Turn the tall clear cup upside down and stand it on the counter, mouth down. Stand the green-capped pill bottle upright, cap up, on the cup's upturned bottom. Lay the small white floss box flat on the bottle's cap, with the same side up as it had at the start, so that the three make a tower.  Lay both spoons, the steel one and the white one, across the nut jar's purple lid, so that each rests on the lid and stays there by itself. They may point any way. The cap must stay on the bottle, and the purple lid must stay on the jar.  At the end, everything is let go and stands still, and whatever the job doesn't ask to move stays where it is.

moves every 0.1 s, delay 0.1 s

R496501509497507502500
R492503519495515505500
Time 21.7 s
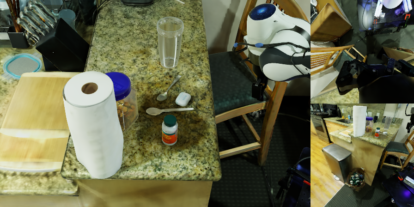C547 R590723467523597511446522418088e656622382

R487503528492522507500
R484504535491525507500
R482504538490526507500
R481504538489527506500
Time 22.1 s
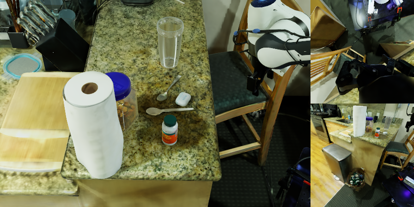C547 R588724475516599500430511429088e651622387

R481504537488527506500
R481503536488527506500
R481502536488526505500
R481502536487526505500
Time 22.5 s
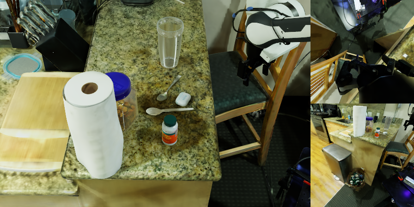C547 R584726484506599486414499449088e642624398

R481501536487526505500
R480502537487526505500
R480502537487526505500
R479502536486526505500
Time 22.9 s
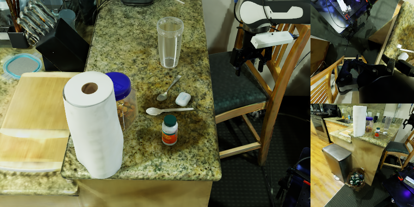C547 R580727493495597475404488473088e635628408

R478502536486525506500
R477502536485525506500
R476502535485524506500
R475502535485524505500
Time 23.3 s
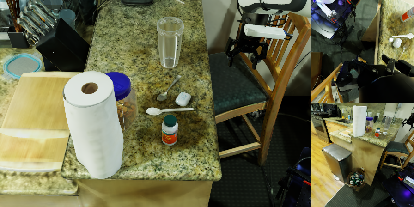C547 R574728502480592465402479500088e630633418

R474502534484524505500
R473501533484524506500
R472501532484523506500
R472501531483523506500
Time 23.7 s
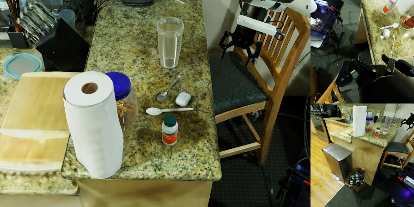C547 R568730510465584460407474527088e626640428

R471501530483522507500
R470501529482522507500
R469501528482522508500
R468501527482521508500
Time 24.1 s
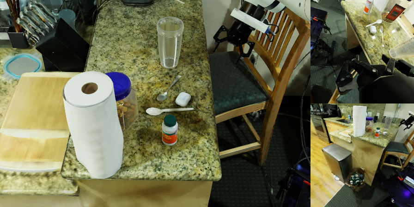C547 R560731518449574457418473551088e625647436

R468500526481521508500
R468499525481520509500
R468499525480520509500
R468499525480520510500
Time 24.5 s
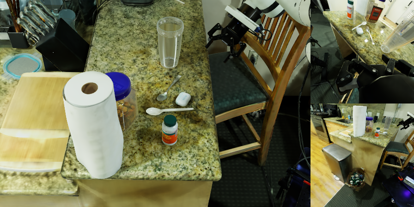C547 R551732524434562458433477571088e625654443

R469499526480520510500
R468500527481520511500
R477499522486514507500
R478499521487513507500
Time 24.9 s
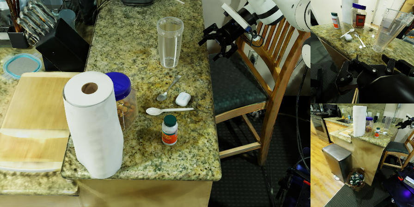C547 R543733529421548462450484585088e625659447

R479498520487512507500
R479497520488512507500
R485498516490509505500
R487499515491508505500
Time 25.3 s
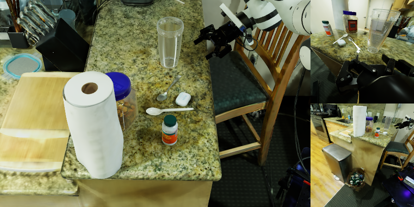C547 R538734533414538466460491591088e625663449

R488497514492508505500
R488497514493508505500
R488498514493507504500
R489498513493507504500
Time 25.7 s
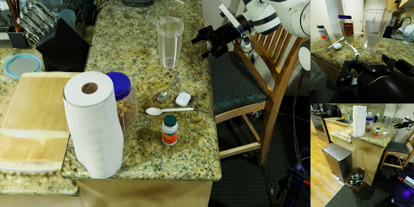C547 R536734535411534469465494593088e625664450

R489498513492507504500
R490498512493506504500
R493498510495504503500
R495498509496503502500
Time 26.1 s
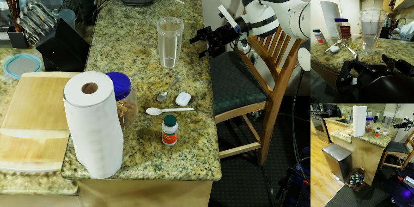C547 R533734536409529471469497595088e625665451

R496497508497503501500
R497496508497502501500
R497496507497502501500
R497497507498502501500
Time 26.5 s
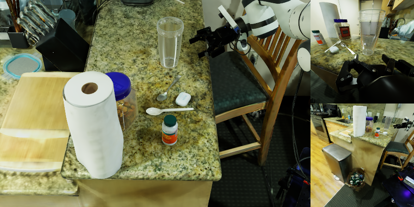C547 R533734536409529471470498595088e625666451

R497498506
R498500504
R499500502
hold
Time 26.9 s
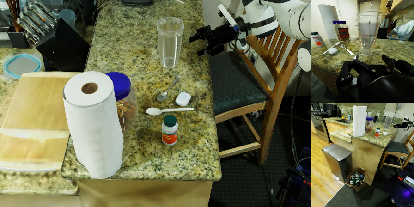C547 R533733538408528472471499596088e626667452

hold
hold
hold
R486499494
R472498489
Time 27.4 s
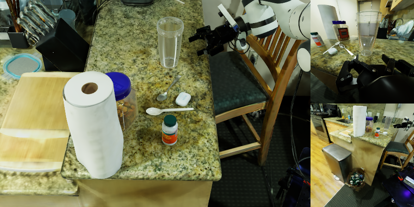C547 R531733538408527472471499596088e625667452

R461498485
R458509484
R463518485
R471523489500499499500
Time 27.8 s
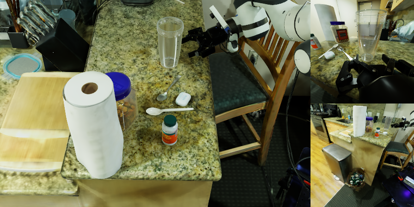C547 R521734534408527472471499596088e622668451

R481521493
R484515496
R485508497
R484504496
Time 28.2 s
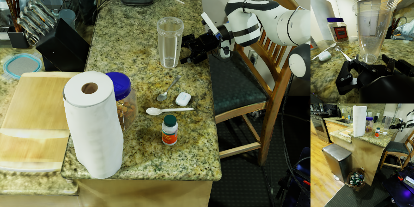C547 R515739532408527472471501596088e619670451

R484502495
R486503495
R487503496
R489504496
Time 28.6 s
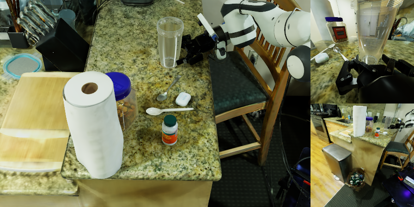C547 R512739531408527472470500596088e618671451

R489504496
R490503497
R492503497
R494503498
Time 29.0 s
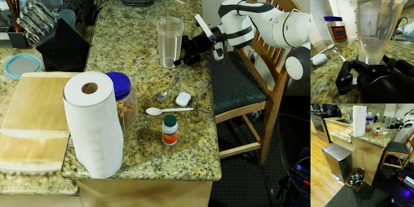C547 R509739530408527472470500596088e617672451

R496503498
R497503499
R497502499
R497502499
R498502499
R498502499
R500502499
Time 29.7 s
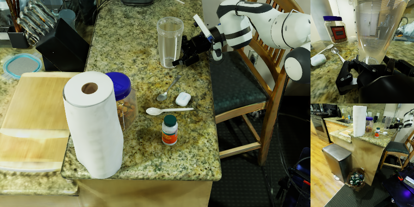C547 R508740530408527472470499595088e616672451

hold
hold
hold
hold
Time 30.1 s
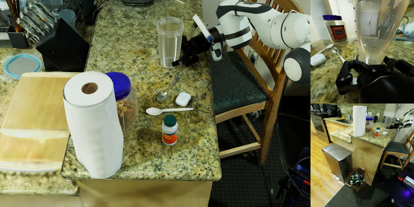C547 R508740530408528472470499596088e616672451

hold
hold
hold
R500499499500500500460
R500500499500500500460
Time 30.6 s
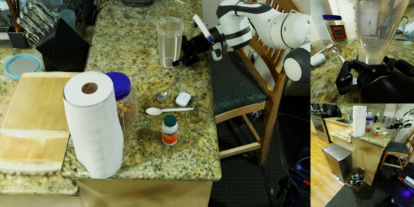C547 R508740530408528472470499596081e616672451

R500500499500500500460
R500500499500500500460
R500500499500500500460
R501500499500500500460
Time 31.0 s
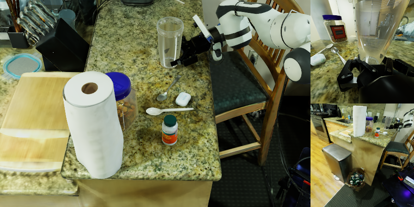C547 R508740530408528472470499596077e616672450

R501484499500499500490
R501469499499498501490
R503450486498495502490
R506435471498491503490
R510442459498490503490
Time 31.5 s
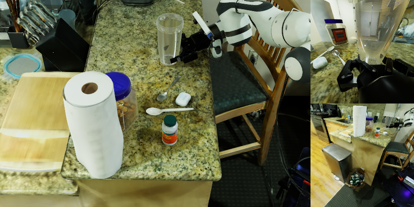C547 R507729527409524468467499594077e617668449

R514456451498491502490
R516470445497492502490
R515481452498494501490
R515485449499493502490
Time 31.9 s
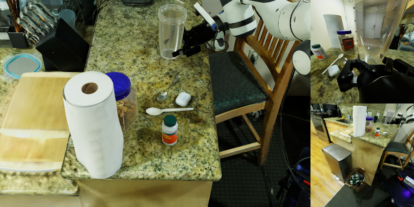C547 R509720516410522461461502592077e619660444

R515486447500493502490
R516485442500492503490
R515486450501493502490
R516485448501493502490
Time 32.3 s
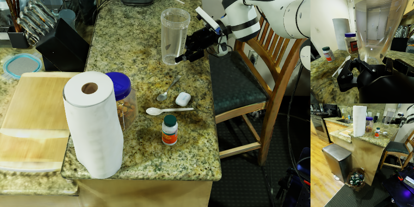C547 R510717505412519456456503590077e621653440

R516484446501493503490
R517484442500492503490
R515486450501493503490
R516486449501493503490
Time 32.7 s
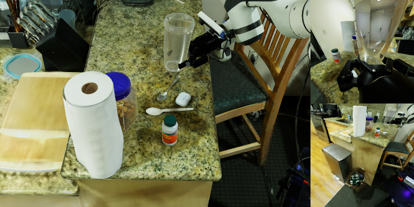C547 R512715494414516452451504587077e622648436

R516485447501493503490
R517484443501493503490
R515486451501494503490
R515485449501493503490
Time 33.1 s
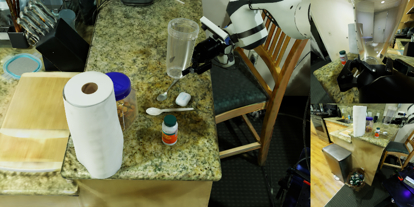C547 R515712481417513447447504584077e625642430

R515484447501493503490
R515484443501492503490
R514486451502494503490
R514486450502493503490
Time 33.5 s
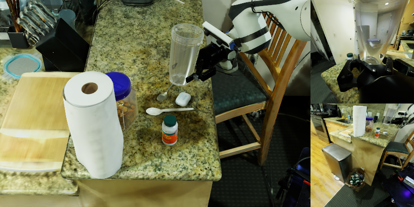C547 R516709470419511442442504582077e626638426

R515485448501493503490
R516484444501492504490
R514486452501494503490
R514486450502494503490
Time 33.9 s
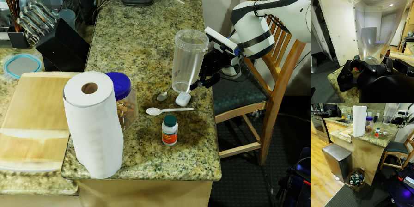C547 R518707458422508438438504578077e628634420

R514485448501494504490
R515483444501493504490
R513485453501494504490
R513484452501494504490
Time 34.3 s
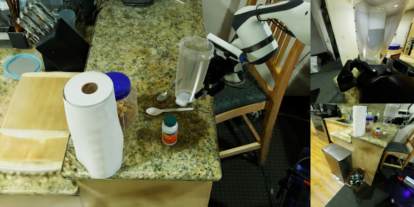C547 R521704446426506433433503574077e630631415

R513484451501494504490
R514483446500494505490
R512485454501495504490
R512484452501495504490
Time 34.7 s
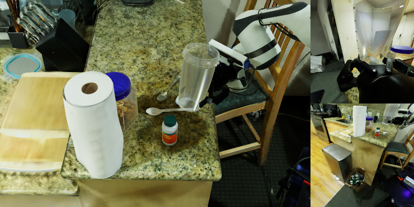C547 R523702434430503429429503570077e632629409

R512483452501495504490
R512483451500495505490
R512484455500496505490
R510488467514497519490
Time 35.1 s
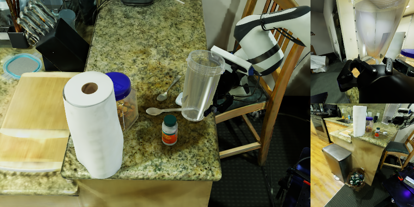C547 R525699422433501425425502567077e634627404

R509491479528498533490
R507492487540499547490
R506493491546499554490
R505494492536499542490
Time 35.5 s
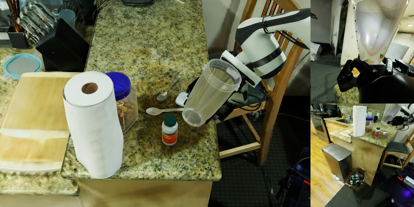C547 R525698419434500425436448557077e635626402

R505495492538499545490
R505495492541499548490
R505495492534498539490
R505494492538498543490
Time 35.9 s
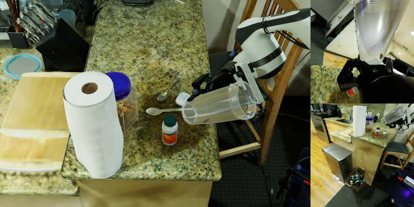C547 R525698419433499425462414534077e635626401

R505494493542498547490
R505494493535498539490
R505495493538498543490
R505495494542499547490
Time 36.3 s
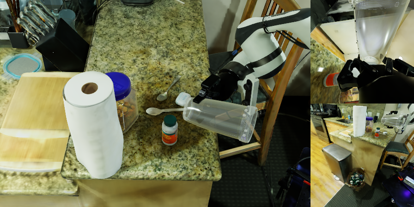C547 R524697419433499425501400501077e635626401

R505496494535499538490
R505496494539499542490
R505496493543499546490
R505496493536499538490
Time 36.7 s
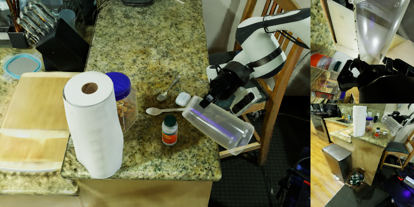C547 R524696419434498425542416466077e636625401

R505497493539499541490
R505498493543499546490
R505499493546500550490
R505499494546500550490
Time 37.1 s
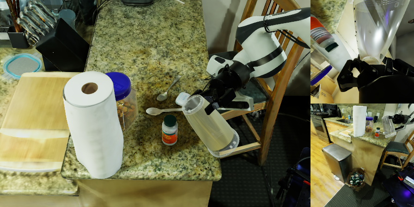C547 R525695419435498424570459441077e636625401

R505505494527502540490
R505509494509502532490
R504508494500501521490
R503511496494500517490
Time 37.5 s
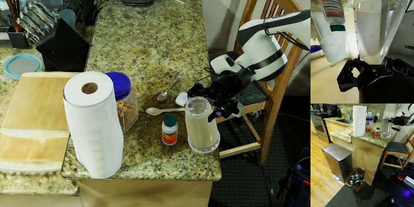C547 R526697418435491425576495435077e634626403

R501510498492500515490
R501507498491500514490
R501505498492500513490
R501504499496500510490
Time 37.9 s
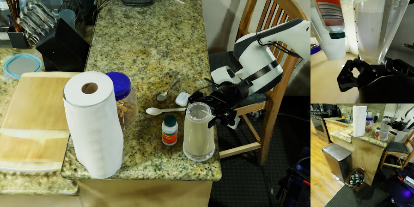C547 R526702418436477427576497435077e630629410

R501503499499499507490
R501501500501499506490
R501498500501499505490
R501496500501499505490
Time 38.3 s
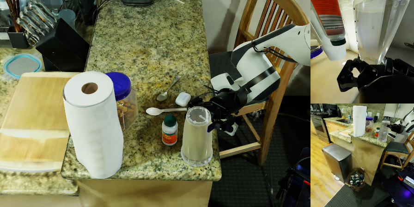C547 R526704418436474428575496434077e627631414

R501495499502499505490
R501495499502499505490
R501495499502499505490
R501495499502499505490
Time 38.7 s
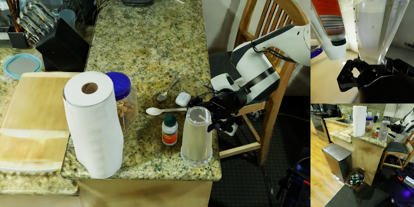C547 R526704418436473428575498434077e627632414

R501496499501499504490
R501497499
R501498499
hold
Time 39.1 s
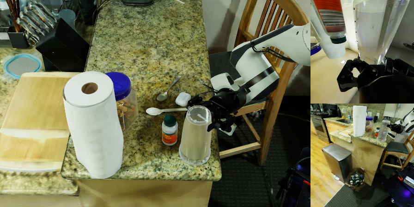C547 R526703418437472428575501434077e627632415

hold
hold
hold
hold
hold
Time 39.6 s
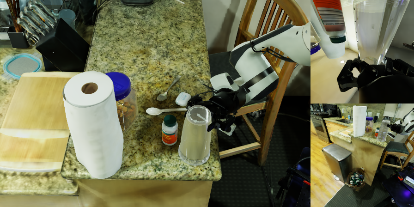C547 R526703418438472427576501435077e627632415

hold
hold
hold
hold
R500500499500500500514
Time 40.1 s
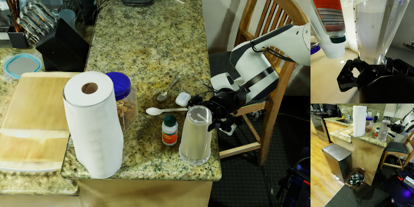C547 R527703418438472427576501435077e627632415

R500500500500500500511
R500500500500500500511
R500500500500500499506
R505486507
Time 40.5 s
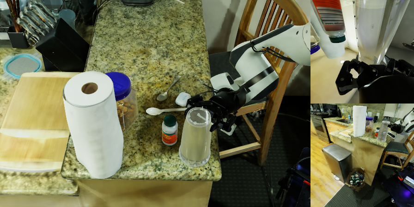C547 R527703418438471427576501435088e628632414

R511471513
R515450517500500499460
R517435518501500498460
R513449527503502494460
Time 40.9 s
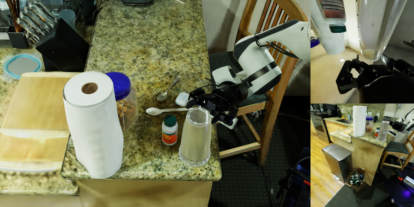C547 R530691423438470427576502435070e631629411

R508469534505504490460
R504487527504504490467
R501506528506507486476
R498518529507509482486
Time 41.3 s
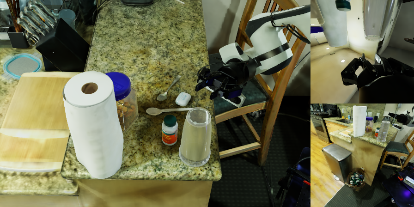C547 R531685432433480428573499432034e636627406

R497523531510511478495
R497523533511512477500
R496521534511512476500
R495521533511513476500
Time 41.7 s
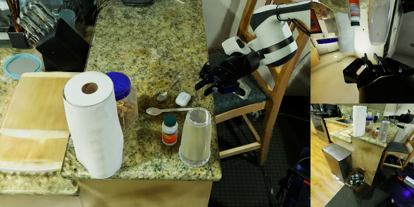C547 R530692440425500434566493425032e638626403

R492522532511513476500
R489523531511513476500
R483524527511513476500
R480524525511513476500
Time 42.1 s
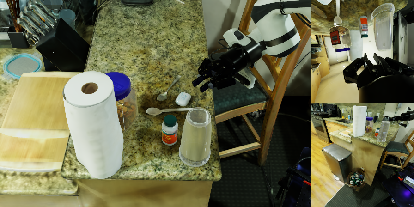C547 R528699450420525445554489417032e640624399

R476524523511513476500
R475524522511513477500
R474523522511513477500
R473523521510513478500
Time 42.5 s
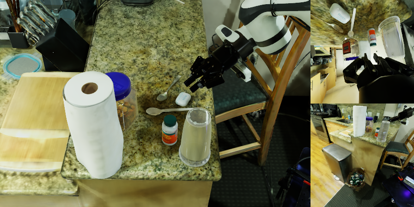C547 R522707457424550459542490410032e638624397

R472524522510514478500
R470527522510514478500
R477521517506510485500
R478521515506510486500
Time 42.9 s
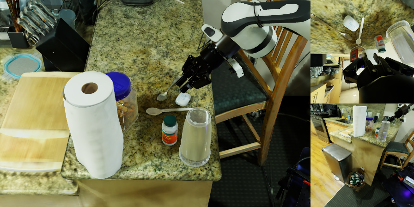C547 R514713462434571475529493405032e635625398

R481522515505510487500
R483522515505510487500
R484517510503508491500
R487516507503507493500
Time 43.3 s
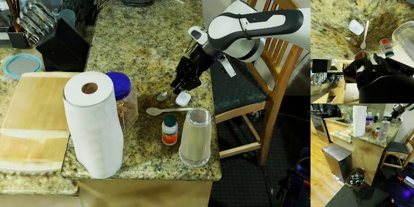C547 R511718465441579483522496403032e631626400

R491515506503506493500
R493515505503506494500
R493514503503506494500
R493514502502506495500
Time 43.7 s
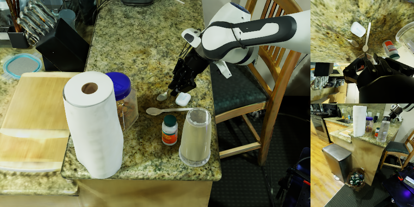C547 R510722466446584488519498402032e629627401

R494514502502506494500
R494514502502506495500
R494511502502505496500
R494508502501504498500
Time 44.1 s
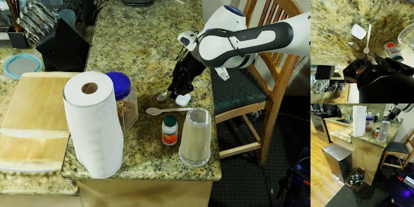C547 R510724466450586492516500401032e628627401

R495506501500503499500
R495504502
R495504502
R496504502
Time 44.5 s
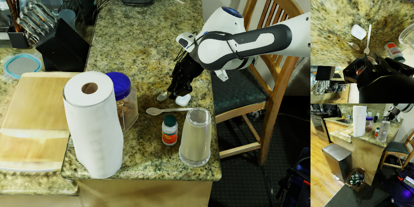C547 R509725467451587493515500401032e628628402

R496504501
R497503501
R499502500
R500500500
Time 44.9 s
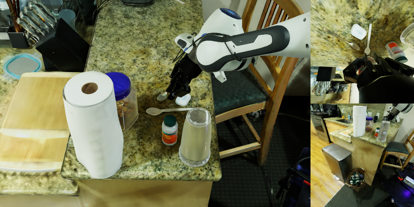C547 R508726467451587493513500401032e627628403

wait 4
R500514498
R499525497
R498534496
R498533495
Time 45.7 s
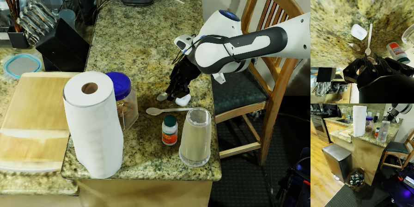C547 R508731467451587494512500401032e625629404

R499530495
R500523496
R501519496
R501515496
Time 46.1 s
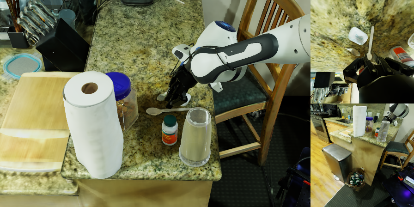C547 R507738467452587494512499401032e622631406

R501513496
R501512495
R501512495
R502512495
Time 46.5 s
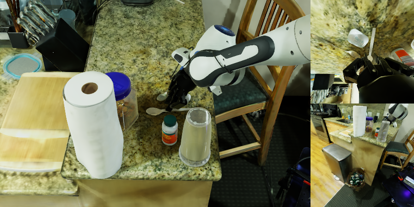C547 R507741467452587494512499401032e621632407

R502511496
R502508496
R502505496
R502503496
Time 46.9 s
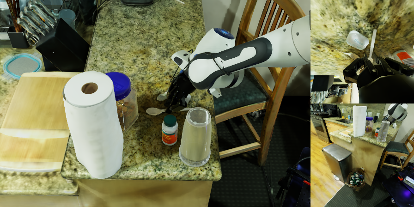C547 R507743467452587494512499401032e620632408

R502502496
R503501496
R503501498
R503499499
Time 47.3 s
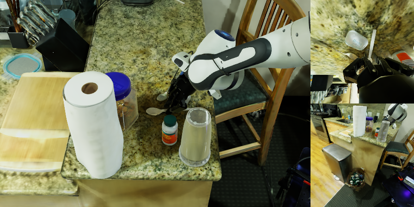C547 R507744466451587493513500401032e620632408

R503498500
R502498501
R502498500
R501498499
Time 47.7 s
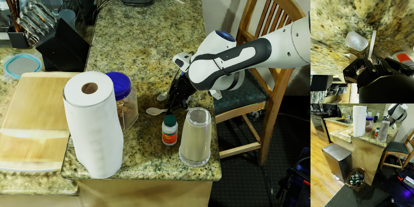C547 R507744466451587493513500401032e620632408

R501498499
R501498499
hold
hold
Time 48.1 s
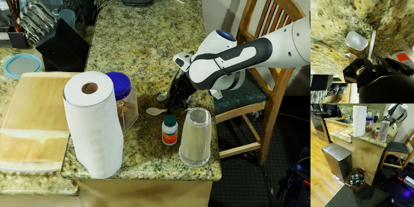C547 R508743466450587493513500401032e621632408

hold
hold
hold
R500501500500500500468
R500501500500500500468
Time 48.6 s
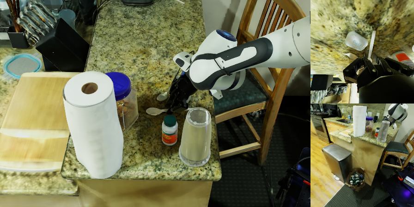C547 R508743466451587493513500401028e621632408

R500501500500500500472
R499500500500500500481
R499500500500500500490
R499500500500500500491
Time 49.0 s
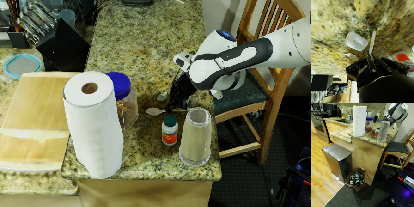C547 R508744466451587493513500401008e621632408

R499500500500500500492
R499483500500500500492
R499466500
R499444500500502501492
R500428501499503500492
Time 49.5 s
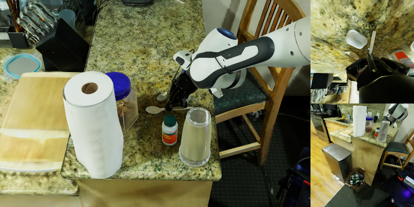C547 R507738466449586493513500401008e623630405

R502421501499504500492
R503419501500505500492
R500421501500506499492
R497424500500506499492
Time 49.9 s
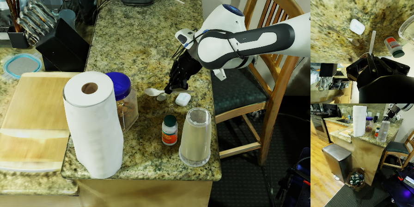C547 R507713465447585495510501401008e630626399

R482432496499506499492
R468439492499505499492
R457459490499505499492
R450476488499504499492
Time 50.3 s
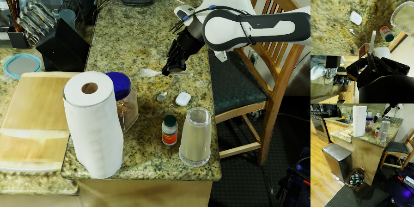C547 R502693462446584498506501400008e632625395

R446489489499504499492
R458499496499503498492
R456502498499504499492
R454503498499504499492
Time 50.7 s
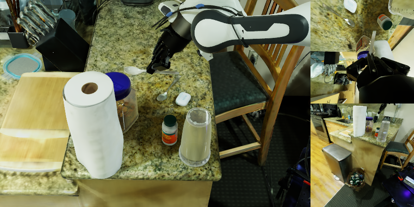C547 R489690456446584498503500400008e627627398

R448502495500505500492
R455502496500504500492
R454506496500504500492
R455508498500504500492
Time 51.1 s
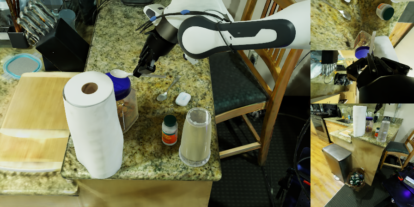C547 R479690453446584499501499400008e621630401

R455509498501504501492
R458509499501504501492
R466513501501503501492
R474515503501503501492
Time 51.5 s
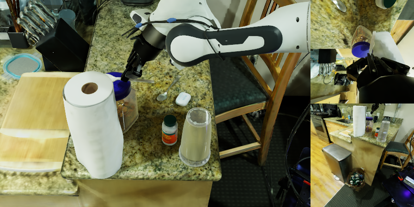C547 R471693450446584499500499400008e616633403

R480516505501503500492
R483514506501503500492
R485512505
R486511505
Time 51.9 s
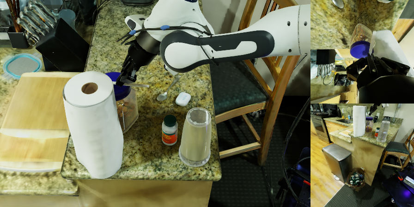C547 R469696450446584499499499400008e613634404

R488511505
R489512505
R490511505
R491509504
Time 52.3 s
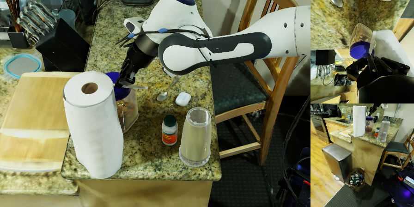C547 R468698450446584499499498400008e613635405

R491507504
R492506503
R492505503
R492505504
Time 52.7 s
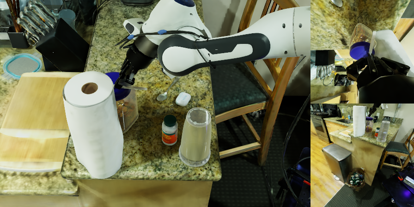C547 R468699451446584500499499400008e612635405

R493505503
R494503503
R496501503
R498499503
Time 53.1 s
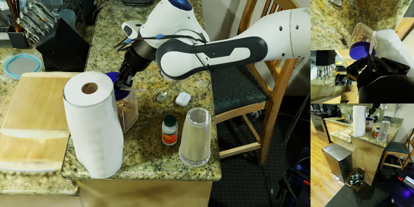C547 R466700451446584501497500400008e611636405

R499498502
R500498501
hold
hold
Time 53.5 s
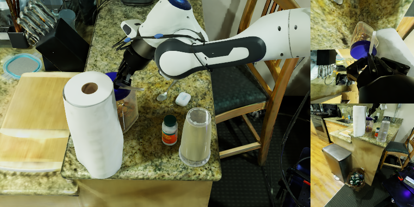C547 R466699452445584502497500400008e610636405

R502501499
R502501499
R502501499
R502501499
R502501499
R502501499
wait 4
R501500500500500500524
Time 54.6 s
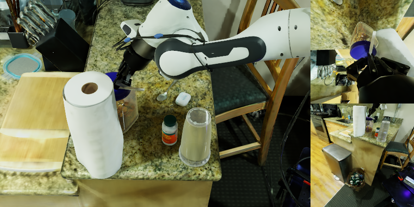C547 R466700451446584501497500400008e610636405

R501499500500500500524
R501499500500500500523
R501499500500500500514
R507485501500500500505
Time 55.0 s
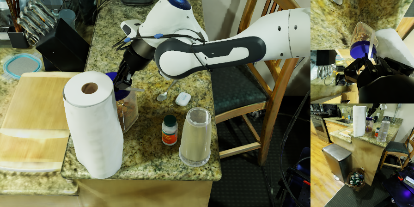C547 R466700451446584501497500400032e611636405

R513472502
R527473503499502496540
R540478504499503492540
R549487505498504489540
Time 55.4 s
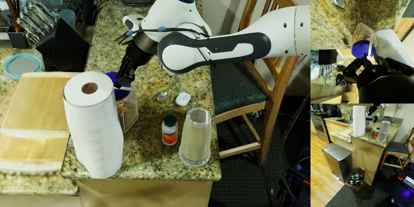C547 R471694452449586501496500400044e613634404

R539495505499504491535
R541502500499504490527
R544507495499505489518
R551509491498505487509
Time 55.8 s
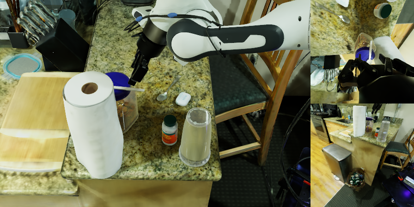C547 R483693453460592502492498400080e618631401

R540505492499504490500
R539504485499505490500
R539504477499505489500
R542506470499506487500
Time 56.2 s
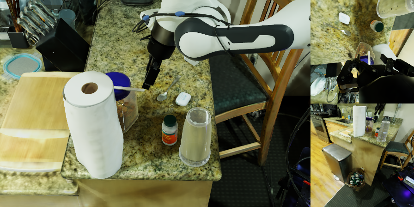C547 R493695451469595501488498401080e622629399

R531504474499504491500
R529509472499504491500
R528515470499504489500
R529520468499505488500
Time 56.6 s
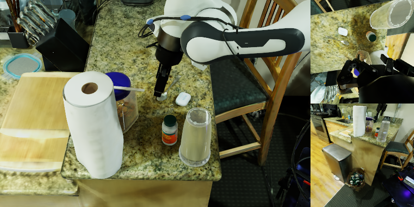C547 R502697443480598501483497402080e625627396

R522517473500504491500
R515519481500503492500
R511520489500503493500
R507521493500502494500
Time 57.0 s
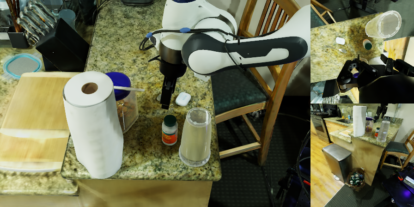C547 R507702437490600500479498402080e625627395

R503521495500502495500
R500520495499502495500
R499517495499501496500
R498514495499501496500
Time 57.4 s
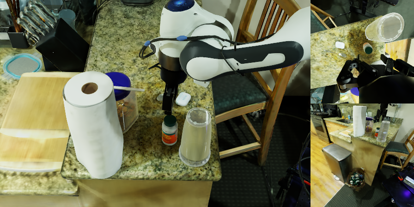C547 R509708436496600500476499403080e624628395

R497512496500501497500
R496511496500501497500
R496510496
R495507496
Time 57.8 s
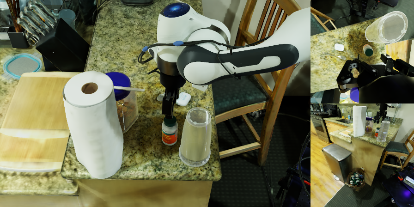C547 R510711436499600500475499403080e622628396

R495504497
R495502497
R495501497
R495501497
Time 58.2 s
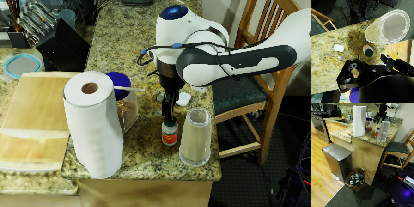C547 R510712436499600500475499403080e622628396

R495501498
R496501499
R497500501
R498500502
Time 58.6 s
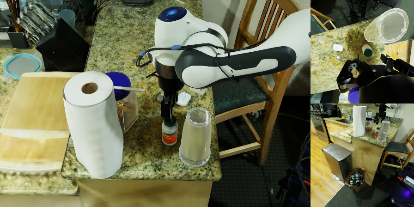C547 R509712435500600500475500403080e621629396

R499500502
hold
hold
hold
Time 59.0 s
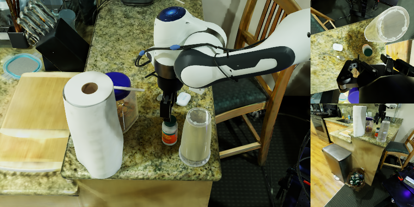C547 R508712435499600500475500403080e621629397

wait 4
R500515499
R500527499
R501535499
R501535499
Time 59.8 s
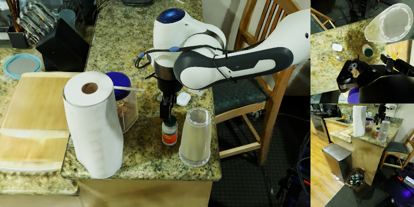C547 R508717435500600499475499403080e620629397

R502531499
R502525499
R502520499
R503517499
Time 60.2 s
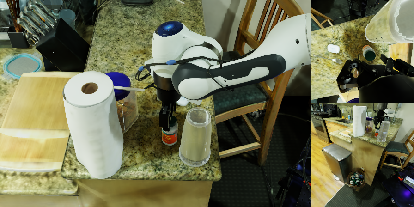C547 R508725435500600499476499403080e618630398

R503514499
R503513499
R502513500
R502513500
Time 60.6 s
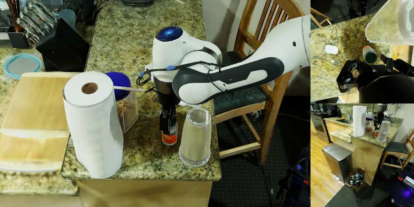C547 R508728435500600499476499403080e618631399

R502512500
R502510500
R502507500
R502504500
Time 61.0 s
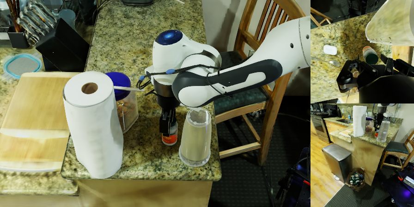C547 R508730435500600499476499403080e617631399

R503503499
R503503499
R503503499
R503501499
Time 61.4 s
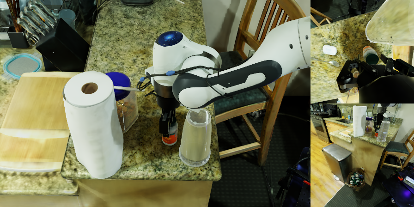C547 R508732435500600499475499403080e617631399

R503499499
R503497499
R502497500
R502497500
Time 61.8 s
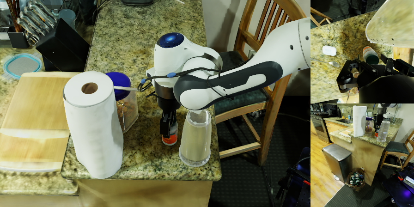C547 R508732435499600500475499403080e618631399

hold
hold
hold
hold
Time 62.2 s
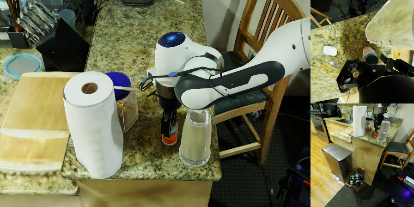C547 R509731435499600500475500403080e618630398

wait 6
R498501499500500499460
R499501500500500499460
R499501500500500499460
R499501501500500499460
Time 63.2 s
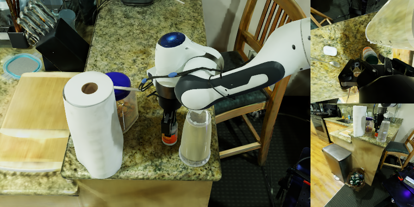C547 R509731435499600500475500403058e618630398

R499501501500500499460
R499501501500500499460
R499501501499500499460
R499501501499500499460
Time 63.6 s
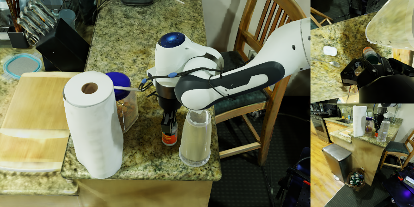C547 R509731435499600500475500403051e618630398

hold
hold
hold
hold
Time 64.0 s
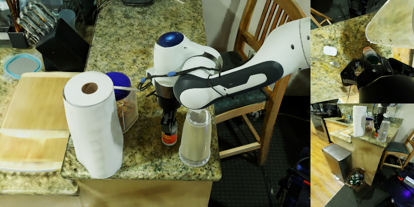C547 R509731435500600500475500403051e617631399

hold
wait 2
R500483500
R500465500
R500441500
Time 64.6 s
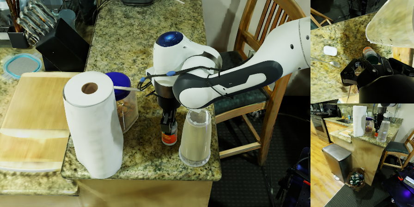C547 R509728435502600499475500403051e618630398

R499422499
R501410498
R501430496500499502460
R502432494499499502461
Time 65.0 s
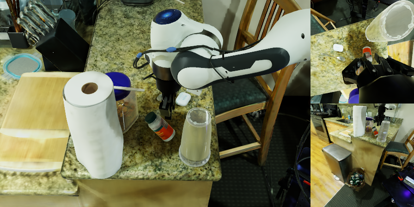C547 R508707437501600501474501403027e620630397

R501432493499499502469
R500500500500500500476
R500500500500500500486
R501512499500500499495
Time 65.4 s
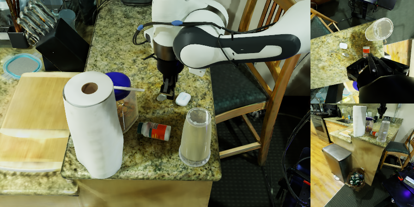C547 R509700437502600501474501403000e620629397

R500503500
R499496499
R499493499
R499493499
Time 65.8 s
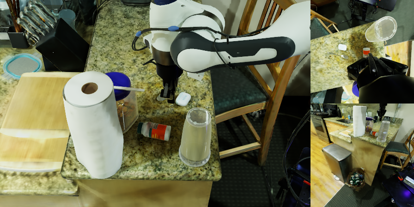C547 R509703437504600500474501404000e619630397

R494504498504499502540
R489515497506499501540
R485529496508499499540
R482542495509500498540
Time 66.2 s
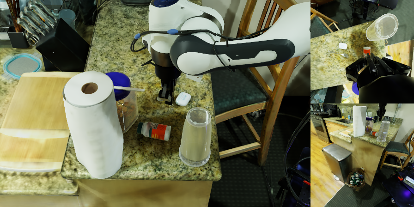C547 R507704437503600505475505403021e618630397

R480546496509500497540
R479547499509499497540
R478546502510499497537
R479542504509499498528
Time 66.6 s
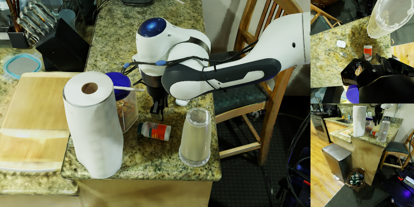C547 R501718437507599515476516404057e612634398

R480541506507500499519
R481537507504500500510
R483532509
R486524508
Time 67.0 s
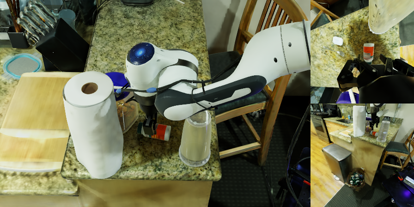C547 R497730438509598520477522405076e606638400

R488520507
R490516505
R492514504
R493512503
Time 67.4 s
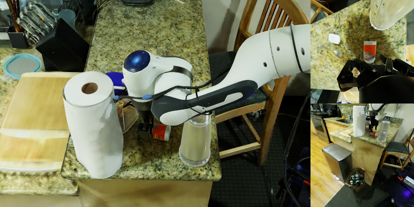C547 R495736440509598520477522405076e603640402

R494510503
R494509502
R495509502
R495510502
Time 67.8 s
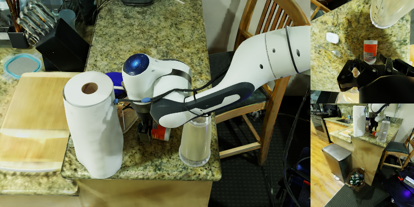C547 R494739441508598520477522405076e601641402

R495508502
R496506502
R496503501
R496501501
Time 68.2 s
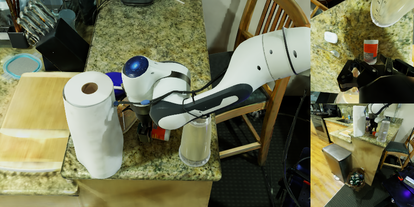C547 R494741441509598520477522405076e601642403

R496500500
R496500500
R497501500
R498501501
hold
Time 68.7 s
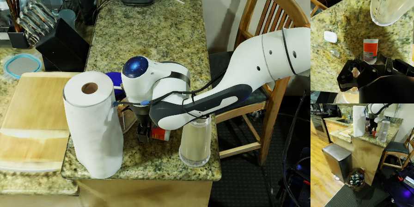C547 R493741441508598521477522405076e600642403

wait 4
R501502499
R501504499
R501505499
R502505499
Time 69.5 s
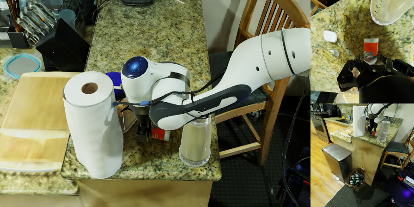C547 R493742441508598521477522405076e600643403

R502504500
R502502500
R503501500
R503501499
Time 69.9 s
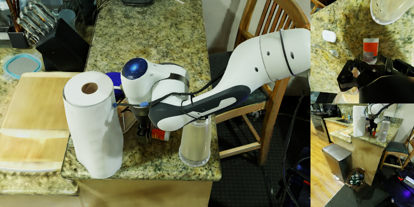C547 R493742441508598521477522405076e600643403

R503501499
R503501499
R503501499
R503501499
R502500499
R502499500
R502498500
R502498500
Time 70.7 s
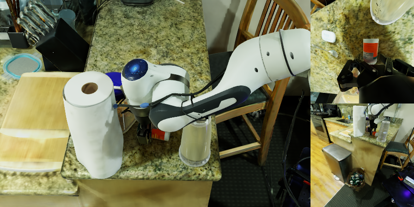C547 R493743441508598521477522405076e600643403

R502498500
R502498500501500500460
R501498500501500500460
R501499500501500500460
R500499499500500500460
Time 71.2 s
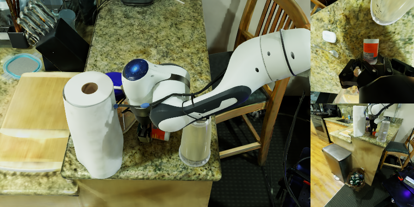C547 R494742441508597521477522405054e600642403

R500500499500500500460
R500500499500500500460
R500500500500500500460
R502484496500500500460
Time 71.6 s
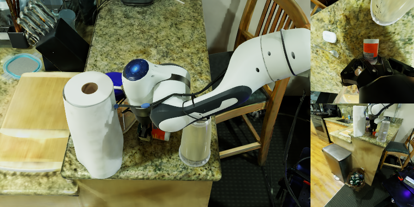C547 R494742441508597521477523405050e601642402

R505467492
R508445488
R512429484
R511424481497500498490
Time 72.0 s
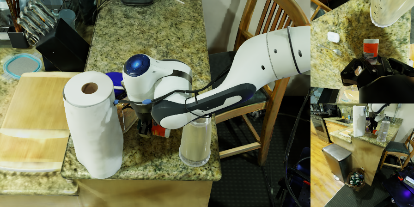C547 R495732440507597523476524406050e604639400

R509425481494499498490
R505443484487495496490
R502460488480491495490
R498473492475488495490
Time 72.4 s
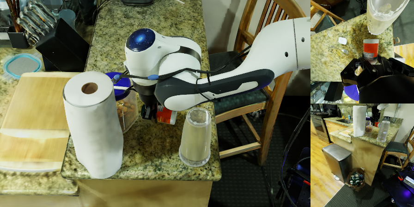C547 R499712434508598518478519404050e609635398

R495480495472487497490
R492482496471486500490
R491481495471486502490
R491479494471486505490
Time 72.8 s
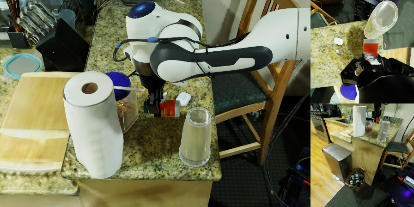C547 R500706433510599495488496401050e608637402

R492477493472486507490
R493476493472486510490
R494475493473486513490
R496475493474487515490
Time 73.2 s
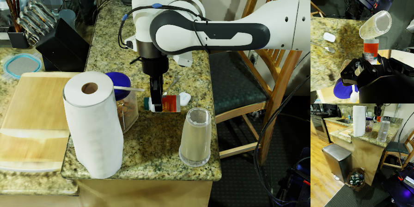C547 R500700431503595469501469405050e609638407

R498474493475488517490
R501474493477489519490
R504473492478489521490
R508474491481490523490
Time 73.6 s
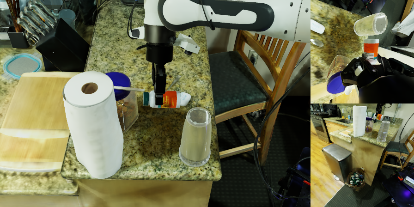C547 R500694430491586449516451414050e613637410

R509474490482492524490
R510475490485494526490
R511475490486495527490
R512476490489496528490
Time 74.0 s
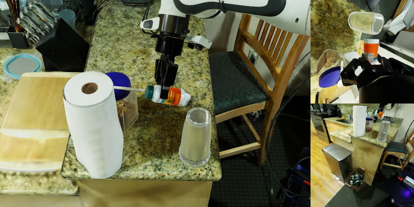C547 R502688428478574437530443423050e619633410

R513477490490497529490
R514478491492499530490
R514479491493500530490
R515479492495502531490
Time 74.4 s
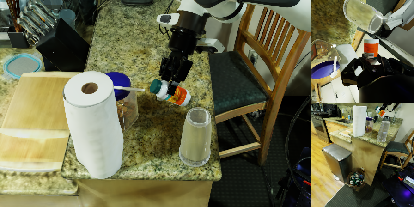C547 R505683426462560429545445430050e627628404

R516479492497503531490
R517480493498504531490
R518480493500505531490
R518481493501507531490
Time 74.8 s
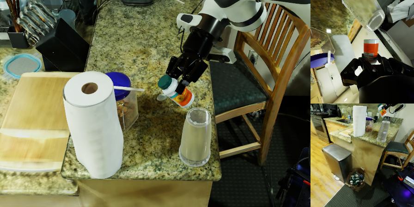C547 R510678424444541428558457430050e636624394

R518481494502508531490
R519483493503509531490
R519485494505510530490
R519489494506511530490
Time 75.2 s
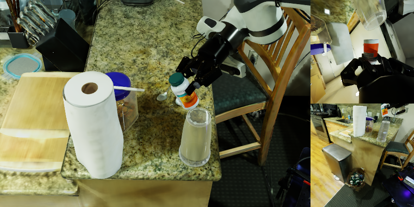C547 R516675422430525433561474426050e644623384

R519491494507512529490
R520494494508513528490
R519496494508514528490
R517499495507510521490
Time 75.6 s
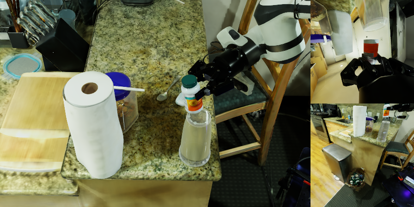C547 R522676420420510442558489419050e649623377

R513501495506507514490
R508500497505504509490
R503496499504502507490
R500493500503501507490
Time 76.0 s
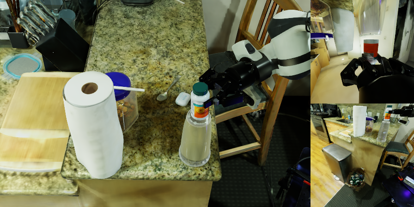C547 R527681418416506446554496416050e653623372

R497493501503501506490
R496493501502501506490
R495494502502501506490
R495495501502500505490
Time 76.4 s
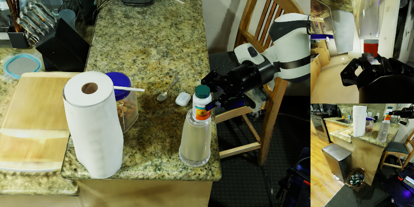C547 R527682418415505447553497415050e653623372

R495495501502500505490
R494495501502500505490
R494495501502500505490
R494495501502500504490
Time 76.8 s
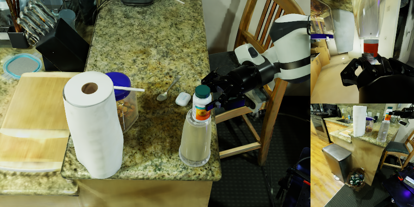C547 R527682418415505447553497415050e653623372

R495495501502500504490
R495495501502500504490
R495495501502500504490
R495495502501500503490
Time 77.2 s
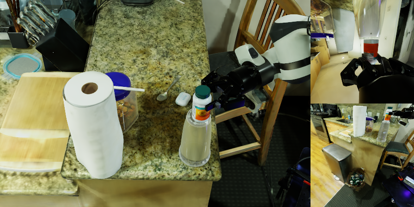C547 R527682418415504447553500415050e653623372

R495495502
R496495502
R497495501
R497495501
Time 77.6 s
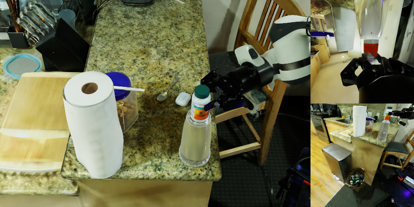C547 R527682418415503448552501415050e653623372

R498496501
R499498501
hold
hold
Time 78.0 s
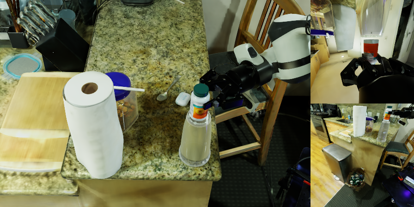C547 R526681418415502447553501415050e652623373

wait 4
R501501500
R501502500
R501502500500500500526
R501502500500500500526
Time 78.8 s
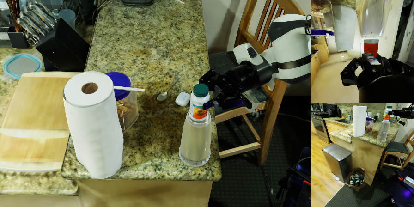C547 R526681418415502447553501415050e652623373

R501502500500500500526
R501502501500500499519
R513502509500500499510
R525503518
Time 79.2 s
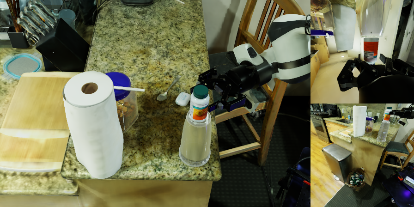C547 R527681419415502447553501415076e652623373

R529503519
R529507524506497493500
R525512524512494488500
R517515527516491483500
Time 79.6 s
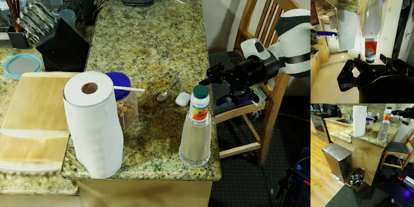C547 R534683425416508446554503416076e652623374

R510515531518490482500
R502518535519490481460
R497522538519491480460
R492525539519491480460
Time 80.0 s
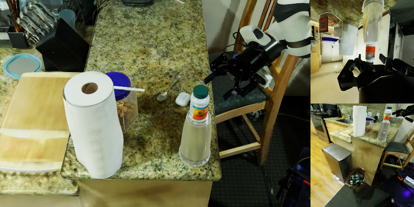C547 R538687433425533442563507423063e650623378

R489526538519491480467
R487525538519491480477
R486524539520491480486
R485523539520491481500
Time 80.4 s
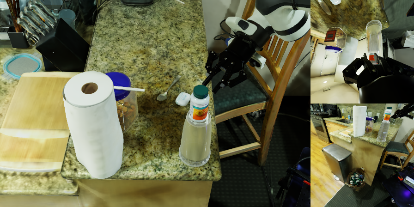C547 R536694443440557444572508431030e645623386

R484522539520491481500
R483522538520491481500
R482522538520491482500
R480521537520491482500
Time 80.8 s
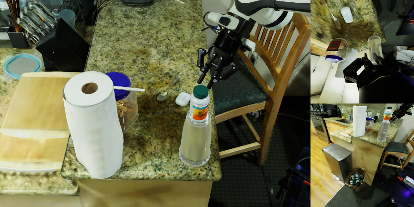C547 R534700452458578453579506440030e639624394

R478521537519491482500
R477521537519491482500
R476521537520491482500
R473522539514494488500
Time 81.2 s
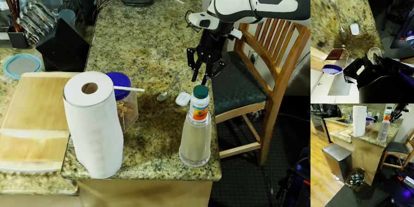C547 R530707462479592466586501449030e632627403

R470523541509497493500
R470525544505499497500
R476521537503499499500
R475522537
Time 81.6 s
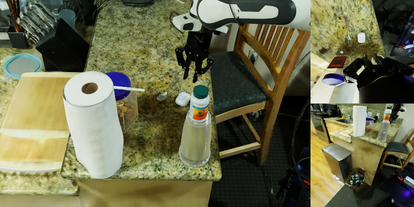C547 R524713472485595472587499451030e625632412

R473522537
R472522539
R474520533
R476519530
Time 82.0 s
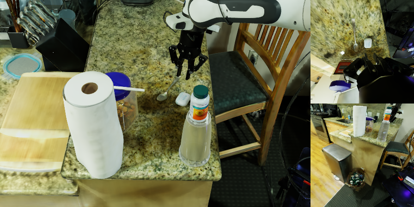C547 R519719483484595472587500450030e620639422

R478516526
R480514522
R483512519
R486510515
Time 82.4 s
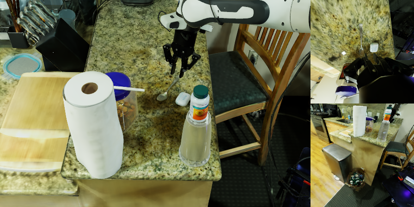C547 R515723488483595472587501450030e616644427

R488508512
R489507510502499498500
R490507509502499498500
R490507508502499497500
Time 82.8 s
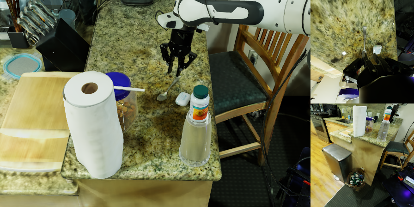C547 R513725492483594472587501450030e614648430

R491507508502499497500
R491507506502499497500
R493505504
R494504502
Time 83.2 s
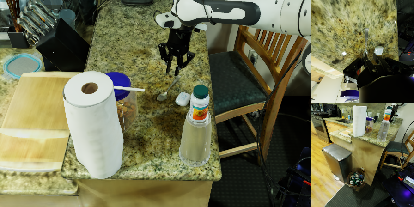C547 R512726494483594472587500450030e612650431

R495503501
R496502500
R496502500
R496502499
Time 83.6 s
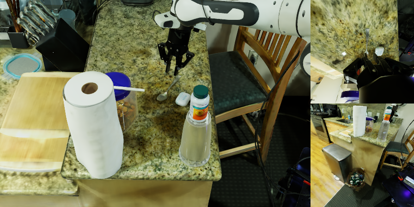C547 R511726494485595473587500451030e611651432

R497502499
R499502500
hold
R502500502
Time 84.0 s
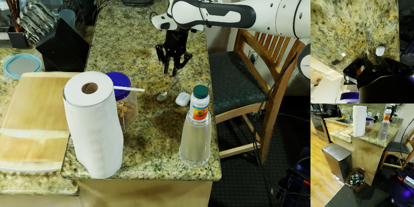C547 R510727494486595474587499451030e610651431

hold
hold
hold
hold
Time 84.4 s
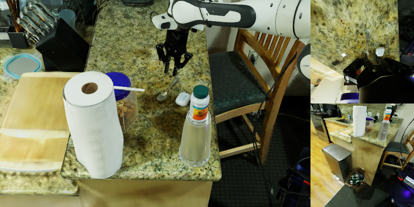C547 R511727494486595474587499451030e610652432

hold
R500514499
R500525500
R500533500
R499532501
R500529501
R500523501501499502500
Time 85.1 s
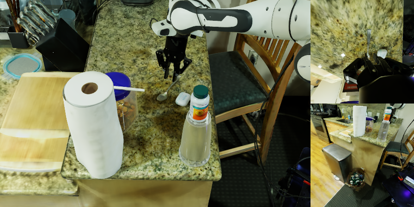C547 R510736494487595472587497450030e609654433

R501518500
R501515500
R502513500
R502512500
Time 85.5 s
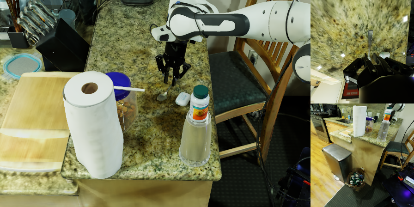C547 R510740494487595472587497450030e608655434

R502512501
R502512501
R501511501
R501509500
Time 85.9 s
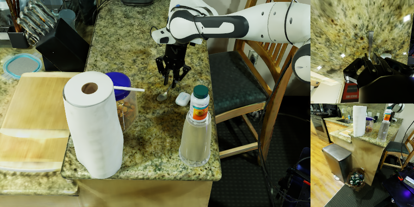C547 R510742494487595472587498450030e608655434

R501506500
R501504500
R501503500
R501503500
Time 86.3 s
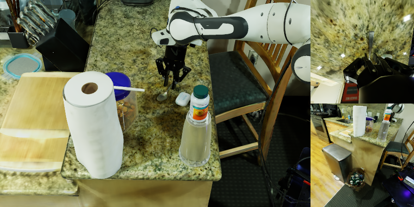C547 R510743494486595472587498450030e608656434

R502502500
R503501499
R503498498
R502497498
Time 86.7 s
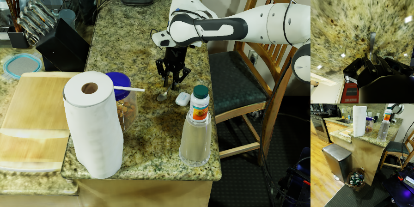C547 R510745495485595473587500451030e608655434

R502497498
R501497498
hold
hold
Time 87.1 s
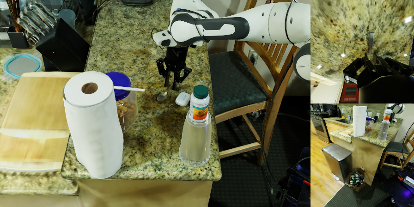C547 R511744494486595473587500451030e609654434

hold
hold
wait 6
R498501500499501501470
R498501500499501501470
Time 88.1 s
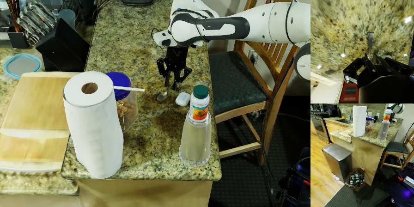C547 R511744494486595473587500451027e609654433

R498501500499501500474
R499501500500500500483
R499501500500500500493
R499501500500500500495
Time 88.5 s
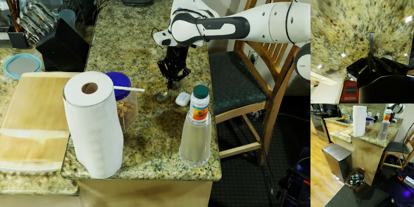C547 R511744494485595473587500451006e609654433

R499501500500500500495
R499501500500500500495
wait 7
R499483501500502500495
R499465501500504500495
R499443501499512500495
R502425499499520500495
R504415496499525500495
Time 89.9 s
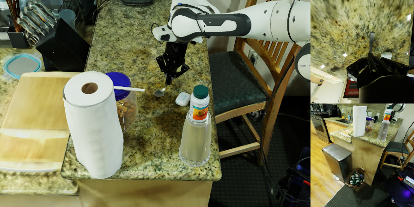C547 R508734495481595474583501444006e610652432

R506412494499527500495
R499416487498528499495
R492422481498529499495
R483440475498526498495
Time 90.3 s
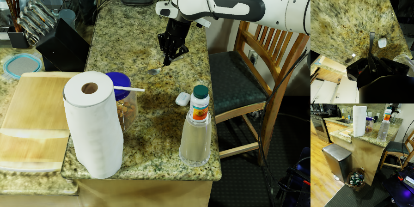C547 R506710494472594480564503423006e613645426

R477455471498523498495
R474467470498521498495
R483479480499515498495
R481483483500515498495
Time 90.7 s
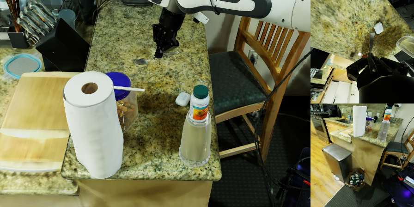C547 R497699485469593483547500412006e613642421

R478485483501517499495
R473484480501519499495
R480487484502514498495
R479487483502514498495
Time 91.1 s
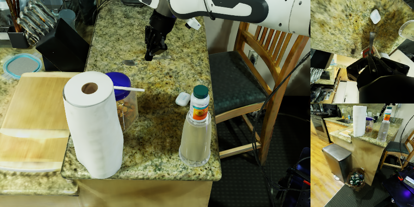C547 R489697478466593486534499406006e610642418

R477486483503516498495
R472486481503519499495
R478488487503515498495
R476491485503515499495
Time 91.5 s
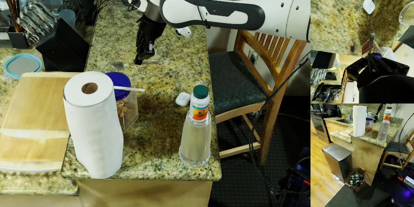C547 R480694470464593491519498402006e607642415

R475494488502515499495
R474496488502516499495
R476497490502514499495
R481502494503511499495
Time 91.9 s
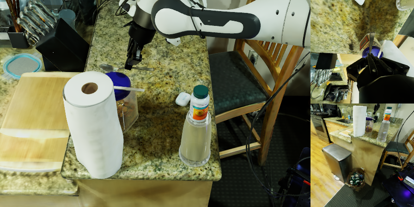C547 R473694464463593495507497400006e605643413

R487506499503509499495
R491508503503508499495
R494507504503506498495
R497505504503505498495
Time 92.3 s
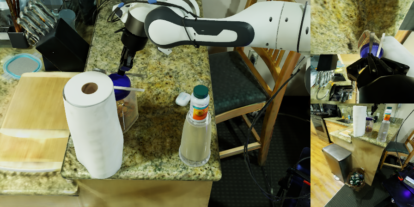C547 R469697462463593497501497400006e602645412

R499502505503504498495
R500500505503503499495
R501499506504503499495
R501499506504502499495
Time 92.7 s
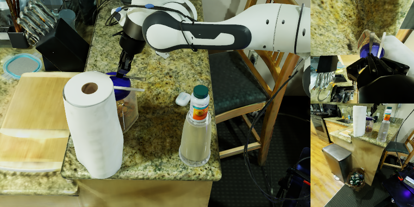C547 R468699462463593498499497400006e601645412

R502500505504502499495
R503501505503502498495
R504501504503502498495
R504501504503502498495
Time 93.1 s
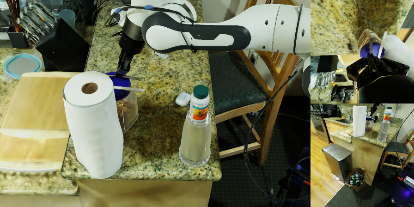C547 R468699462463593498499497400006e601646412

R504501504503502498495
R504501504503502498495
R504501504503502498495
R504501504503502499495
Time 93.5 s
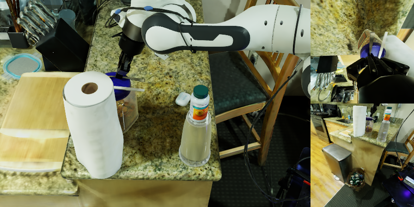C547 R468700462463593497499497400006e601646412

R504500504504502499495
R504499503503501499495
R505498502503501499495
R505497502
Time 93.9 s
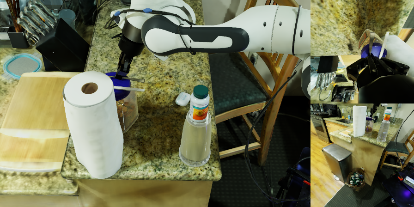C547 R468701463463593499498498400006e601646412

R505497501
R505497500
R504497499
R503498499
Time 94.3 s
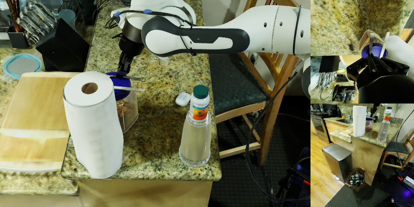C547 R469700463464593501497500400006e601645412

hold
hold
hold
hold
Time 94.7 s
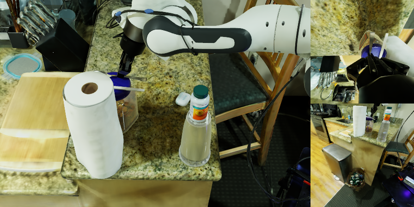C547 R469700463464593501497500400006e602644411

hold
hold
hold
R499500500500500500525
R499500500500500500525
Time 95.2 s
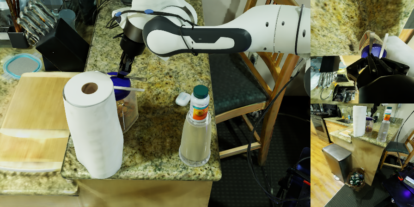C547 R469700463464593501497500400007e602644411

R499500500500500500523
R499500500500500500514
R500483501
R502467501
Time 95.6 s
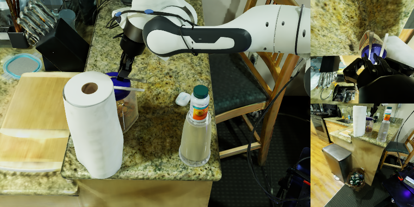C547 R469700463464593501497500400031e602644411

R516465505500494498540
R531470508500488496540
R536481509500486496539
R542494512500482496529
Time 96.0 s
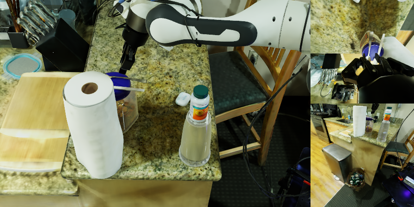C547 R474690466465594502503503400052e604643411

R545504509500480496520
R543509504499480496512
R546512502498479496500
R548512500498478496500
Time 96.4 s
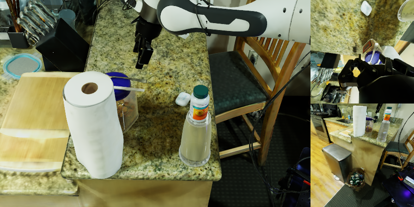C547 R487692471470595498521505402072e610639412

R544511499498480496500
R546511499499479497500
R547512499499478497500
R544511498498480497500
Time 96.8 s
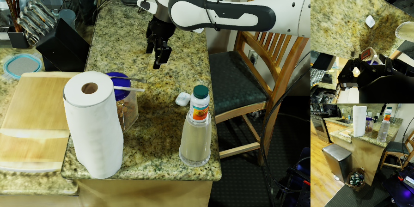C547 R497696474474597496536505407072e615636411

R545513499498479497500
R545515500498479497500
R540515499498480498500
R537521498499480498500
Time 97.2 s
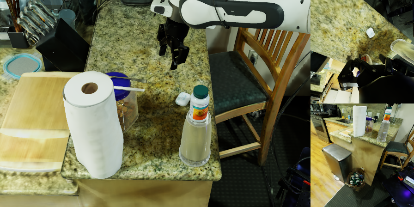C547 R511701478481598492554504416072e620633410

R535526498499478498500
R530526497499480498500
R523532497499480498500
R517534498500480499500
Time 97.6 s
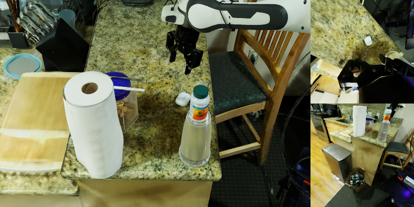C547 R519709478486598489567501425072e622632410

R512534499501481499500
R507525499501486500500
R503522500501487500500
R500519500501488500500
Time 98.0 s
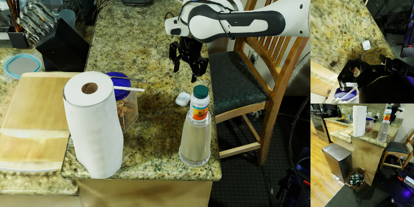C547 R522718477490599488577500436072e622632410

R498519501500489500500
R497518501500490500500
R496516501500491500500
R496513501500492500500
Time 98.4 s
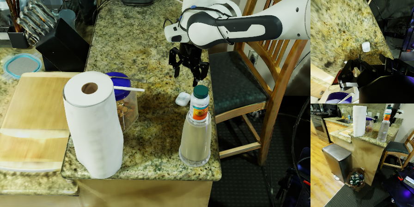C547 R523723477492599488581499441072e621633411

R495511501500492501500
R495511501500492501500
R496511500500492501500
R496509500500494501500
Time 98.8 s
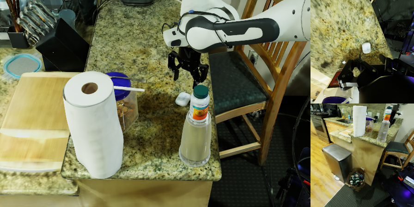C547 R523726477494599489584499445072e620634412

R496506500499495501500
R496503500499496501500
R496502501499496501500
R496501501499496501500
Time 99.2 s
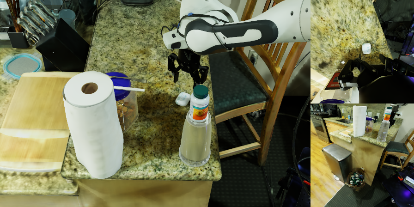C547 R523727477494599489584499446072e620634412

R496501501499497501500
R496501501
R496500501
R496499502
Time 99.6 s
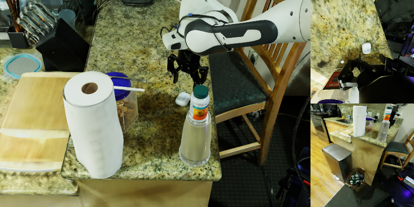C547 R522728477494599488586499448072e620634413

R497499502
R498499501
hold
hold
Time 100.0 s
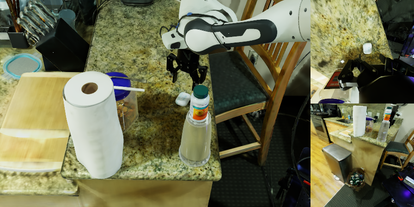C547 R522727478493599488586499449072e619635414

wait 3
R501514500500498500500
R501525500500496500500
R501533500500495500500
R501532500500496500500
R502528500500497501500
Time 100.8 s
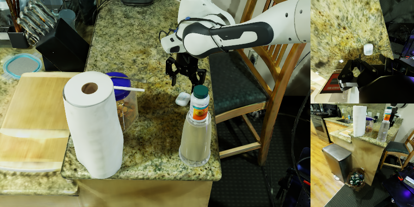C547 R521734478494599487588499452072e618636415

R503523500501497501500
R503518500
R504515499
R504512498
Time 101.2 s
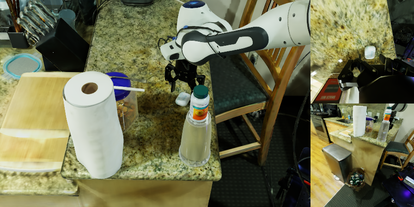C547 R521740478494599486588499453072e617638417

R504512498
R504512498
R504512499
R504511499
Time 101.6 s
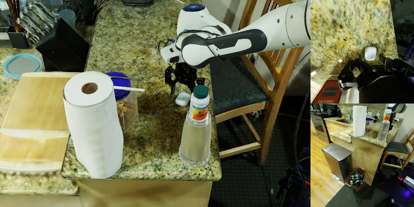C547 R521743478494599486589499453072e616638418

R504508499
R504505499
R504503499
R504502499
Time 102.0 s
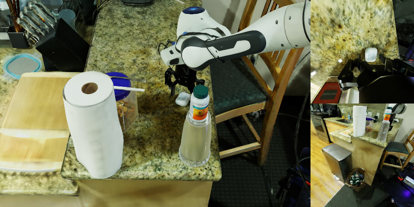C547 R521744478493599486589499454072e616638418

R504502499
R504501499
R504499499
R504497499
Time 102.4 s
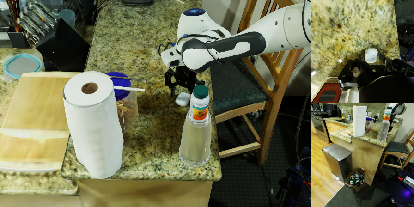C547 R521746478493599487589500454072e616638418

R503496499
R502497499
hold
hold
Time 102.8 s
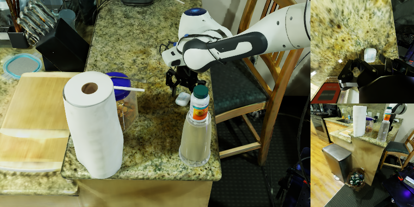C547 R522745478493599488589500454072e617638417

hold
hold
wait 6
R499501501500500500460
R499501501500500500460
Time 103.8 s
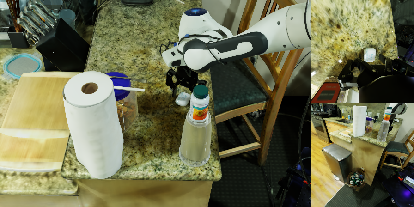C547 R522745477494599487589500454069e617637417

R499501501500500500460
R498501501500500500460
R498501501500500500460
R499501501500500500460
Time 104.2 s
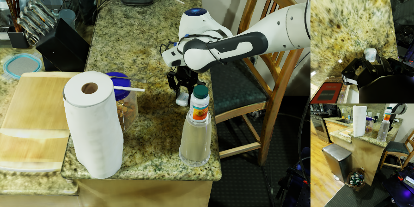C547 R522745478494599488589500454044e617637417

R499501501500500500460
R499501501500500500460
hold
hold
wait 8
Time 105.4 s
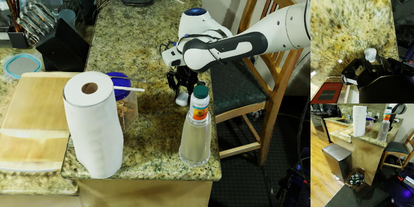C547 R522745478493599488589500454044e617637417

hold
R500484498
R500467496
R501446487
R504428476
R508418465
R509435469
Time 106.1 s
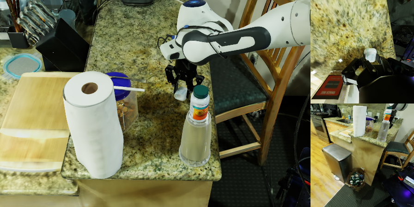C547 R521731475494599488590501456044e619635414

R510437464
R511439460
R511434454498502499490
R510427450
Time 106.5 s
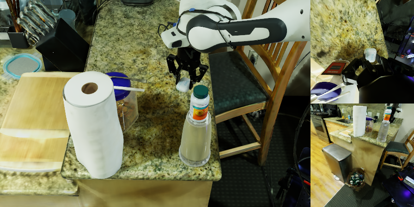C547 R522715467494599489590500456044e624630406

R508442460
R508441460
R509441459497502501490
R508434454497502501490
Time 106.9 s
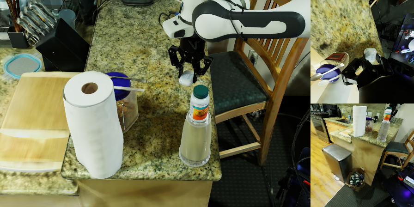C547 R523697457495599489590500456044e629627399

R508427450498502501490
R508423448
R507442459
R508443460498502500490
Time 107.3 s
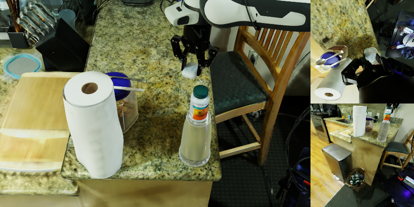C547 R524680446494599490590501456044e632625395

R508443460497502500490
R507435455497502500490
R506428451497502501490
R507425448497501501490
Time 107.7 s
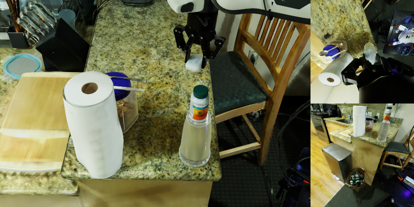C547 R525665437495599490589500455044e633625392

R507425446497501501490
R507456449
R506487452
R505505463497501500490
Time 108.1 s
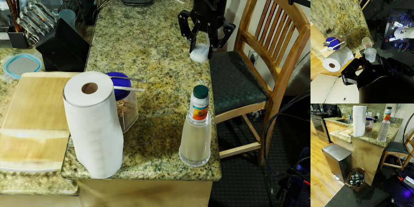C547 R526649425493599490590501455044e633624390

R507523474497501499490
R507531483
R507533487
R509529488
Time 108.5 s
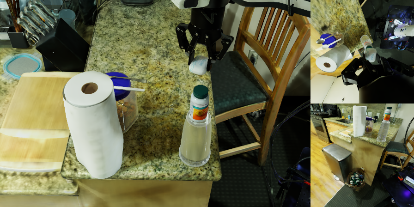C547 R525658421496599488590498456044e634624388

R510523489
R511517489
R511513489
R511509490499500503490
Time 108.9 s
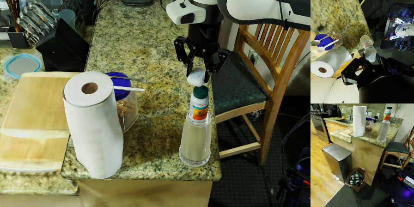C547 R525666421497599488589498455044e636624386

R510507490499500503490
R510503491499500503490
R510500491499500503490
R509498491499499503490
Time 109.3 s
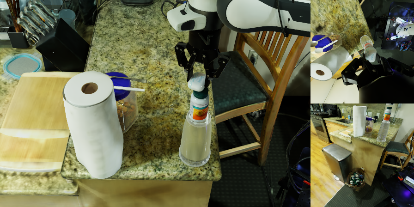C547 R525669420496599488589498454044e638623385

R509498491499499503490
R508498491499499503490
R508498491498499503490
R508498491498499503490
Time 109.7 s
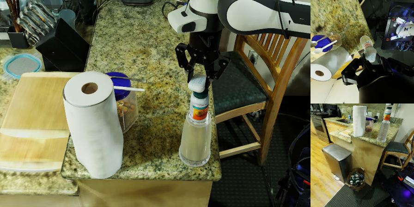C547 R526670420496599489589498454044e638623385

R508498491498499503490
R508498492499500503490
R507498491
R508498491
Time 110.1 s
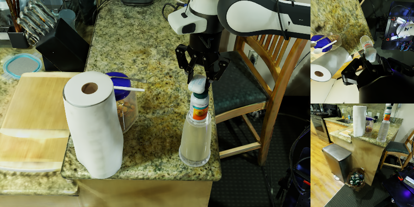C547 R526671420496599489589498454044e639623385

R508498491
R508497491
R508497491
R508497491
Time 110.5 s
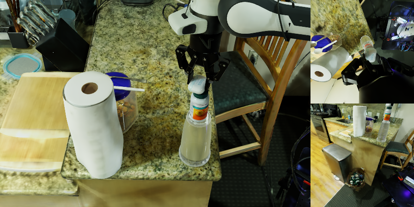C547 R526671420495599489589499454044e639623384

R508497491
R508497491
R507497492
R505497494
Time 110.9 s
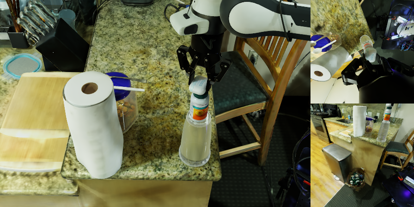C547 R527671419495599488589499454044e640623383

R503498497
hold
hold
R498501501
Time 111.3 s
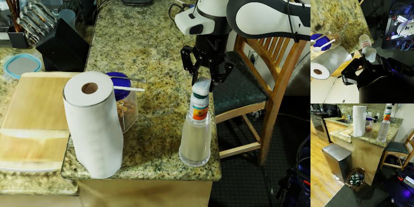C547 R528670418493599488589500454044e643623382

R497500501
R497500501
R497500501
R497500501
R497499501
R498499500
R498498500
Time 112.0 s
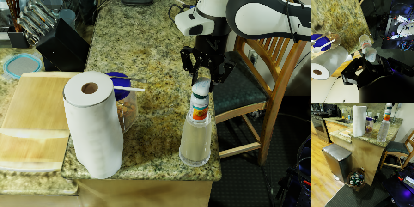C547 R528671418494599488589500454044e642623382

R498498500
R498498500
R499498500
hold
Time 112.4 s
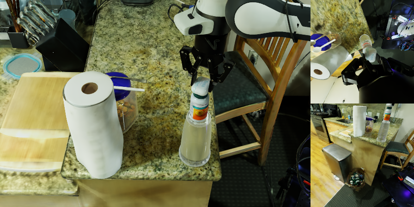C547 R527670418493599488589500454044e642623382

hold
hold
hold
hold
R502500499500500499528
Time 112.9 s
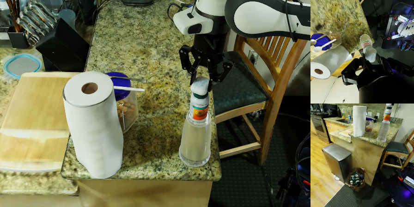C547 R527670418493599488589501454044e642623382

R502500499500500499528
R501500500500500499528
R501500500500500499520
R501488500500500499512
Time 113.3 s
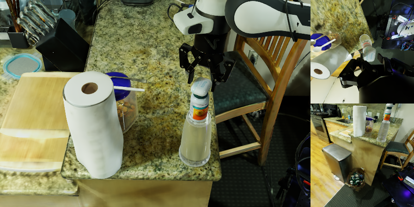C547 R528670418494599487589500454070e642623382

R501476500
R512464497
R522457495
R520468497
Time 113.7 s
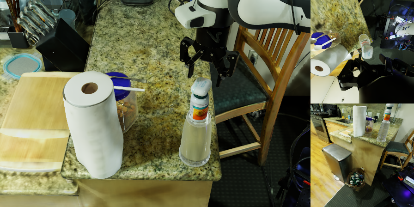C547 R530662417495599487590499456072e642623382

R515480499
R508492500
R505499501
R503502501
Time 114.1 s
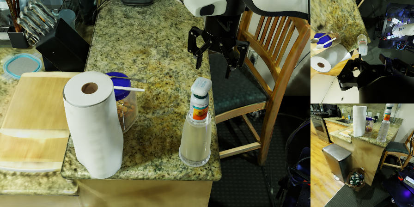C547 R533657416495599488590499455072e643623382

R502502501
R501502500
R501502499
R501502499
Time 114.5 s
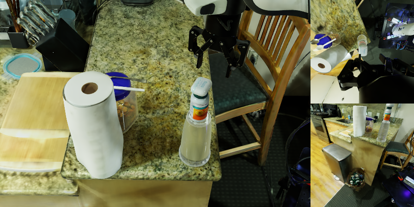C547 R533657417495599487589499455072e643623382

R501501499
hold
hold
hold
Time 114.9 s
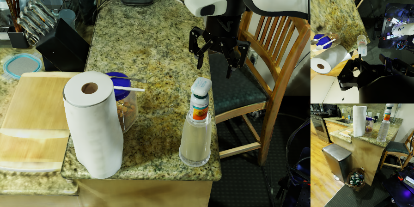C547 R534657416495599487589499454072e643623381

hold
hold
R498500501
R498500501
hold
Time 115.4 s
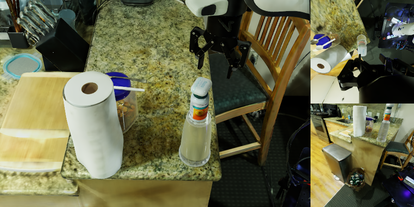C547 R534657416494599487589499454072e644623381

hold
hold
hold
hold
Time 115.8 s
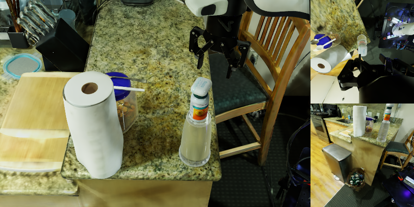C547 R534657416494599488589499454072e644623381

hold
hold
hold
hold
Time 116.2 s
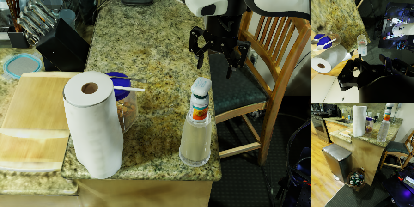C547 R534657416494599488589499454072e644623381

hold
hold
hold
hold
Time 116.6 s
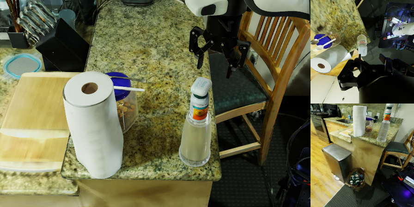C547 R534657416494599488589499454072e644623381

done
